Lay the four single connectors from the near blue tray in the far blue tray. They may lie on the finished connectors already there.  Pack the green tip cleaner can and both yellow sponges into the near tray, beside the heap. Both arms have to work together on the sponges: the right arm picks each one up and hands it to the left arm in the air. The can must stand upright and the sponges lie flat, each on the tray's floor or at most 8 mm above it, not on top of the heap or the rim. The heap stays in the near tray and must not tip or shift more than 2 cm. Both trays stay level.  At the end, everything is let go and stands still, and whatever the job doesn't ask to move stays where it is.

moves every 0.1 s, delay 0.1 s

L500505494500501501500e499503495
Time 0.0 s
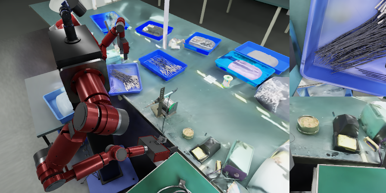C544 R534716386583537541553469421078e414683328 L457715588500600500542500409078e415694570

L500517479501504503500e497510483
L499530459501508505500e493519467
L497537440501511505500e489523453
L496536426500513503500e485523443
L496530419499513500500e482519438
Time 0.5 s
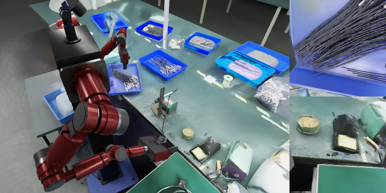C544 R534716386583537541553469421078e414683328 L457728568494600503530505405078e412701555

L496520420498511498500e482512439
L495510429496509497500e483506446
L497502445496506496500e487502458
L498499466498503497500e492500475
L498500487e497500490
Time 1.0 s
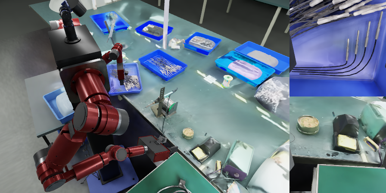C544 R534716386583537541553469421078e414683328 L456735533500600501514501401078e405706529

L499501498
hold
hold
hold
L497505500500500501460
L494510499500499501460
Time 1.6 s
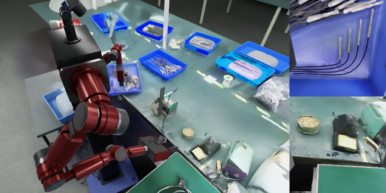C544 R534716386583537541553469421078e414683328 L455735531500600500513500401069e403706526

L492511499500499500460
L492511500500500500467
L493510500500500500482
L495506500500500500495
L496506500
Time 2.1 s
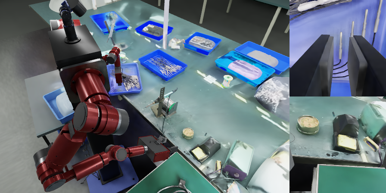C544 R534716386583537541553469421078e414683328 L452740531500600500514500401012e397708527

L497508500e493501494
L497508500e493500493
L496507499
L497506500
L497506500
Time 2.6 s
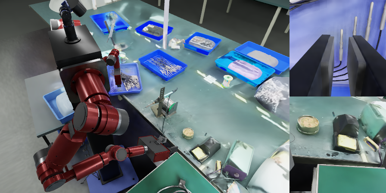C544 R534716386583537541553469421078e414683328 L451744531501600500514500401011e394709525

L497506500
L498505500
L498504500
L498504500
L498504500
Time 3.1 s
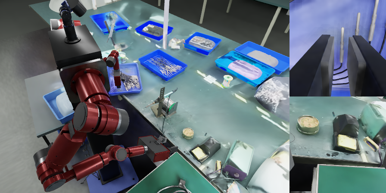C544 R534716386583537541553469421078e414683328 L450746531501600500514500401011e392709525

L498503500e498499494
L498503500e498499493
L499503499
L499502500
L499502500
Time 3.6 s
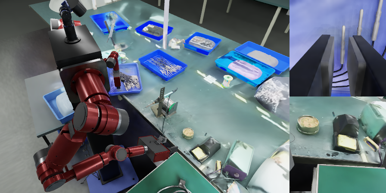C544 R534716386583537541553469421078e414683328 L449748531500600500514500401011e390709524

L499502500
L499502500
L499503500
L498503500
L498502500
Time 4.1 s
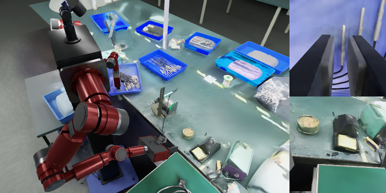C544 R534716386583537541553469421078e414683328 L448749531500600500514500401011e390709524

L499502500
L499502500e499499494
L499502500e499499494
hold
hold
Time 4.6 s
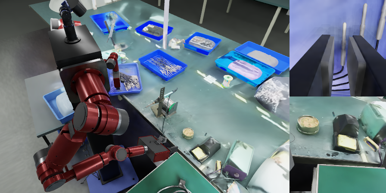C544 R534716386583537541553469421078e414683328 L448750531500600500514500401011e389709523

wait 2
L500501500
L500502500
hold
L500502500
L500502500
L500502501
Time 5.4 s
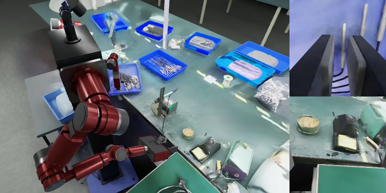C544 R534716386583537541553469421078e414683328 L448751531500600500514500401011e388709523

L500503501
L500503500
L499503500
L499502500
L500502500
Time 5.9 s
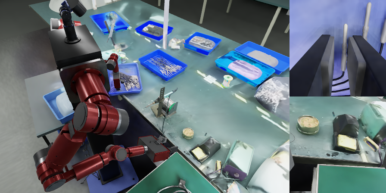C544 R534716386583537541553469421078e414683328 L448752531500600500514500401011e388709523

L500503500
hold
hold
hold
hold
L500500500500499500489
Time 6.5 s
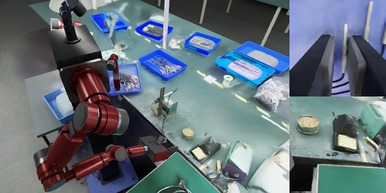C544 R534716386583537541553469421078e414683328 L448753531500600500514500401011e387709523

L500500500500499500489
hold
hold
hold
L501485501
L502471502
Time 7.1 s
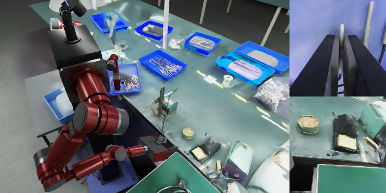C544 R534716386583537541553469421078e414683328 L447752531500600500515500401004e389709523

L513463507500497497497
L522458513500494496497
L530463519500492494497
L536469523501491493497
L536470524501490494497
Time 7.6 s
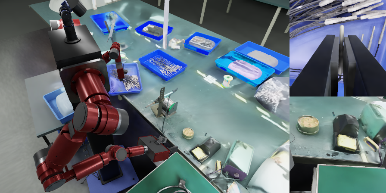C544 R534716386583537541553469421078e414683328 L457733538506600501524500403004e404705523

L536470524500490493497
L531474521500491494497
L525478517501493495497
L513488509501496497497e511495511
L504497502e502500508
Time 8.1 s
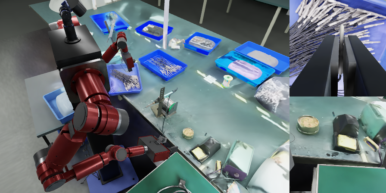C544 R534716386583537541553469421078e414683328 L472720549515599503539497408004e418698528

hold
hold
hold
L504500502e502499503
L517499508502500499497e507497510
L533498517504498497497e513493519
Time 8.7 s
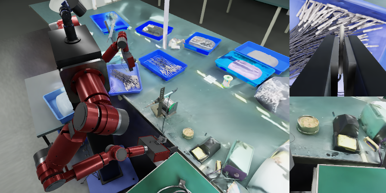C544 R534716386583537541553469421078e414683328 L475720550516599504540498408004e420697531

L544497524505496495497e518489526
L550496530505495495497e521484532
L553495535504493495497e523479536
L551493539502491495497e523475537
L546492541499489495497e521472535
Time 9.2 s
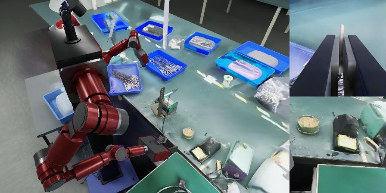C544 R534716386583537541553469421078e414683328 L501719564524596513549499413003e430689546

L540490541497488494497e518472532
L531488536497489494497e513475527
L522489528497491496497e509480520
L512493518498494498497e506487512
L504497508e502496504
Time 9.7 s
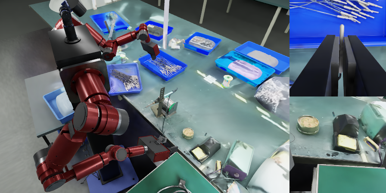C544 R534716386583537541553469421078e414683328 L519714581530594512564490424003e437677560

hold
hold
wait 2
L502502500e500500500
L506508501500501500497e501499501
L511517503e501497503
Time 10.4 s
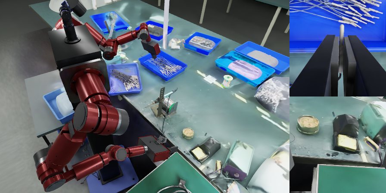C544 R534716386583537541553469421078e414683328 L520715583531594513565489424004e438675561

L513524505501501500497e502495505
L513530507e503494505
L511534509e504491506
L507535512e504490506
L504534514e504490506
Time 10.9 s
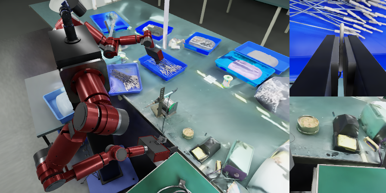C544 R534716386583537541553469421078e414683328 L527731586532594513563489423003e439672564

L501531514499499501497e504490506
L498526514500498501497e503491505
L496519511e501496503
L497512507e500499502
L499504503e500499501
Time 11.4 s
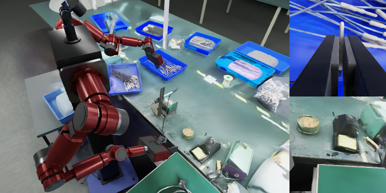C544 R534716386583537541553469421078e414683328 L527745592531594513565489425003e441668566

hold
hold
hold
hold
L500501500500499500514
L500500500500499500507
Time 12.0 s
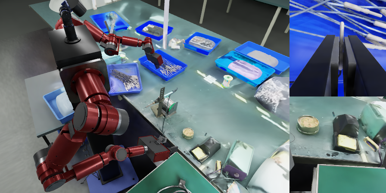C544 R534716386583537541553469421078e414683328 L527745593531594513565490425008e441668566

hold
hold
hold
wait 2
L499487499
L498474498500501500500
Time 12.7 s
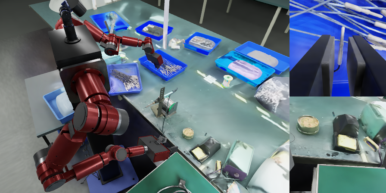C544 R534716386583537541553469421078e414683328 L527744593530594514565490425010e441669566

L489468491499504501500
L480465484499506503500
L475470479499507503500
L473474475500508504500
L471476474500508505500
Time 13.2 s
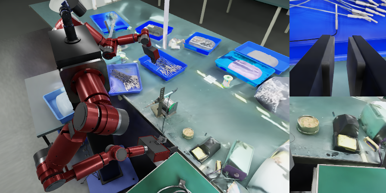C544 R534716386583537541553469421078e414683328 L517726585526596510558492419010e436677566

L471475474499508504500
L477479478499507503500
L482483482499506503500
L490490490500503501500
L499498497
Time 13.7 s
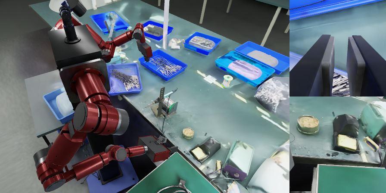C544 R534716386583537541553469421078e414683328 L504715574520598506548496412010e434681563

hold
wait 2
L497504497500501501500e499503498
L489514489502504503500e493512491
L478527478504508505500e486523482
L467536467503511506500e477532474
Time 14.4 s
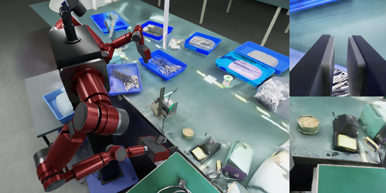C544 R534716386583537541553469421078e414683328 L501719570518598508544499410010e431685559

L457540458502512507500e470536466
L449539451502512507500e463535460
L445534447500512507500e459532457
L442527448497510507500e456526455
L442520451495508506500e456519456
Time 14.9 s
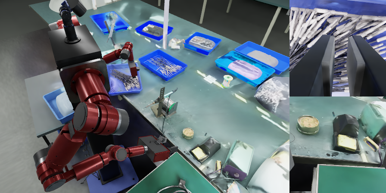C544 R534716386583537541553469421078e414683328 L475737547507599509523508403010e414702540

L446514457494506505500e458513459
L454508465494503504500e464507465
L465504474495502503500e473503474
L479502485497501502500e484501485
L492501494e494500495
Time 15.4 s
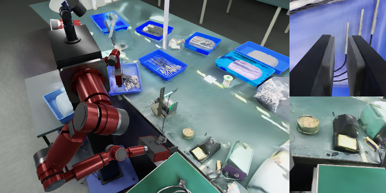C544 R534716386583537541553469421078e414683328 L452742529501600501514500401010e396707522

L498500498
hold
hold
hold
L501509500e496502503
L501525500e488505509
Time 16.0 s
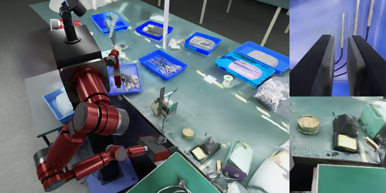C544 R534716386583537541553469421078e414683328 L451743527500600500514500401010e394708521

L498528501e486506510
L496514501e492503505
L498503501
hold
hold
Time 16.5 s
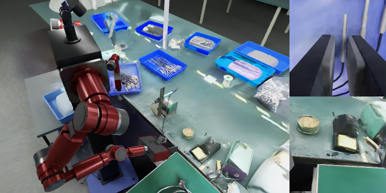C544 R534716386583537541553469421078e414683328 L450751527500600500514500401010e390709524

hold
hold
L500502500
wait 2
L500502500
L500503500
L500502500
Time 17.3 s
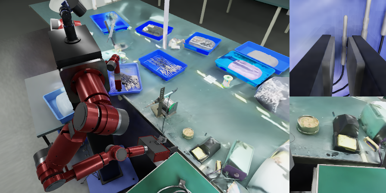C544 R534716386583537541553469421078e414683328 L451752528500600500514500401010e390709524

L500502500
L499502500
hold
hold
hold
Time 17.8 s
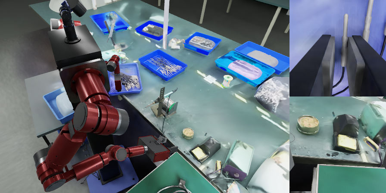C544 R534716386583537541553469421078e414683328 L450753528500600500514500401010e389709524

hold
L500500500500500500490
L500500500500500500490
hold
hold
hold
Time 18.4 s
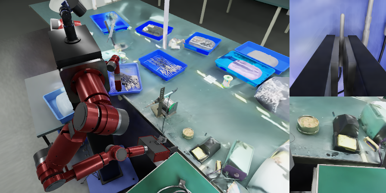C544 R534716386583537541553469421078e414683328 L450753528500600500514500401004e391709524

L502484501
L503467502
L516460510500498496497
L526457517501496494497
L532461523502495494497
L538467527501495493497
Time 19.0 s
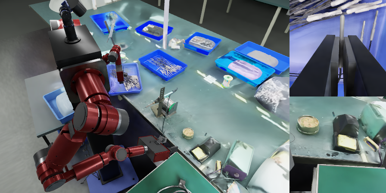C544 R534716386583537541553469421078e414683328 L457735533504600501519500402004e402706525

L538468529501494493497
L538467529502494493497
L533471525502495494497
L528476521502496495497
L515487511501498497497
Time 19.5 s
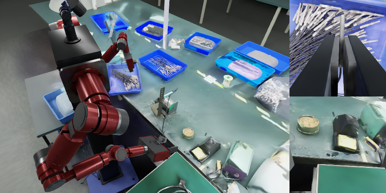C544 R534716386583537541553469421078e414683328 L476719548515599505529501404004e420698531

L503496503
hold
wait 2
L504500501e501500501
L514502504502501498497e503498506
L526504508504502497497e506497512
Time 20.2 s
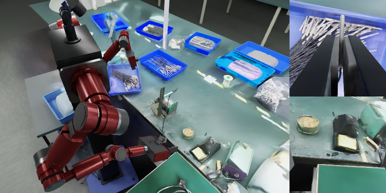C544 R534716386583537541553469421078e414683328 L480717550518598506529501404004e423695534

L535506512505502497497e510494518
L543508517506501497497e513491522
L546511521505501497497e514488525
L547513525504500496497e514486528
L546515530503498496497e514483529
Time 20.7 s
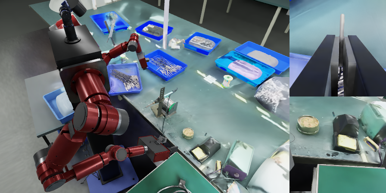C544 R534716386583537541553469421078e414683328 L502722558525596513527507404003e429691544

L542515535501496496497e514481530
L537514539500494496497e513479529
L531513541499493496497e511479528
L524510541498492496497e509479525
L518507540497491496497e507481522
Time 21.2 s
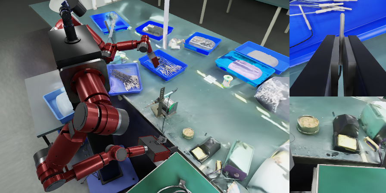C544 R534716386583537541553469421078e414683328 L523731577532594515536503407003e435681559

L514504535497492496497e505483518
L509502527498494497497e504487513
L504500516499496498497e502493507
L501500506e500498503
hold
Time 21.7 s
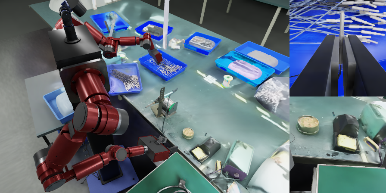C544 R534716386583537541553469421078e414683328 L529733590536592515546497411003e438674566

hold
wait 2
L501506501
L502511502
L501513502
L501513501
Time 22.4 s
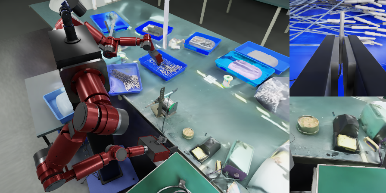C544 R534716386583537541553469421078e414683328 L529736591536592515547497412003e438673566

L501513501
L502513502
L502513502
L501511501
L500506500500500500514
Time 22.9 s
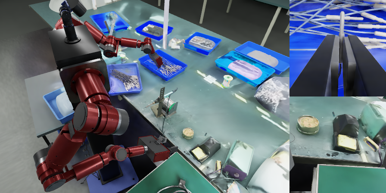C544 R534716386583537541553469421078e414683328 L530744592536592515547497412003e439671566

L500501500500500500507
hold
hold
hold
hold
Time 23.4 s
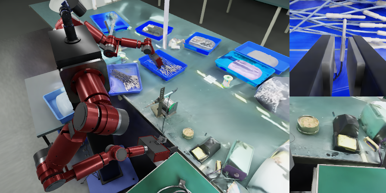C544 R534716386583537541553469421078e414683328 L530745592536592515547497412010e439671566

hold
L499487499
L498473498
L490468491500502502500
L481465483499504504500
L476469477498505504500
L473474475499505505500
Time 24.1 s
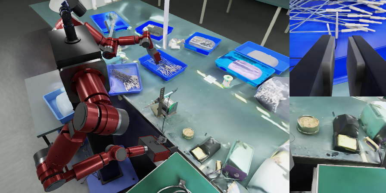C544 R534716386583537541553469421078e414683328 L524729586532594513543498410010e437675566

L471475474499505505500
L472474473498505504500
L477479477499504504500
L482483481499504503500
L491491490
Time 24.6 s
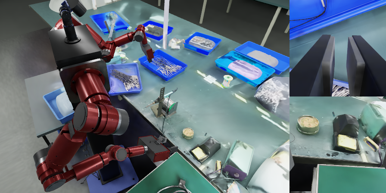C544 R534716386583537541553469421078e414683328 L509716573523597509536500407010e434680563

L499498498
hold
hold
L497504497501500501500e499503497
L488514488502502503500e494511491
L477527477502505505500e487522484
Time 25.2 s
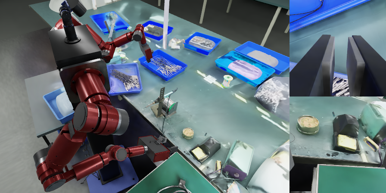C544 R534716386583537541553469421078e414683328 L506716570522597509534501406010e433683560

L467536466502507507500e479530476
L457540457501507508500e473533469
L450539451500508508500e466535464
L445535448499508507500e461532461
L443529447497506506500e459528459
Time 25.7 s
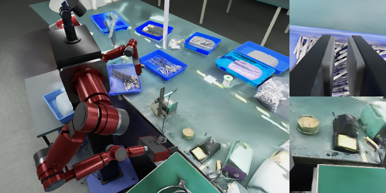C544 R534716386583537541553469421078e414683328 L485734550511599510521508402010e420697546

L443522450495504506500e459521460
L447514455494502506500e462514463
L455508463494501505500e468509469
L466505473495501503500e475505476
L480503484497500502500e485502486
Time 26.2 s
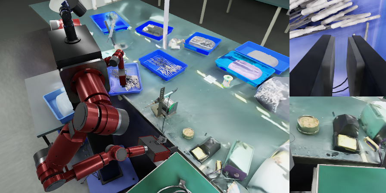C544 R534716386583537541553469421078e414683328 L458742527502600502515502401010e401707527

L492501494e495500495
hold
hold
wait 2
L500509500e496501500
L501525499e488504501
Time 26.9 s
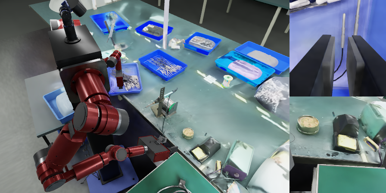C544 R534716386583537541553469421078e414683328 L455743524501600500515500401010e398707524

L499528500e487504502
L497514501e493502501
L498503500
hold
hold
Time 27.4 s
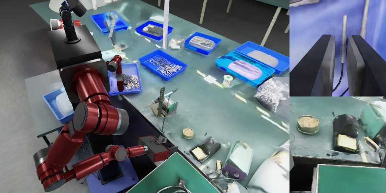C544 R534716386583537541553469421078e414683328 L455751524500600500515500401010e394708525

hold
L500501500
L500502500
hold
L500501500
L500502500
L500503500
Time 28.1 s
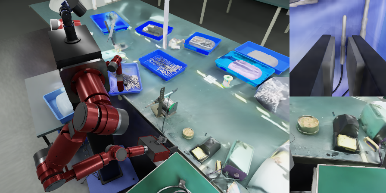C544 R534716386583537541553469421078e414683328 L455752524500600500515500401010e394709525

L500503500
hold
L499501500
L500502501
hold
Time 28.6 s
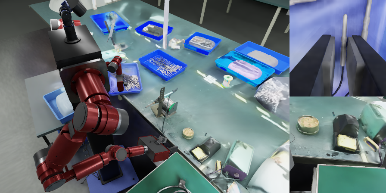C544 R534716386583537541553469421078e414683328 L454753524500600500515500401010e393709525

hold
hold
hold
L500500500500500500490
L500500500500500500490
hold
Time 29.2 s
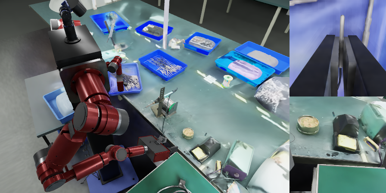C544 R534716386583537541553469421078e414683328 L454753524500600500515500401004e394709525

hold
hold
L501484501
L502467502
L515460509501500497497
L525457517502501494497
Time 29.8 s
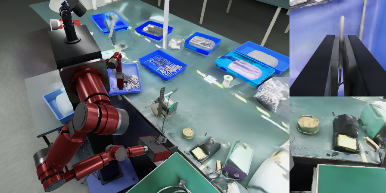C544 R534716386583537541553469421078e414683328 L455744526500600501515501401004e398707525

L532461523503501493497
L537467527503500493497
L538468529503500493497
L537468530503500493497
L532472526503500494497
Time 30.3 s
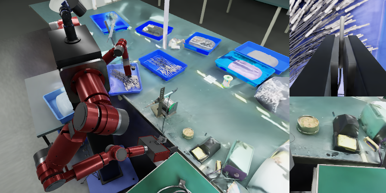C544 R534716386583537541553469421078e414683328 L473725540512599506514504401004e415701531

L527476521503500494497
L514487511501500497497
L503497503
hold
hold
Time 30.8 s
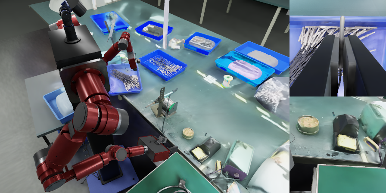C544 R534716386583537541553469421078e414683328 L482717547518598508514506401004e423696536

hold
L504500501501501499497e501500501
L513502503502502498497e503498506
L524504507504503498497e507495512
L534506511505504497497e510492516
L541509515505504496497e512490520
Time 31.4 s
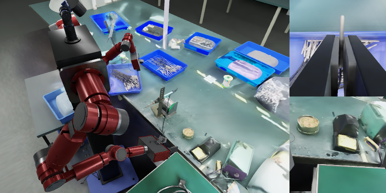C544 R534716386583537541553469421078e414683328 L490719548521597511510509401004e425694539

L544512520505504497497e513487524
L545514525505504497497e514485527
L545515530504502496497e514483528
L541515535502500496497e513481528
L536513539501499496497e512479528
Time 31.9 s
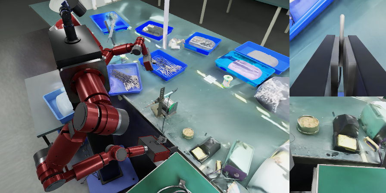C544 R534716386583537541553469421078e414683328 L515727560530594516504515401004e432687552

L531511543501497496497e511478526
L526509544500495496497e509479523
L520506541499495496497e507480520
L514503536499496496497e505484517
L509501529499496497497e503487513
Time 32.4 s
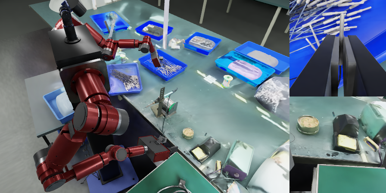C544 R534716386583537541553469421078e414683328 L530732581537591517511514402003e437676564

L505500518500497499497e503492507
L502499507e501497502
hold
hold
hold
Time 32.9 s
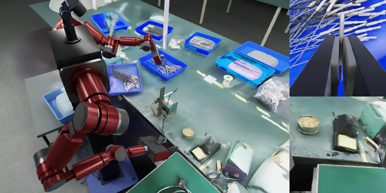C544 R534716386583537541553469421078e414683328 L532732588538591518515513402004e438673567

hold
L501506500
L501512501
L501513502
L501513502
L501513502
L502514502
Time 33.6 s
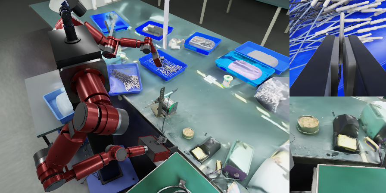C544 R534716386583537541553469421078e414683328 L533739589538591518515513402004e439672567

L502513502
L501511501
L500506500500500500514
L500501500500500500507
hold
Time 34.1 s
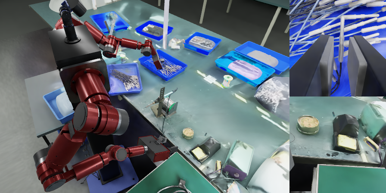C544 R534716386583537541553469421078e414683328 L533744589538591518515513402012e440671566

hold
hold
hold
hold
L499487499
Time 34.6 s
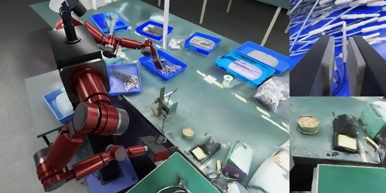C544 R534716386583537541553469421078e414683328 L533744589538591518515513402010e440671566

L498474498
L489468491499500502500
L481465483498500504500
L477469478497500504500
L473473475497500504500
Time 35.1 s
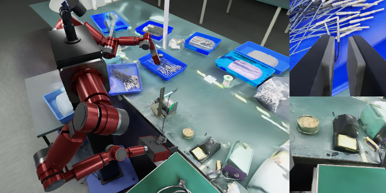C544 R534716386583537541553469421078e414683328 L527728584533593516515512402010e437674567

L472475473497500505500
L472475473497500505500
L477478477498500504500
L482482481498500503500
L491491489
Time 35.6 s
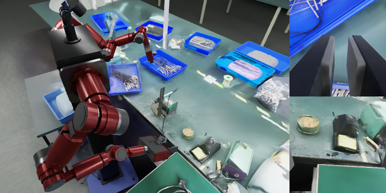C544 R534716386583537541553469421078e414683328 L512715571524596512514509401010e436678564

L499499497
hold
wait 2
L496504496500500501500e499503497
L487516486501501503500e493513490
L474530472501502505500e486525481
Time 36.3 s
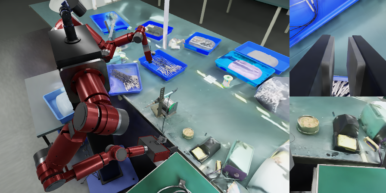C544 R534716386583537541553469421078e414683328 L509715567523597512514509401010e434681561

L462539459500503507500e478533472
L452542450499503508500e471537465
L444539444498502508500e465537459
L440533442496501508500e460533456
L439525444494499507500e459527456
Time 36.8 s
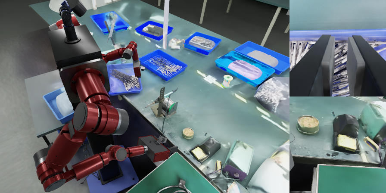C544 R534716386583537541553469421078e414683328 L485734543510599511509510401010e421697544

L442517450493497506500e459520459
L450511459493496505500e464513464
L461506469494497504500e472508473
L476503482496498503500e484503484
L492501493e494501494
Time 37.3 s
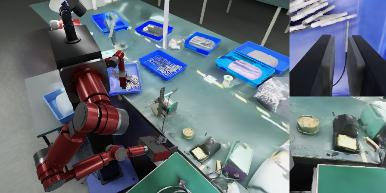C544 R534716386583537541553469421078e414683328 L459741522501600501514501401010e403706526

L499501498
hold
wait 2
L500510500e495502500
L500529499e486505501
L498533499e485505501
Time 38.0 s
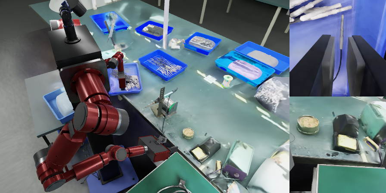C544 R534716386583537541553469421078e414683328 L459745521501600500515499401010e401707525

L497516501e492502500
L498503501
hold
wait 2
L500501500
L500502500
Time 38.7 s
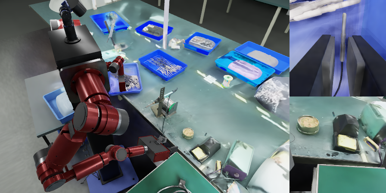C544 R534716386583537541553469421078e414683328 L458751521500600500515500401010e397708525

L500502500
L500503500
L500503500
L500502500
L500502500
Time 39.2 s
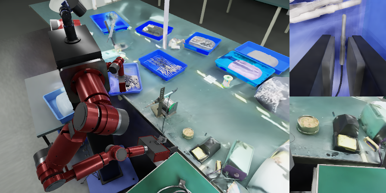C544 R534716386583537541553469421078e414683328 L458752521500600500515500401010e397708525

L500503500
hold
hold
hold
hold
L500500500500500500490
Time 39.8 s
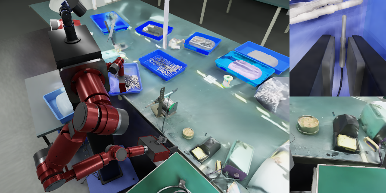C544 R534716386583537541553469421078e414683328 L458753521500600500514500401010e397708525

L500500500500500500490
hold
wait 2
L501485501
L501470502
L512462508501502497497
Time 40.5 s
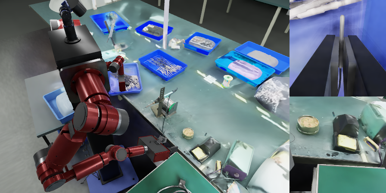C544 R534716386583537541553469421078e414683328 L458749521499600500515500401004e399707526

L522458515502504495497
L529463521503506494497
L534468525503507493497
L535470528504506494497
L535470528504506494497
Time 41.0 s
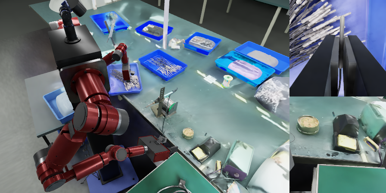C544 R534716386583537541553469421078e414683328 L471729531508600504505504400004e413702530

L534470528504506493497
L534470529504506493497
L529474524503506494497
L524478520503504495497
L513488511502502498497
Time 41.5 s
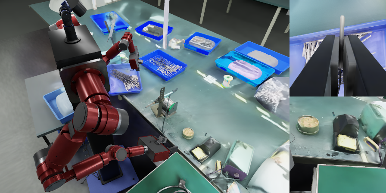C544 R534716386583537541553469421078e414683328 L488715545520598509494510401004e426694540

L503496503
hold
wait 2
L504501501e501499502
L513503503502503499497e503498506
L524506506503506498497e505495511
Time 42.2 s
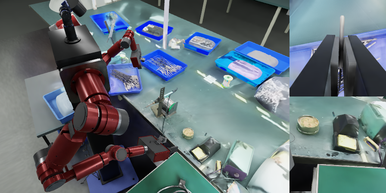C544 R534716386583537541553469421078e414683328 L492714547522597510492512401004e429691543

L532510509504507497497e507492516
L538513513505507497497e508490520
L541517518504508498497e510486523
L541518524503507497497e510484525
L539519530503505497497e509483526
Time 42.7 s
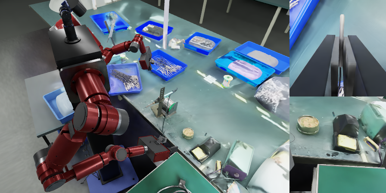C544 R534716386583537541553469421078e414683328 L512721553529595512478519404003e433686552

L535519536503504497497e509481525
L531516540502502497497e508481524
L525513542501500497497e507480523
L520509542500499496497e505482521
L515506538500498496497e503485517
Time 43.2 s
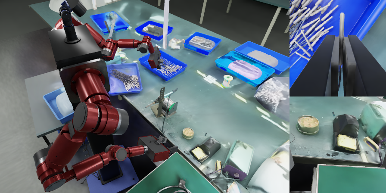C544 R534716386583537541553469421078e414683328 L530730573537592512474523406003e437676565

L510503530501498497497e503488512
L505502518e502493506
L501501507e501497502
hold
hold
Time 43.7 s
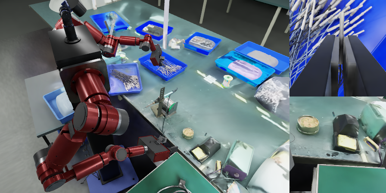C544 R534716386583537541553469421078e414683328 L533732583540591514477524406003e438672570

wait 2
L501505501
L502511501
L502513501
L501514502
L501514502
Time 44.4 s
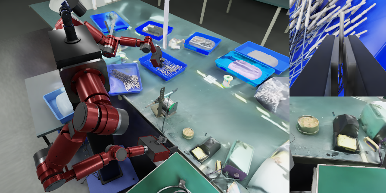C544 R534716386583537541553469421078e414683328 L534737584540591514477524406004e439671569

L501513501
L502513501
L502512501
L500505500500500500514
L500501500500500500507
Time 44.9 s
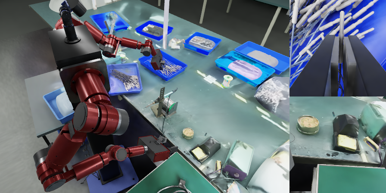C544 R534716386583537541553469421078e414683328 L535743585540591514477524406008e440670567

hold
hold
hold
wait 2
L499487499499500500504
L499473499
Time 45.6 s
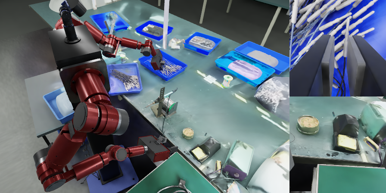C544 R534716386583537541553469421078e414683328 L535742585540591513477524406012e440669567

L497466492500503503519
L493462483500507507517
L492464476499509509534
L490469473499510510531
L490471472499511510529
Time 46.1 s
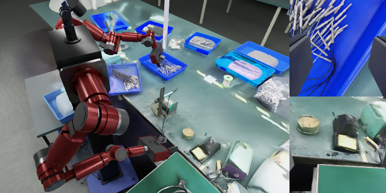C544 R534716386583537541553469421078e414683328 L530725576529595508464519409055e443664568

L490471471498511511515
L491475475499509509500
L494478480499507506500
L497489490499504503500
L501497498
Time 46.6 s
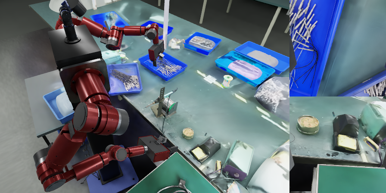C544 R534716386583537541553469421078e414683328 L525713564513599502447509416077e449652562

hold
hold
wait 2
R502502502501500501500e503503501
R508506507503502503500e510511502
R515511514506503505500e521521504
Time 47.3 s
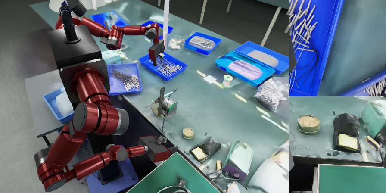C544 R535717387583538541552471420078e416685328 L525712564513599502447509416077e449651562

R521515523508503506500e531528507
R526518531508503509500e541533511
R529519538508501511500e551535514
R530517543507500511500e559532516
R529516544504500512500e565527518
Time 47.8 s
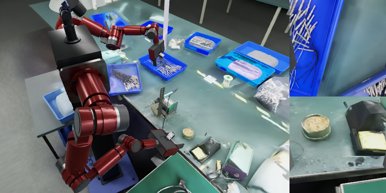C544 R547728402577548542551493414078e437700334 L525712564513599502447509416077e449651562

R529513543501498512500e569521520
R528509538498498512500e569513521
R526505531495498511500e567506521
R524500524494498509500e561499519
R522496516494500507500e553494516
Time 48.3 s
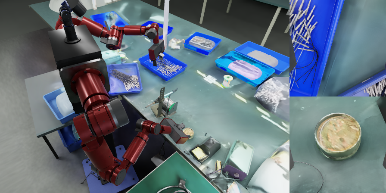C544 R559737421561568541553503416078e471708344 L525712564513599502447509416077e449651562

R518495510494500505500e544492513
R514495505494500504500e532492510
R509495501496500502500e519495506
R505496501e507498502
hold
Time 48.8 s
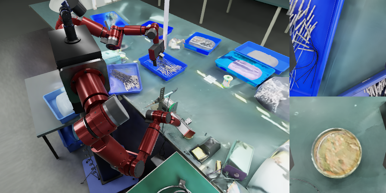C544 R566736425554577534553500415078e489705350 L525712564513599502447509416077e449651562

hold
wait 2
R502508502e498501501
R506526506e496502503
R507539507e495502504
R504532504e496502503
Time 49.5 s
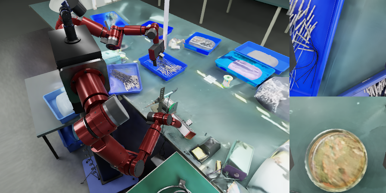C544 R568743427555576534553500416078e489705351 L525712564513599502447509416077e449651562

R500514501e498501501
R499503500
hold
hold
hold
R500500500500500500484
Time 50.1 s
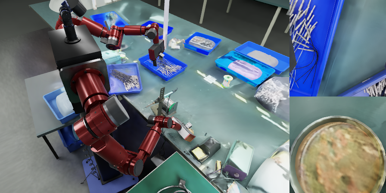C544 R569748427555577534553500415078e488705352 L525712564513599502447509416077e449651562

R500500500500500500484
R500500500500500500492
R500500500500500500492
R500500500500500500492
R500486500
R500471500
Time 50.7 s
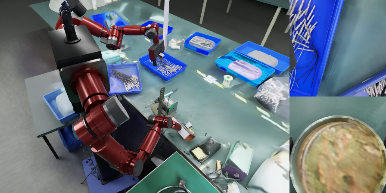C544 R568747427554577534553500415070e489705352 L525712564513599502447509416077e449651562

R501459502501497499490
R501452504501495499490
R499451512501494499490
R497451520502493498490e531485505
R496453524502492498490e533482507
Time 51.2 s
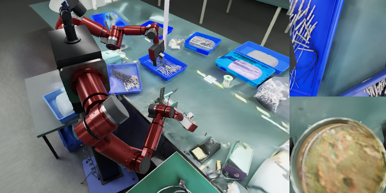C544 R567725431551576539560501420070e497702354 L525712564513599502447509416077e449651562

R497455523500492498490
R496454525501493498490
R495453526502493498490
R494454526501493499490e530475520
R494454527501493499490e531471520
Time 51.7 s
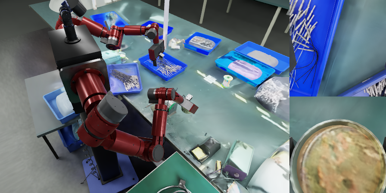C544 R563702444546575547570501429070e511692363 L525712564513599502447509416077e449651562

R496453525501493498490
R494454526501492498490
R494454526501492498490
R494454526502493499490
R495460522502494499490
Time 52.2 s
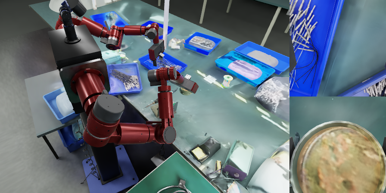C544 R560678457540574554580500439070e523677376 L525712564513599502447509416077e449651562

R495467518501495499490
R497482510500497499490
R500494503
hold
hold
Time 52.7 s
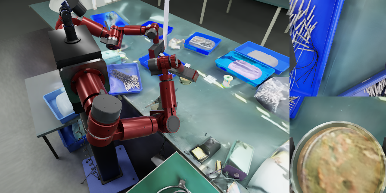C544 R558667463538573557583500444069e526670384 L525712564513599502447509416077e449651562

hold
R493508507499499500490e496504504
R474527526497497501490e486512516
R448548547495494503490e471522530
R422559560494491503490e457527539
R401557563496489502490e446527541
R389545559499488502490e440523538
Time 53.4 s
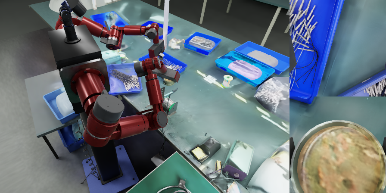C544 R532688484531578555588498453069e513678396 L525712564513599502447509416077e449651562

R391528550501488501490e441516533
R409513537503490500490e451509524
R443504521502494501490e469504514
R478501507e488501505
R496500501
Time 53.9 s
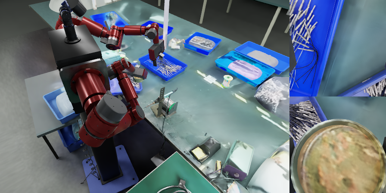C544 R489698504521577561594500467070e489684409 L525712564513599502447509416077e449651562

hold
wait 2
R501506502e499503497
R504522505501501501490e496509492
R507543507501503501490e492517485
R508562506500503501490e487521481
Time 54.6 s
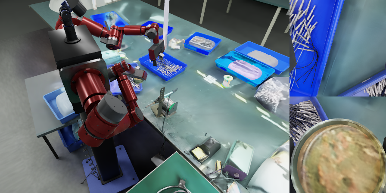C544 R490705506521576562594501466070e487687407 L525712564513599502447509416077e449651562

R505573501e484523478
R500576494498500500490e482522477
R494572489498498499490e483519478
R490558488498497499490e486514482
R493537490e491508489
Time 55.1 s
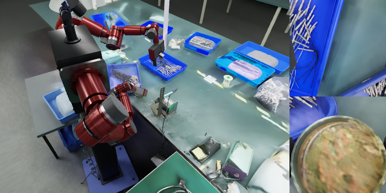C544 R490741506521576562594500467070e479697396 L525712564513599502447509416077e449651562

R497514495e496503496
R499503498
hold
hold
hold
R500500500500500500514
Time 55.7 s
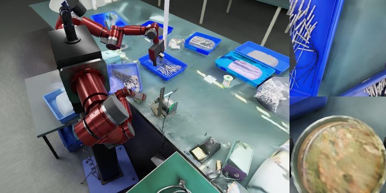C544 R489747504521576561595500467070e477699394 L525712564513599502447509416077e449651562

R500500500500500500508
hold
hold
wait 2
R500485500
R500470500
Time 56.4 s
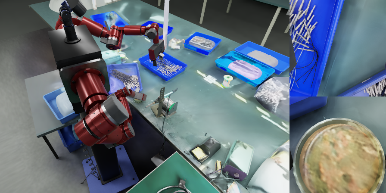C544 R489746504521577561595500467078e478699394 L525712564513599502447509416077e449651562

R500458502
R500450502
R500447503
R501447503
R505448502
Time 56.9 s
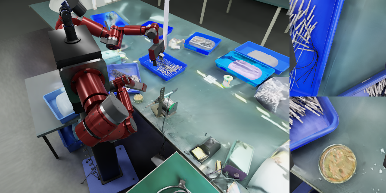C544 R489723503521577560594500467078e481695399 L525712564513599502447509416077e449651562

R509448501502501499500
R520453498502502497500e523482513
R528458496502503496500e529482508
R538463494503504495500
R541468494504504496500
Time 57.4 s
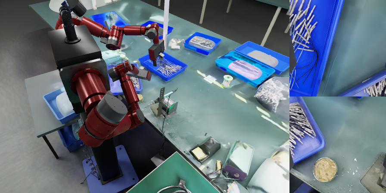C544 R499698502527574561593497463078e490686406 L525712564513599502447509416077e449651562

R542470493503505496500
R542470492503505495500
R542470492503504495500e526485496
R543471492502505495500e526483496
R544470492503505495500
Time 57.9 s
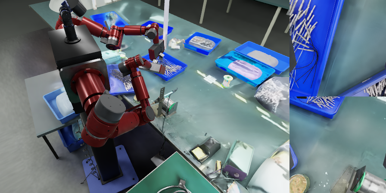C544 R522682498538568563589492455078e502680405 L525712564513599502447509416077e449651562

R542470492503505495500
R542470491502505495500
R542470492503504495500
R537474493503504496500
R530479494502504497500
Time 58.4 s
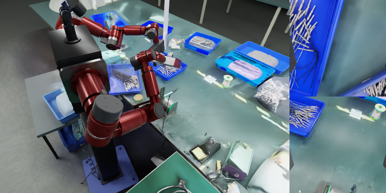C544 R544667494549561562584487447078e512672403 L525712564513599502447509416077e449651562

R516488497
R504497499
hold
hold
L498502497501500501500e500502498
L495510488502501501500e499510496
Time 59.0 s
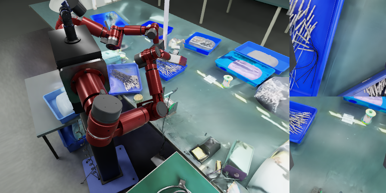C544 R550662493552559562582486445078e515669402 L525713563513599502447509416077e449652561

L490520476502502502500e496523494
L483529465502503503500e493532490
L477533452501504502500e489540487
L470534442500505502500e484544484
L464533436498505501500e481544481
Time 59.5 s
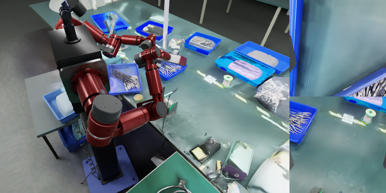C544 R550662493552559562582486445078e515669402 L517725545510599505442510419077e445666556

L459528432496505501500e478543480
L455522433495504501500e477538479
L456515439494503500500e476534480
L461509448493503500500e478527483
L469504461494502501500e483519486
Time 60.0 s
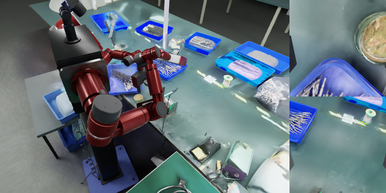C544 R550662493552559562582486445078e515669402 L495736511510599497437504422077e434686546

L481502478496501501500e490511491
L493501491e496504497
L499500498
hold
hold
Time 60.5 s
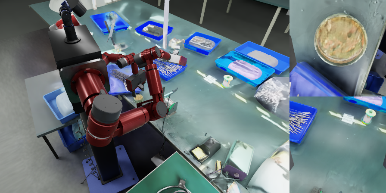C544 R550662493552559562582486445078e515669402 L488736503509599492436500423077e430691543

hold
L500504500501499500500e500500499
L501515499503499502500e501499495
L500526499504500505500e504497491
L499529499504500506500e504495489
L498526500504500505500e504495490
L498517501503501504500e503496493
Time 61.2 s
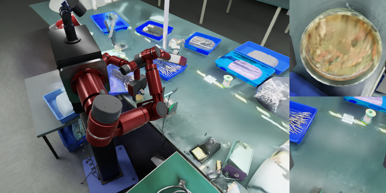C544 R550662493552559562582486445078e515669402 L488748502502600498437500423077e431690540

L500506501e502498496
hold
hold
hold
hold
L500500500500500500484
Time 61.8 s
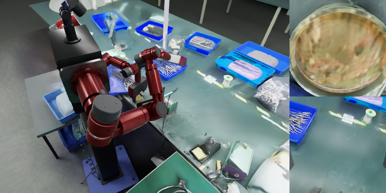C544 R550662493552559562582486445078e515669402 L488750503500600500436500423077e432689538

L500500500500500500484
L500500500500500500492
L500500500500500500492
L500500500500500500492
L500485500
L500469500
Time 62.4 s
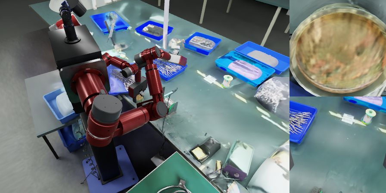C544 R550662493552559562582486445078e515669402 L488749503499600500436500423071e432689538

L495459503e499500492
L488453507e496503492
L482465508
L480477513
L487490508
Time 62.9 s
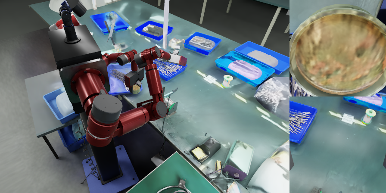C544 R550662493552559562582486445078e515669402 L482729507500600500436500423071e431689536

L497499501
hold
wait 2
L497501503e497503499
L489505512503501500490e489510497
L477510521505502502490e479518494
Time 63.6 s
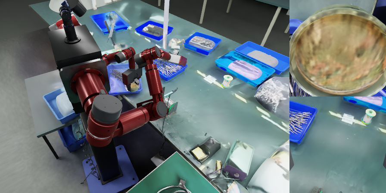C544 R550662493552559562582486445078e515669402 L479728510500600501436501423071e428692537

L465513527505501504490e470523491
L456514530505500506490e464525490
L449514530504499508490e462523489
L448511527504498508490e463519489
L454508520503498507490e470514491
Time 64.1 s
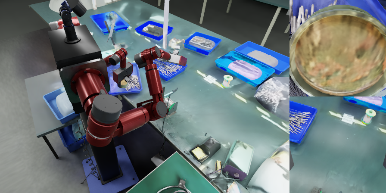C544 R550662493552559562582486445078e515669402 L457734526490599512435502424071e413702532

L471505510501498505490e481508494
L489502503e493502498
L498501500
hold
hold
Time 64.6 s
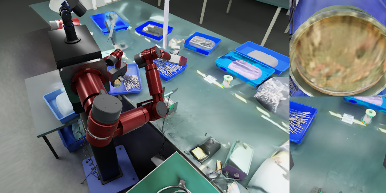C544 R550662493552559562582486445078e515669402 L447735530484598513437500423071e404706530

hold
L501505498498500499490e495502498
L502516495493501496490e483505493
L501526494491500492490e469508488
L498530498492499491490e462508484
L495526503494500493490e465505485
L495516504497499495490e477502490
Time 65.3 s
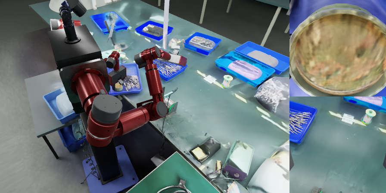C544 R550662493552559562582486445078e515669402 L448746529497600501436499423071e393709525

L496507502e490501496
L498502500
hold
hold
hold
L500500500500500500514
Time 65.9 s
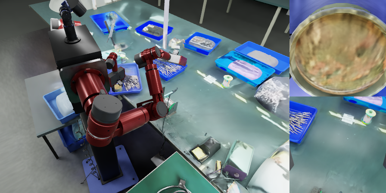C544 R550662493552559562582486445078e515669402 L447749530500600500436500423071e388709523

L500500500500500500508
hold
hold
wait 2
L500483500501500502500
L500466500502500503500
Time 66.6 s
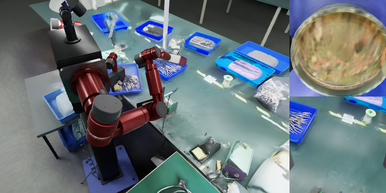C544 R550662493552559562582486445078e515669402 L446748530499600500436500423078e390709523

L510457505502497502500
L516453510502494503500
L516470510501494501500
L513488508499495499500
L509493509499495500500
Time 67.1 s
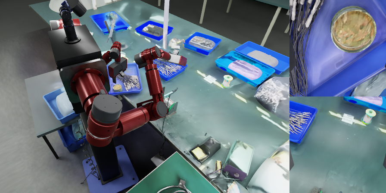C544 R550662493552559562582486445078e515669402 L451730534494600503442499418078e407703521

L509493509499495500500
L509494509499495500500
L509494509499494500500
L509494509499494500500
L505496506499497499500
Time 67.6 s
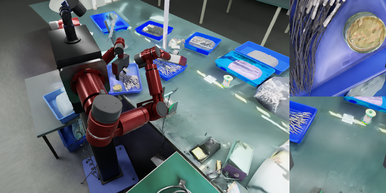C544 R550662493552559562582486445078e515669402 L455727539493600500451497413078e413700523

L505496506499497499500
L508495508499495500500
L509493509500495500500
L509493509499495500500
L509494509499495500500
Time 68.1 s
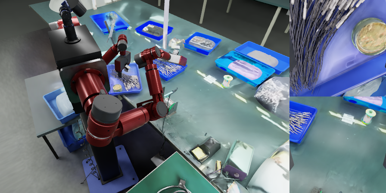C544 R550662493552559562582486445078e515669402 L459724543494600498458495409078e418697524

L509494510499495500500
L509494510499494500500
L505496505500496500500
L505496505500497500500e505498510
L507495508499496500500e508496513
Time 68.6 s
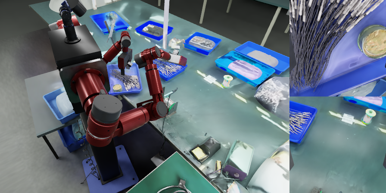C544 R550662493552559562582486445078e515669402 L463721547494600496466494406078e423694527

L508494511499495500500
L509494510499494500500
L509494510499495500500
L509494510499495500500
L509493510499495500500
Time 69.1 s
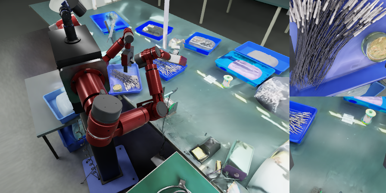C544 R550662493552559562582486445078e515669402 L467719552494600493475492404078e427691532

L505496505500497500500
L505496505500497500500
L507495508499495500500e506496513
L509494510499494500500e506495515
L508494511500495500500
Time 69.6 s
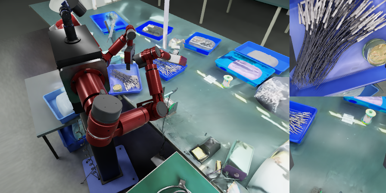C544 R550662493552559562582486445078e515669402 L471716556495599491483490402078e431688536

L507494509500496500500
L506495508499496500500
L506496507499496500500
L506496506500497500500
L505497505500497500500
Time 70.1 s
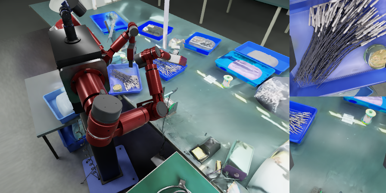C544 R550662493552559562582486445078e515669402 L475713560495599489491489401078e434685539

L504497505
L504497505499498500500
L504497504499497500500e501499509
L503497504e500500509
L502498505500498500500
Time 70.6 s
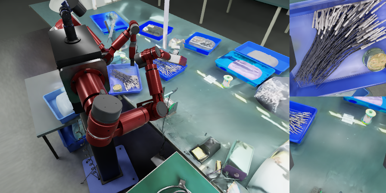C544 R550662493552559562582486445078e515669402 L477712562496599488495487401078e435683542

L502498503
L502498503
L502499503500498500500
L502499502
L502498502
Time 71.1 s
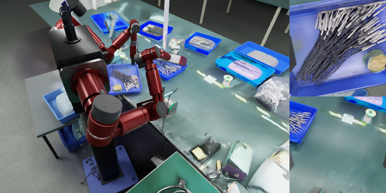C544 R550662493552559562582486445078e515669402 L478711564496599487498487401078e436681544

L502499502
L502499502500498500500
L501499502
L501499502
L501499502
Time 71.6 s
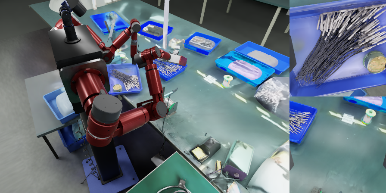C544 R550662493552559562582486445078e515669402 L479711565496599487500487401078e437681545

L502499501500499500500
L502499501
L501498502500499500500e499500507
L501499502e499501507
L501499503500499500500
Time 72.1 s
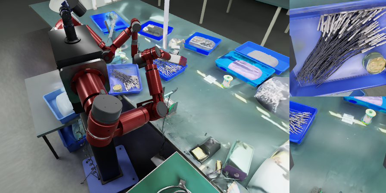C544 R550662493552559562582486445078e515669402 L480710565497599487501487401078e437680546

hold
hold
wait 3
R503505496500500501500e501503497
R512520486500502504500e502513487
R524539472501505508500e501525473
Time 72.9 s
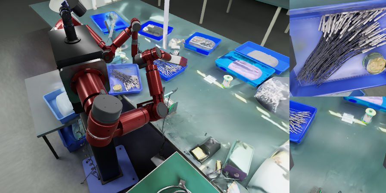C544 R552665491551560562582488444078e515671399 L480710566497599487502487401078e437680547

R532557456501508511500e499536459
R535572440501510513500e494542446
R533581424500512513500e487544434
R528585409498513512500e479541426
R519582399497513510500e471534420
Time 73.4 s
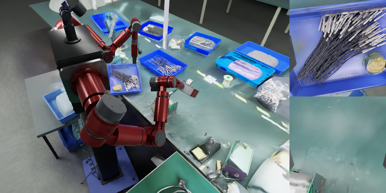C544 R568699461548569555572505431078e511689373 L480710566497599487502487401078e437680547

R510575392495513508500e466524417
R502564392493512506500e463512420
R495550398493509504500e463501426
R491536410493507502500e466493435
R490524426492505501500e473488448
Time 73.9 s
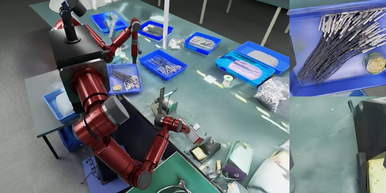C544 R572731407549578539556506417078e495698334 L480710566497599487502487401078e437680547

R491515446494503501500e481487463
R495507469497502500500e488492479
R498503488e495497492
R499501498
hold
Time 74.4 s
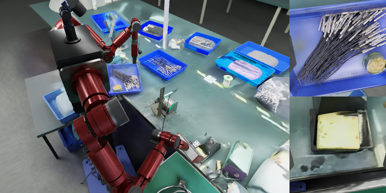C544 R569736388551581531552500415078e487694319 L480710566497599487502487401078e437680547

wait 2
R504507502e502502504
R513521507e505506513
R518530512500501500500e508509519
R513523511e507507516
R505509505e504503508
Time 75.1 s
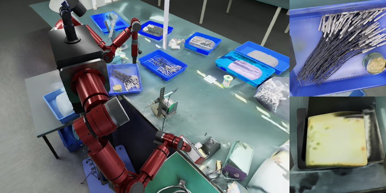C544 R574745391551581530551500414078e488696323 L480710566497599487502487401078e437680547

R501502501
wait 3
R500500501
R500502501
Re507493493
Re509490491
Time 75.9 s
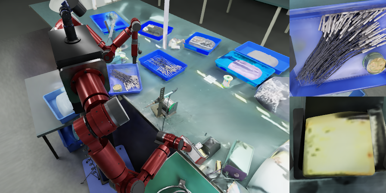C544 R575747392551581531551500414078e489697325 L480710566497599487502487401078e437680547

R501500497
R501501499
hold
Re505495496
Re505495496
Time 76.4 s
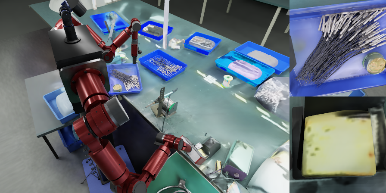C544 R575748392551581530551500414078e491694322 L480710566497599487502487401078e437680547

R500500500
R500500500
hold
hold
hold
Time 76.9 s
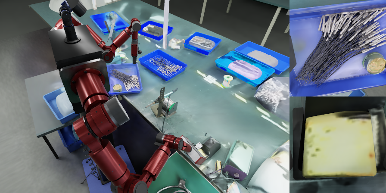C544 R575748392551581530551500414078e492693322 L480710566497599487502487401078e437680547

R500500500500500500477
R500500500500500500477
R500500500500500500492
R500500500500500500494
R500500500500500500495
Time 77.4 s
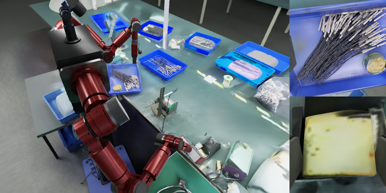C544 R575748391551581530551500414060e492693321 L480710566497599487502487401078e437680547

R500500500500500500495
R495488497500500500505
R490476494
R491463495
R493454496
R495452509501498498500
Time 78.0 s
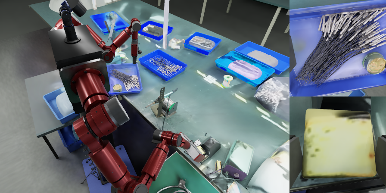C544 R571735390550581530551500414060e493691318 L480710566497599487502487401078e437680547

R496454520501496496500
R495460531502494495500e520497513
R495465540502493495500
R495467542502492495500
R495467543502492495500
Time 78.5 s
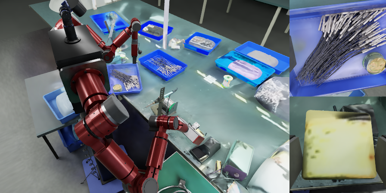C544 R568714404552577537559498419060e503688324 L480710566497599487502487401078e437680547

R494468542502493494500
R494467543503493494500
R494468543502492495500
R494468543502492495500
R494468543502493495500e517495539
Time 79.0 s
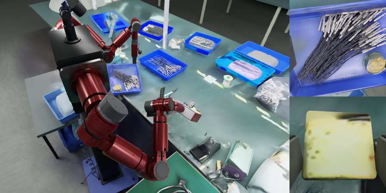C544 R564697426554570546569495428060e514687341 L480710566497599487502487401078e437680547

R494467543502493495500e516493540
R493467543502492495500
R493468542502492494500
R493468542502492494500
R493468542501492495500
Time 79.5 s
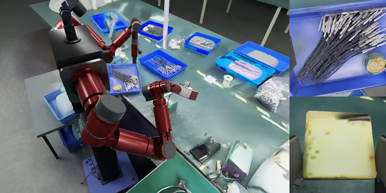C544 R561681449553564556578490438060e522682360 L480710566497599487502487401078e437680547

R494471536501494496500
R495476530502495496500
R497487516501497497500e499497515
R499497504e497502507
hold
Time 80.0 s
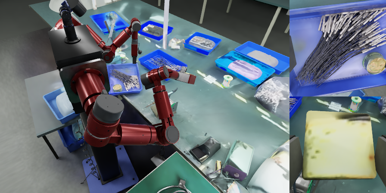C544 R558669463552559562582486445060e525675373 L480710566497599487502487401078e437680547

hold
hold
R495507510498499500500e497501508
R481525536493496498500e489503529
R461541564487492495500e477504552
R441545577485489491500e466503564
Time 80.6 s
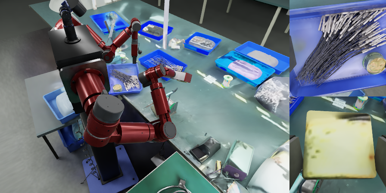C544 R553677474551563559583479449060e522676381 L480710566497599487502487401078e437680547

R431536575487487487500e458500563
R437522561490489487500e459497551
R457509537494493491500e472496533
R481502514498496496500e489498512
R496501503
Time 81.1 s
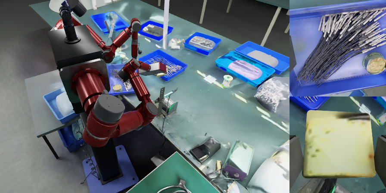C544 R526690503554563556584455469059e505676406 L480710566497599487502487401078e437680547

hold
hold
hold
L501500500e500500500
L504499499500498499500e501499500
L508497498501496498500e501499501
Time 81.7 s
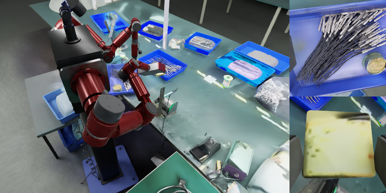C544 R525691504554563556584455470059e505676406 L480710566497599487503487401078e437680547

L512495497501495498500e502497502
L514493497501494497500e503496502
L517492495502493496500e503496502
L520491493502492495500e503496503
L522489492501491495500e504494503
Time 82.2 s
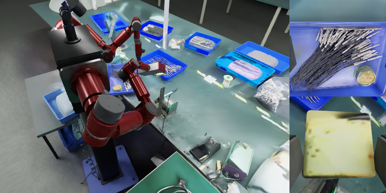C544 R525691504554563556584455470059e505676406 L488706563505599489515489402078e439678548

L523488491501489495500e505493503
L524487488500488494500e505493504
L524486486499488494500e505492504
L524485485499488495500e506491504
L524485483498488494500e506491504
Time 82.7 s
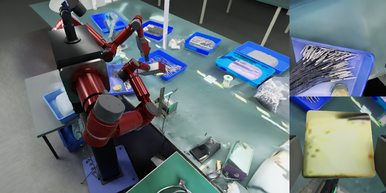C544 R525691504554563556584455470059e505676406 L501699557518598491536485408078e441675550

L523485481497487494500e505492503
L522485479496487495500e506490503
L521485477496487495500e506490504
L519486476495487496500e505490504
L516487476494488497500e505490503
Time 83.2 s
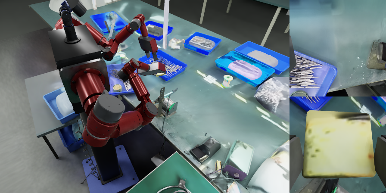C544 R525691504554563556584455470059e505676406 L514691545530595490557474422078e444670552

L515487476494488497500e505491502
L513489476493488497500e504492503
L511490476493488498500e504492503
L509492477494489499500e504491502
L507493478494490499500e503492502
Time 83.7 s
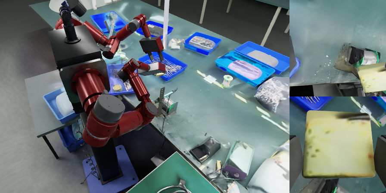C544 R525691504554563556584455470059e505676406 L522685531538592486572461443078e446665553

L506494480493490500500e503493502
L505495481494491500500e503493501
L503496483495492500500e503494501
L502497486495493501500e502494501
L502498488496494501500e502495501
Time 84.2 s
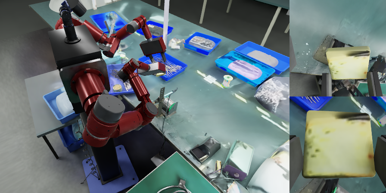C544 R525691504554563556584455470059e505676406 L524682520541590481581455462078e448661554

L502498490497495500500e502496501
L501499493498497500500e501497501
L500500497e501498500
Le500499500
hold
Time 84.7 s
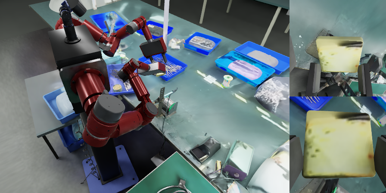C544 R525691504554563556584455470059e505676406 L525682516541589480583454469078e448660554

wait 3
L505511494e500503496
L513532484e498510489
L512537483e498511488
L503519492e499506494
L499504498
hold
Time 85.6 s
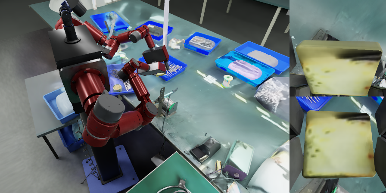C544 R525691504554563556584455470059e505676406 L529693511541589480584454469078e448663551

hold
hold
L500500500500500500476
L500500500500500500476
L500500500500500500492
L500500500500500500494
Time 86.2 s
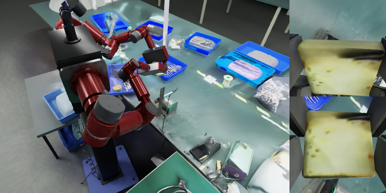C544 R526691504554563556584454470059e505676406 L529693511541589480584455469061e448664551

L500500500500500500494
L500500500500500500494
L500500500500500500504
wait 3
R500500500500500500514
R500500500500500500513
hold
hold
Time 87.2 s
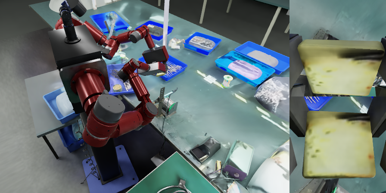C544 R525691504554563556584455470073e505676406 L529693511541589480584455469061e448664551

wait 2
R493491493
R486483486
R497476484504503503500
R511471483507505506500
R523473485509506508500
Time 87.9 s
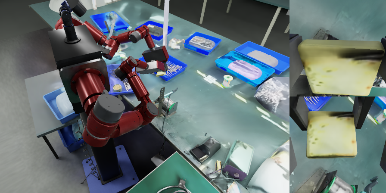C544 R524683498554563556584458466072e506676405 L529693511541589480584455469061e448664551

R531475488511508509500
R534476488510508509505
R534476489510508508505
R528479491509507507500
R522484492507505506500
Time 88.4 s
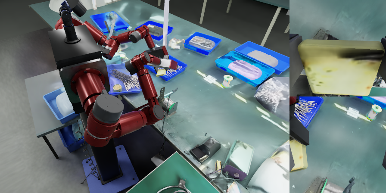C544 R540670491552560561583480448077e512674401 L529693511541589480584455469061e448664551

R513491496504503503500
R504497499
hold
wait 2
L500502505499499501500e499501501
L498508518499498503500e496506504
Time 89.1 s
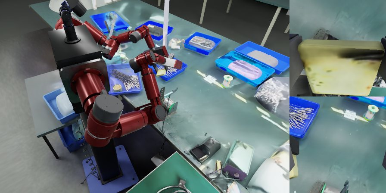C544 R544666490552559562582486445077e514673400 L529693511541589480584455470061e447664551

L493518536499496505500e492514509
L488527551498493507500e487521514
L481535564498491509500e483525516
L471541574497490510500e479528517
L460546578497489511500e474530517
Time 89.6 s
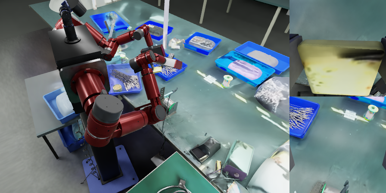C544 R544666490552559562582486445077e514673400 L522706537532593482592465481061e441673557

L450549579497488513500e472529517
L441548576497488513500e471527515
L434544570497488512500e469525513
L431539560497489512500e470522512
L434532550498490511500e473518510
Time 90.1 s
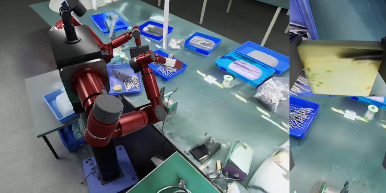C544 R544666490552559562582486445077e514673400 L491730578513597481599487503061e426687565

L442524539498492509500e477514507
L455517527499494507500e482510505
L474510515499496504500e489506503
L491504505e496502501
hold
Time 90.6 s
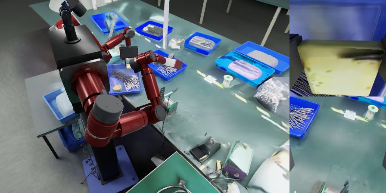C544 R544666490552559562582486445077e514673400 L468740593503598479599500515061e416693568

hold
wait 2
L500511500e496503499
L500533500e491507497
L498536500e490508497
L497517499e494504499
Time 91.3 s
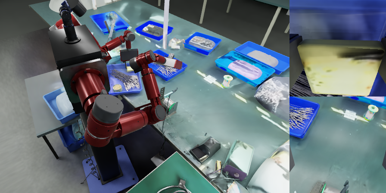C544 R544666490552559562582486445077e514673400 L468748593504598479599499515061e415695568

L498503499
hold
hold
hold
L500500500500500500514
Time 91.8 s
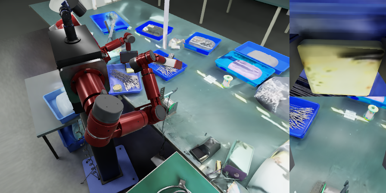C544 R544666490552559562582486445077e514673400 L467751593503598479599500514060e413695567

L500500500500500500508
hold
hold
hold
hold
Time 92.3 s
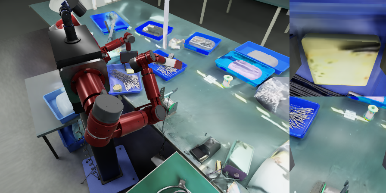C544 R544666490552559562582486445077e514673400 L467751593503598479599500515069e414695567

hold
L500487500
L500473500
L505462497501501498477
L508456494501502496477
L514458485501506493491
L520462477502508491500
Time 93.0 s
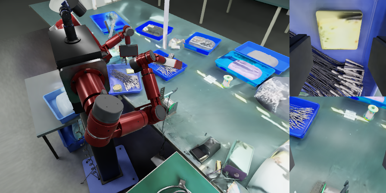C544 R544666490552559562582486445077e514673400 L469734591505598480599497511047e418693567

L518470478502507491500
L515476482502506493500
L508487490501504496500
L503497497
hold
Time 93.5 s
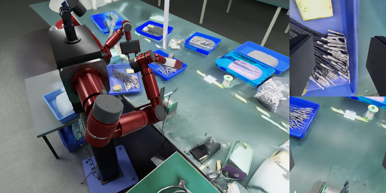C544 R544666490552559562582486445077e514674400 L476721582515597482599485501044e422692563

hold
R507505494500503502500e500503497
R528519478501512507500e501509489
R552538456502524513500e502517479
R568556432502535517500e502522470
R573570409501542518500e500526463
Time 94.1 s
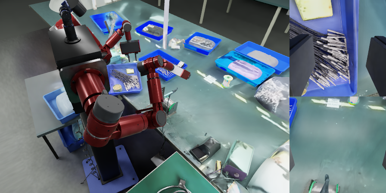C544 R561678476558566548565499424077e514678394 L476721582515597482599485501044e422692562

R567579388500546517500e497528457
R553582372499548515500e494528453
R537577366498547512500e491525453
R520567370496543509500e490520456
R507553385495537506500e490515462
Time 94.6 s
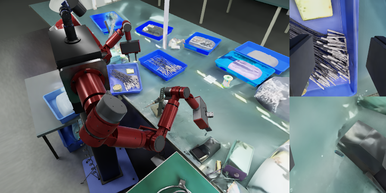C544 R590718411557582494480507402077e512691372 L476721582515597482599485501044e422692562

R499536411495528504500e491510472
R497520447497515502500e494505483
R499507481499505500500e497502493
R499502497
hold
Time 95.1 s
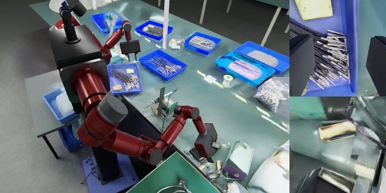C544 R591731379547584471447500415077e509695361 L476721582515597482599485501044e422692562

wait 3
R501501499500501501500e502499501
R505505498501504502500e505496504
R510509498503508502500e509493508
R512513497504511503500e512490511
R513515496505513504500e515487513
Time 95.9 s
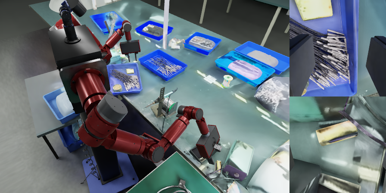C544 R593735378541586469440501420077e511693363 L476721582515597482599485501044e422692562

R512516496506514505500e516485515
R509516497506515505500e516483515
R505516499506515505500e516482515
R503514500505513505500e514483514
R501511501504512505500e512484512
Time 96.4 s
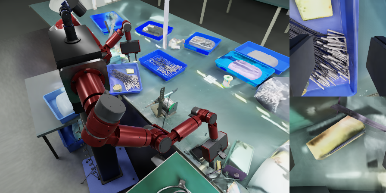C544 R598745376524592470420501440077e519685370 L476721582515597482599485501044e422692562

R499507502503509503500e509487509
R499503502502505501500e504494504
Re502497502
hold
hold
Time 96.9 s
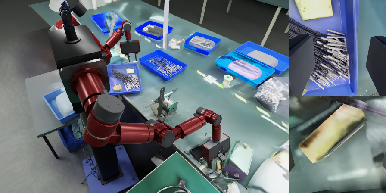C544 R597748377517594471413500450077e522681374 L476721582515597482599485501044e422692562

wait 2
R501501500
R501502500
R500502500
R500502500
R500502500
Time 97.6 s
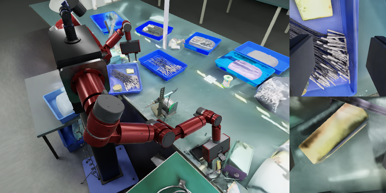C544 R598749377517594472413500450077e522681374 L476721582515597482599485501044e422692562

R500503500
R500503500
R500503500
R500503499
R500502499
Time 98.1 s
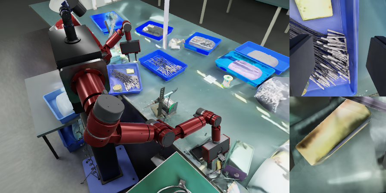C544 R598750377517594472413500450077e522681374 L476721582515597482599485501044e422692562

R500502500
R500503500
R500503500
R500502500
R499501500
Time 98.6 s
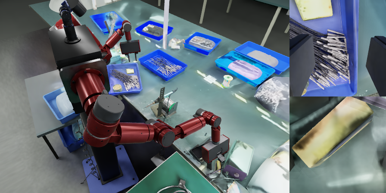C544 R597751377517594472413500450077e522681374 L476721582515597482599485501044e422692562

R498501499
R498502499
R498502499
R498501499
R498501499
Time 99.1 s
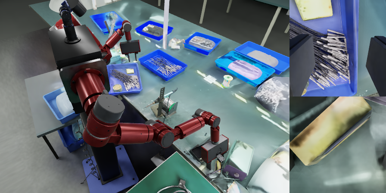C544 R597751377517594472413500450077e522682374 L476721582515597482599485501044e422692562

R498501499
R498500499
R498500499
R498501498
R497501498
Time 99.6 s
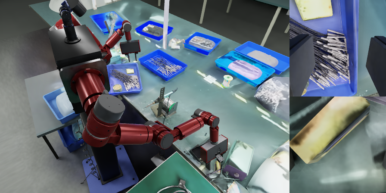C544 R596751377517594472413500450077e521683373 L476721582515597482599485501044e422692562

R497501499
R498501499
R498501499
R498501499
R498500499
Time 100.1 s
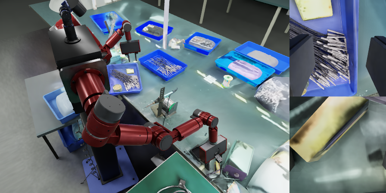C544 R594752377517594472413500450077e520685372 L476721582515597482599485501044e422692562

R498500499
R498501499
R497501499
R497501499
R498501499
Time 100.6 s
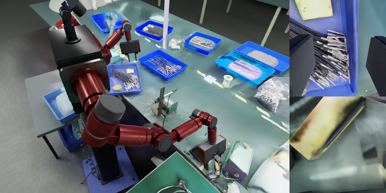C544 R593751376517594472413500450077e519686371 L476721582515597482599485501044e422692562

R498500499
R498500499
R498501498
R498501498
R497501499
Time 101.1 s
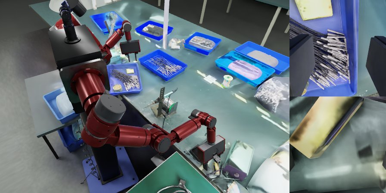C544 R592751376517594472413500450077e518687370 L476721582515597482599485501044e422692562

R497501499
R498501499e501500495
R498500499e501499495
R499500497
R498501499
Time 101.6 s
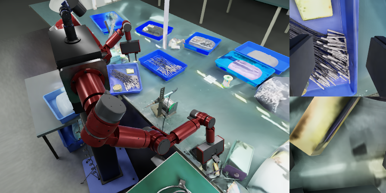C544 R591751376517594472413500450077e517688369 L476721582515597482599485501044e422692562

R497501499
R498501499
R498500499
R498500499
R498501499
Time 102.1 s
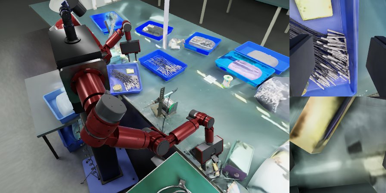C544 R589751376517594472413500450077e516689368 L476721582515597482599485501044e422692562

R498501499
R498501499
R497500499
R497500499
R498501499
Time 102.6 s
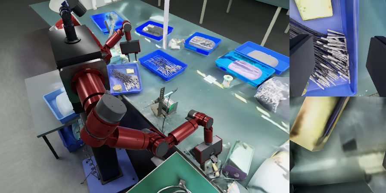C544 R588751376517594472413500450077e515690367 L476721582515597482599485501044e422692562

R498501499
R498501499
R498501499
R498500499
R498500498
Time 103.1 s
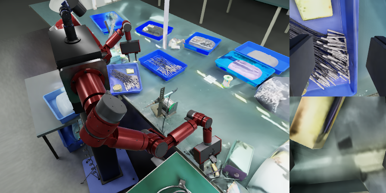C544 R587751376517594472413500450077e515690366 L476721582515597482599485501044e422692562

R498501498
R498501499
hold
hold
hold
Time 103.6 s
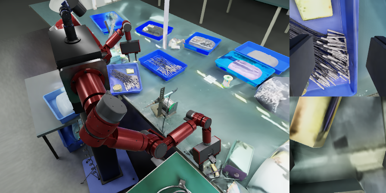C544 R586751375517594472413500450077e514691366 L476721582515597482599485501044e422692562

hold
R504499496495503498500
R508497493490506496500
R509496495489506495500
R509497495488507494500
R508499495489506495500
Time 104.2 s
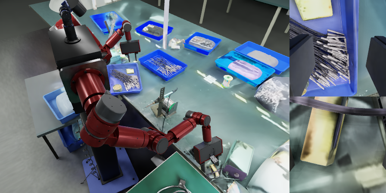C544 R589751372519588456409500459077e516688371 L476721582515597482599485501044e422692562

R508499497491505496500
R504499499495503498460
R501499502499500500460
R501500501500500500460
R500499500500500500474
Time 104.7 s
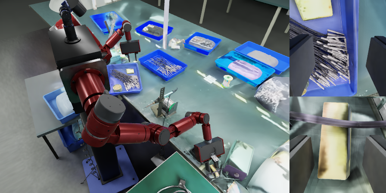C544 R591751370520582446407500464034e518684378 L476721582515597482599485501044e422692562

R500499500500500500489
R500500500500499500493
R500500500500499500494
R500500500500500500494
R500500500500500500505
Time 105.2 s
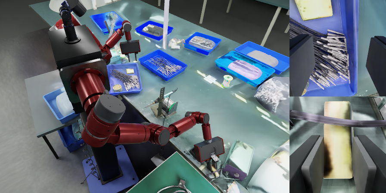C544 R592751371521582446407500464022e518685377 L476721582515597482599485501044e422692562

R497494508508500503500
R493489516515500505500
R495491514513500504500
R496495512510500504500
R496495512509500503500
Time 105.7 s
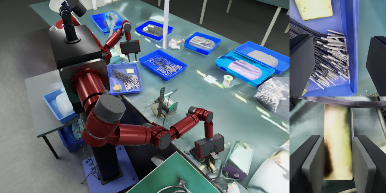C544 R589747376515591461407500464022e518685374 L476721582515597482599485501044e422692562

R496494510508500502500
R497481510504497501500
R497467511501494500500
R499468510499491499500
R501473507496489498500
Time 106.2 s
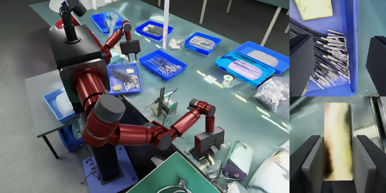C544 R587737382514594470409500458022e519685373 L476721582515597482599485501044e422692562

R500470509495486496500
R498466512495483496500
R495468519495483495500
R493469525496483494500
R489472532496482494500
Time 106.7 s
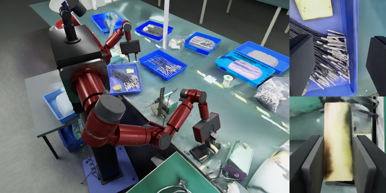C544 R585719389530590468425501433022e518685374 L476721582515597482599485501044e422692562

R488473536496483494500
R487474537496483494500
R487473538497482494500
R487473538497482494500
R487473538496483493500
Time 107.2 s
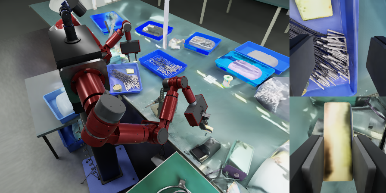C544 R579704409550583475452502412022e516685380 L476721582515597482599485501044e422692562

R487473538496483493500
R487472537497483494500
R486472537497483494500
R486472538497483493500
R487472538496483493500
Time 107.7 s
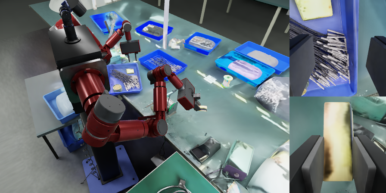C544 R571689429566574488483500401022e515681388 L476721582515597482599485501044e422692562

R487472538496482494500
R486472538497482494500e495492519
R486472537497483493500e493492520
R485473538497483494500
R486472537497483494500
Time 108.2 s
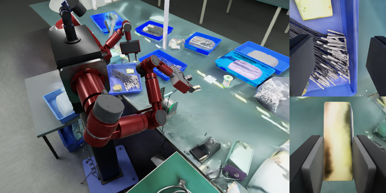C544 R564674449576565507516492402022e514676397 L476721582515597482599485501044e422692562

R488475532497485494500
R490479527497488495500e493493515
R495489514499494498500e493499510
R497498504
hold
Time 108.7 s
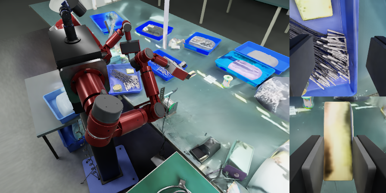C544 R559665462578560521535486407022e512672403 L476721582515597482599485501044e422692562

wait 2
R495504511497494499500e498501501
R481516539491481496500e494504503
R462532566485468494500e489507505
R445546577482460493500e485508507
R435552572483459493500e485509506
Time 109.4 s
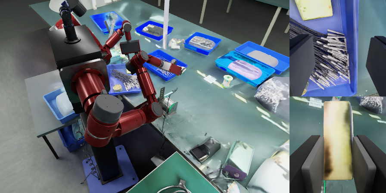C544 R547674484570559539565469431022e510673404 L476721582515597482599485501044e422692562

R439548554486466494500e486507506
R459531530491480497500e491504504
R484512510497493499500e496501502
R497502502
hold
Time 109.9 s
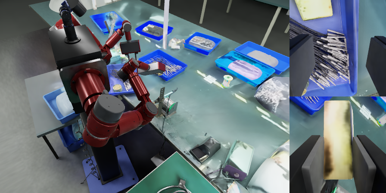C544 R525690504554563556584455469022e504676407 L476721582515597482599485501044e422691562

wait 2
L507496497e503497500
L525487486501503497500e511492500
L546475470501506492500e519485498
L560464455502508490500e525478496
L565455441503510489500e530472495
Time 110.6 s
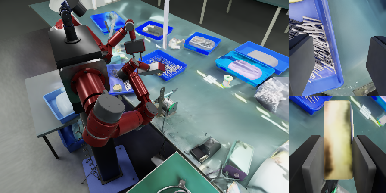C544 R525691504554563556584454469022e504676407 L491714573522596482597477495044e428686562

L563450429502511488500e531467492
L554449423503511488500e530464490
L542452422504510490500e528463489
L530459427503509492500e524463489
L519467438503507493500e518468489
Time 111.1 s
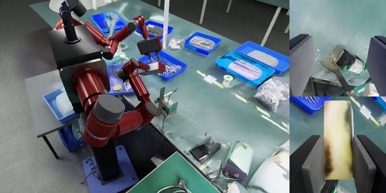C544 R525691504554563556584454469022e504676407 L520688533537591481588459476044e443669558

L510477454503505495500e512476491
L505488474502503497500e507485494
L502496491e503494498
hold
hold
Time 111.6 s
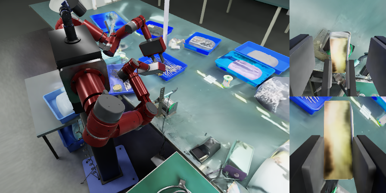C544 R525691504554563556584454469022e504676407 L524680516542589481583454469044e448660554

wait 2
L505511496e499503497
L514532489e498510492
L513536488e497512491
L504518494e499506495
L500504498
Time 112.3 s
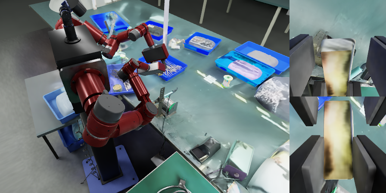C544 R525691504554563556584454469022e504676407 L529690512542589481583454469044e448663552

hold
hold
hold
L500500500500499500471
L500500500500499500471
L500500500500500500489
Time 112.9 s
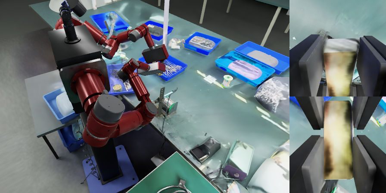C544 R525691504555563556584454469022e504676407 L529691512542589481584454470026e448663551

L500500500500500500492
L500500500500500500492
L500500500500500500492
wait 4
R500500500500500500518
R500500500500500500518
R500500500500500500506
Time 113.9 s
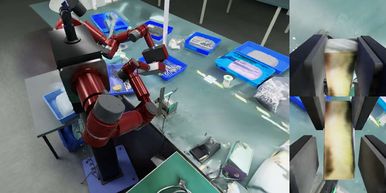C544 R525691504555563556584454470037e505676406 L529691512542589481584454470023e448663551

hold
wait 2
R497494494
R494487488
R491481483
R489477479
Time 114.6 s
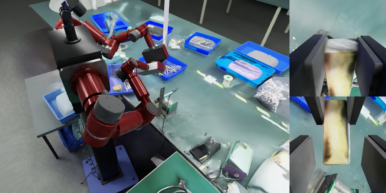C544 R523687500555563555584454470039e505676406 L529691512542589481584454470023e448663551

R490480483
R492484487
R496491493
R499497499
hold
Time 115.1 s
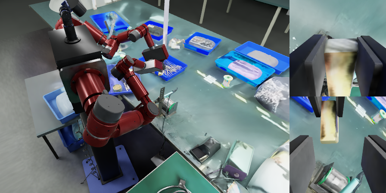C544 R520679493555563556584454470039e506675406 L529691512542589481584454470023e448664551

hold
L498502501e499502500
L493508505501503501490e497508500
L487516510503506503490e493515499
L480523515505507504504e489522498
L472530519505509504500e484530498
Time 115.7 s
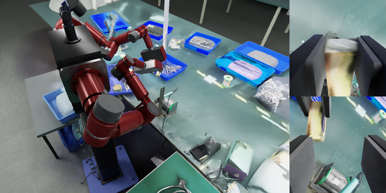C544 R520679493555563556584454470039e506675406 L524696516538591482582458462023e445668551

L465535523505511506490e479535498
L458539526505511508490e476536496
L452542528505511508504e471537495
L445543529504512510500e467537494
L438542529504512511500e465535492
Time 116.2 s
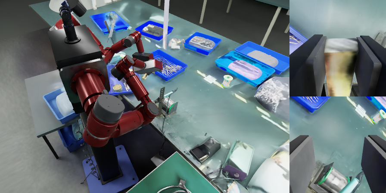C544 R520679493555563556584454470039e506675406 L502715530522596486576474440022e432687549

L434540528503511512500e462533491
L431537525501510513500e462529490
L431532522501509512500e462525490
L433526518500508512500e464521490
L439520513499506511500e468516491
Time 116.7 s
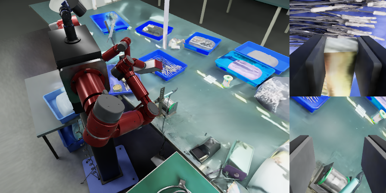C544 R520679493555563556584454470039e506675406 L465734544497599488565493424023e414702544

L449515510499505509500e473512492
L462510507499504507500e480508494
L478505503499502504500e489504497
L492502501e495502499
hold
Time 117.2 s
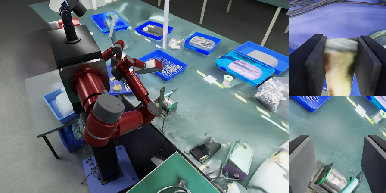C544 R520679493555563556584454470039e506675406 L444740548483598488559500419023e402707541

hold
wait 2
L501511500e494502501
L501533500e483506502
L498537500e481506502
L495518500e490503501
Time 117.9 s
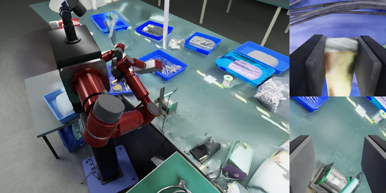C544 R520679493555563556584454470039e506675406 L445749548484598488559499419023e399708541

L497503500
hold
hold
hold
L500500500500500500514
L500500500500500500509
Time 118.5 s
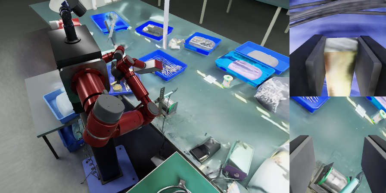C544 R520679493555563556584454470039e506675406 L444751548483598488559500419027e397709542

hold
hold
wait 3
L501485500
L501470500
L519466504500500499505
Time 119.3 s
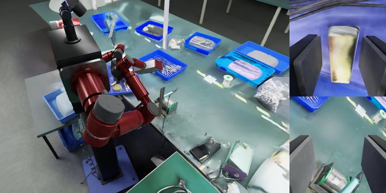C544 R520679493555563556584454470039e506675406 L443747548482598488559500419032e400708542

L534465509500500499505
L539464511500499499507
L540465510500499499505
L535470509
L529474508
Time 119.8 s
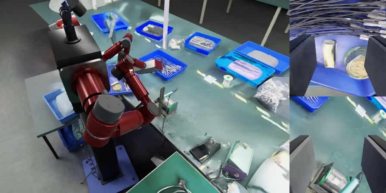C544 R520679493555563556584454470039e506675406 L460729553483598487559500420041e419698545

L515486504
L504496501
hold
hold
hold
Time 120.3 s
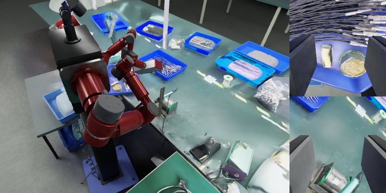C544 R520679493555563556584454470039e506675406 L466724555483598487559500420041e426693547

hold
hold
hold
hold
hold
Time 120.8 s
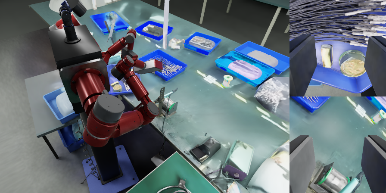C544 R520679493555563556584454470039e506675406 L466724555483598487559500420041e426693547

hold
hold
hold
hold
hold
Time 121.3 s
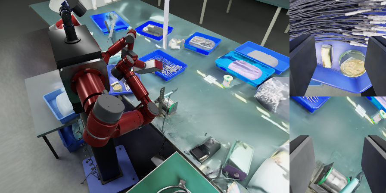C544 R520679493555563556584454470039e506675406 L466724555483598487560500420041e426693547

done
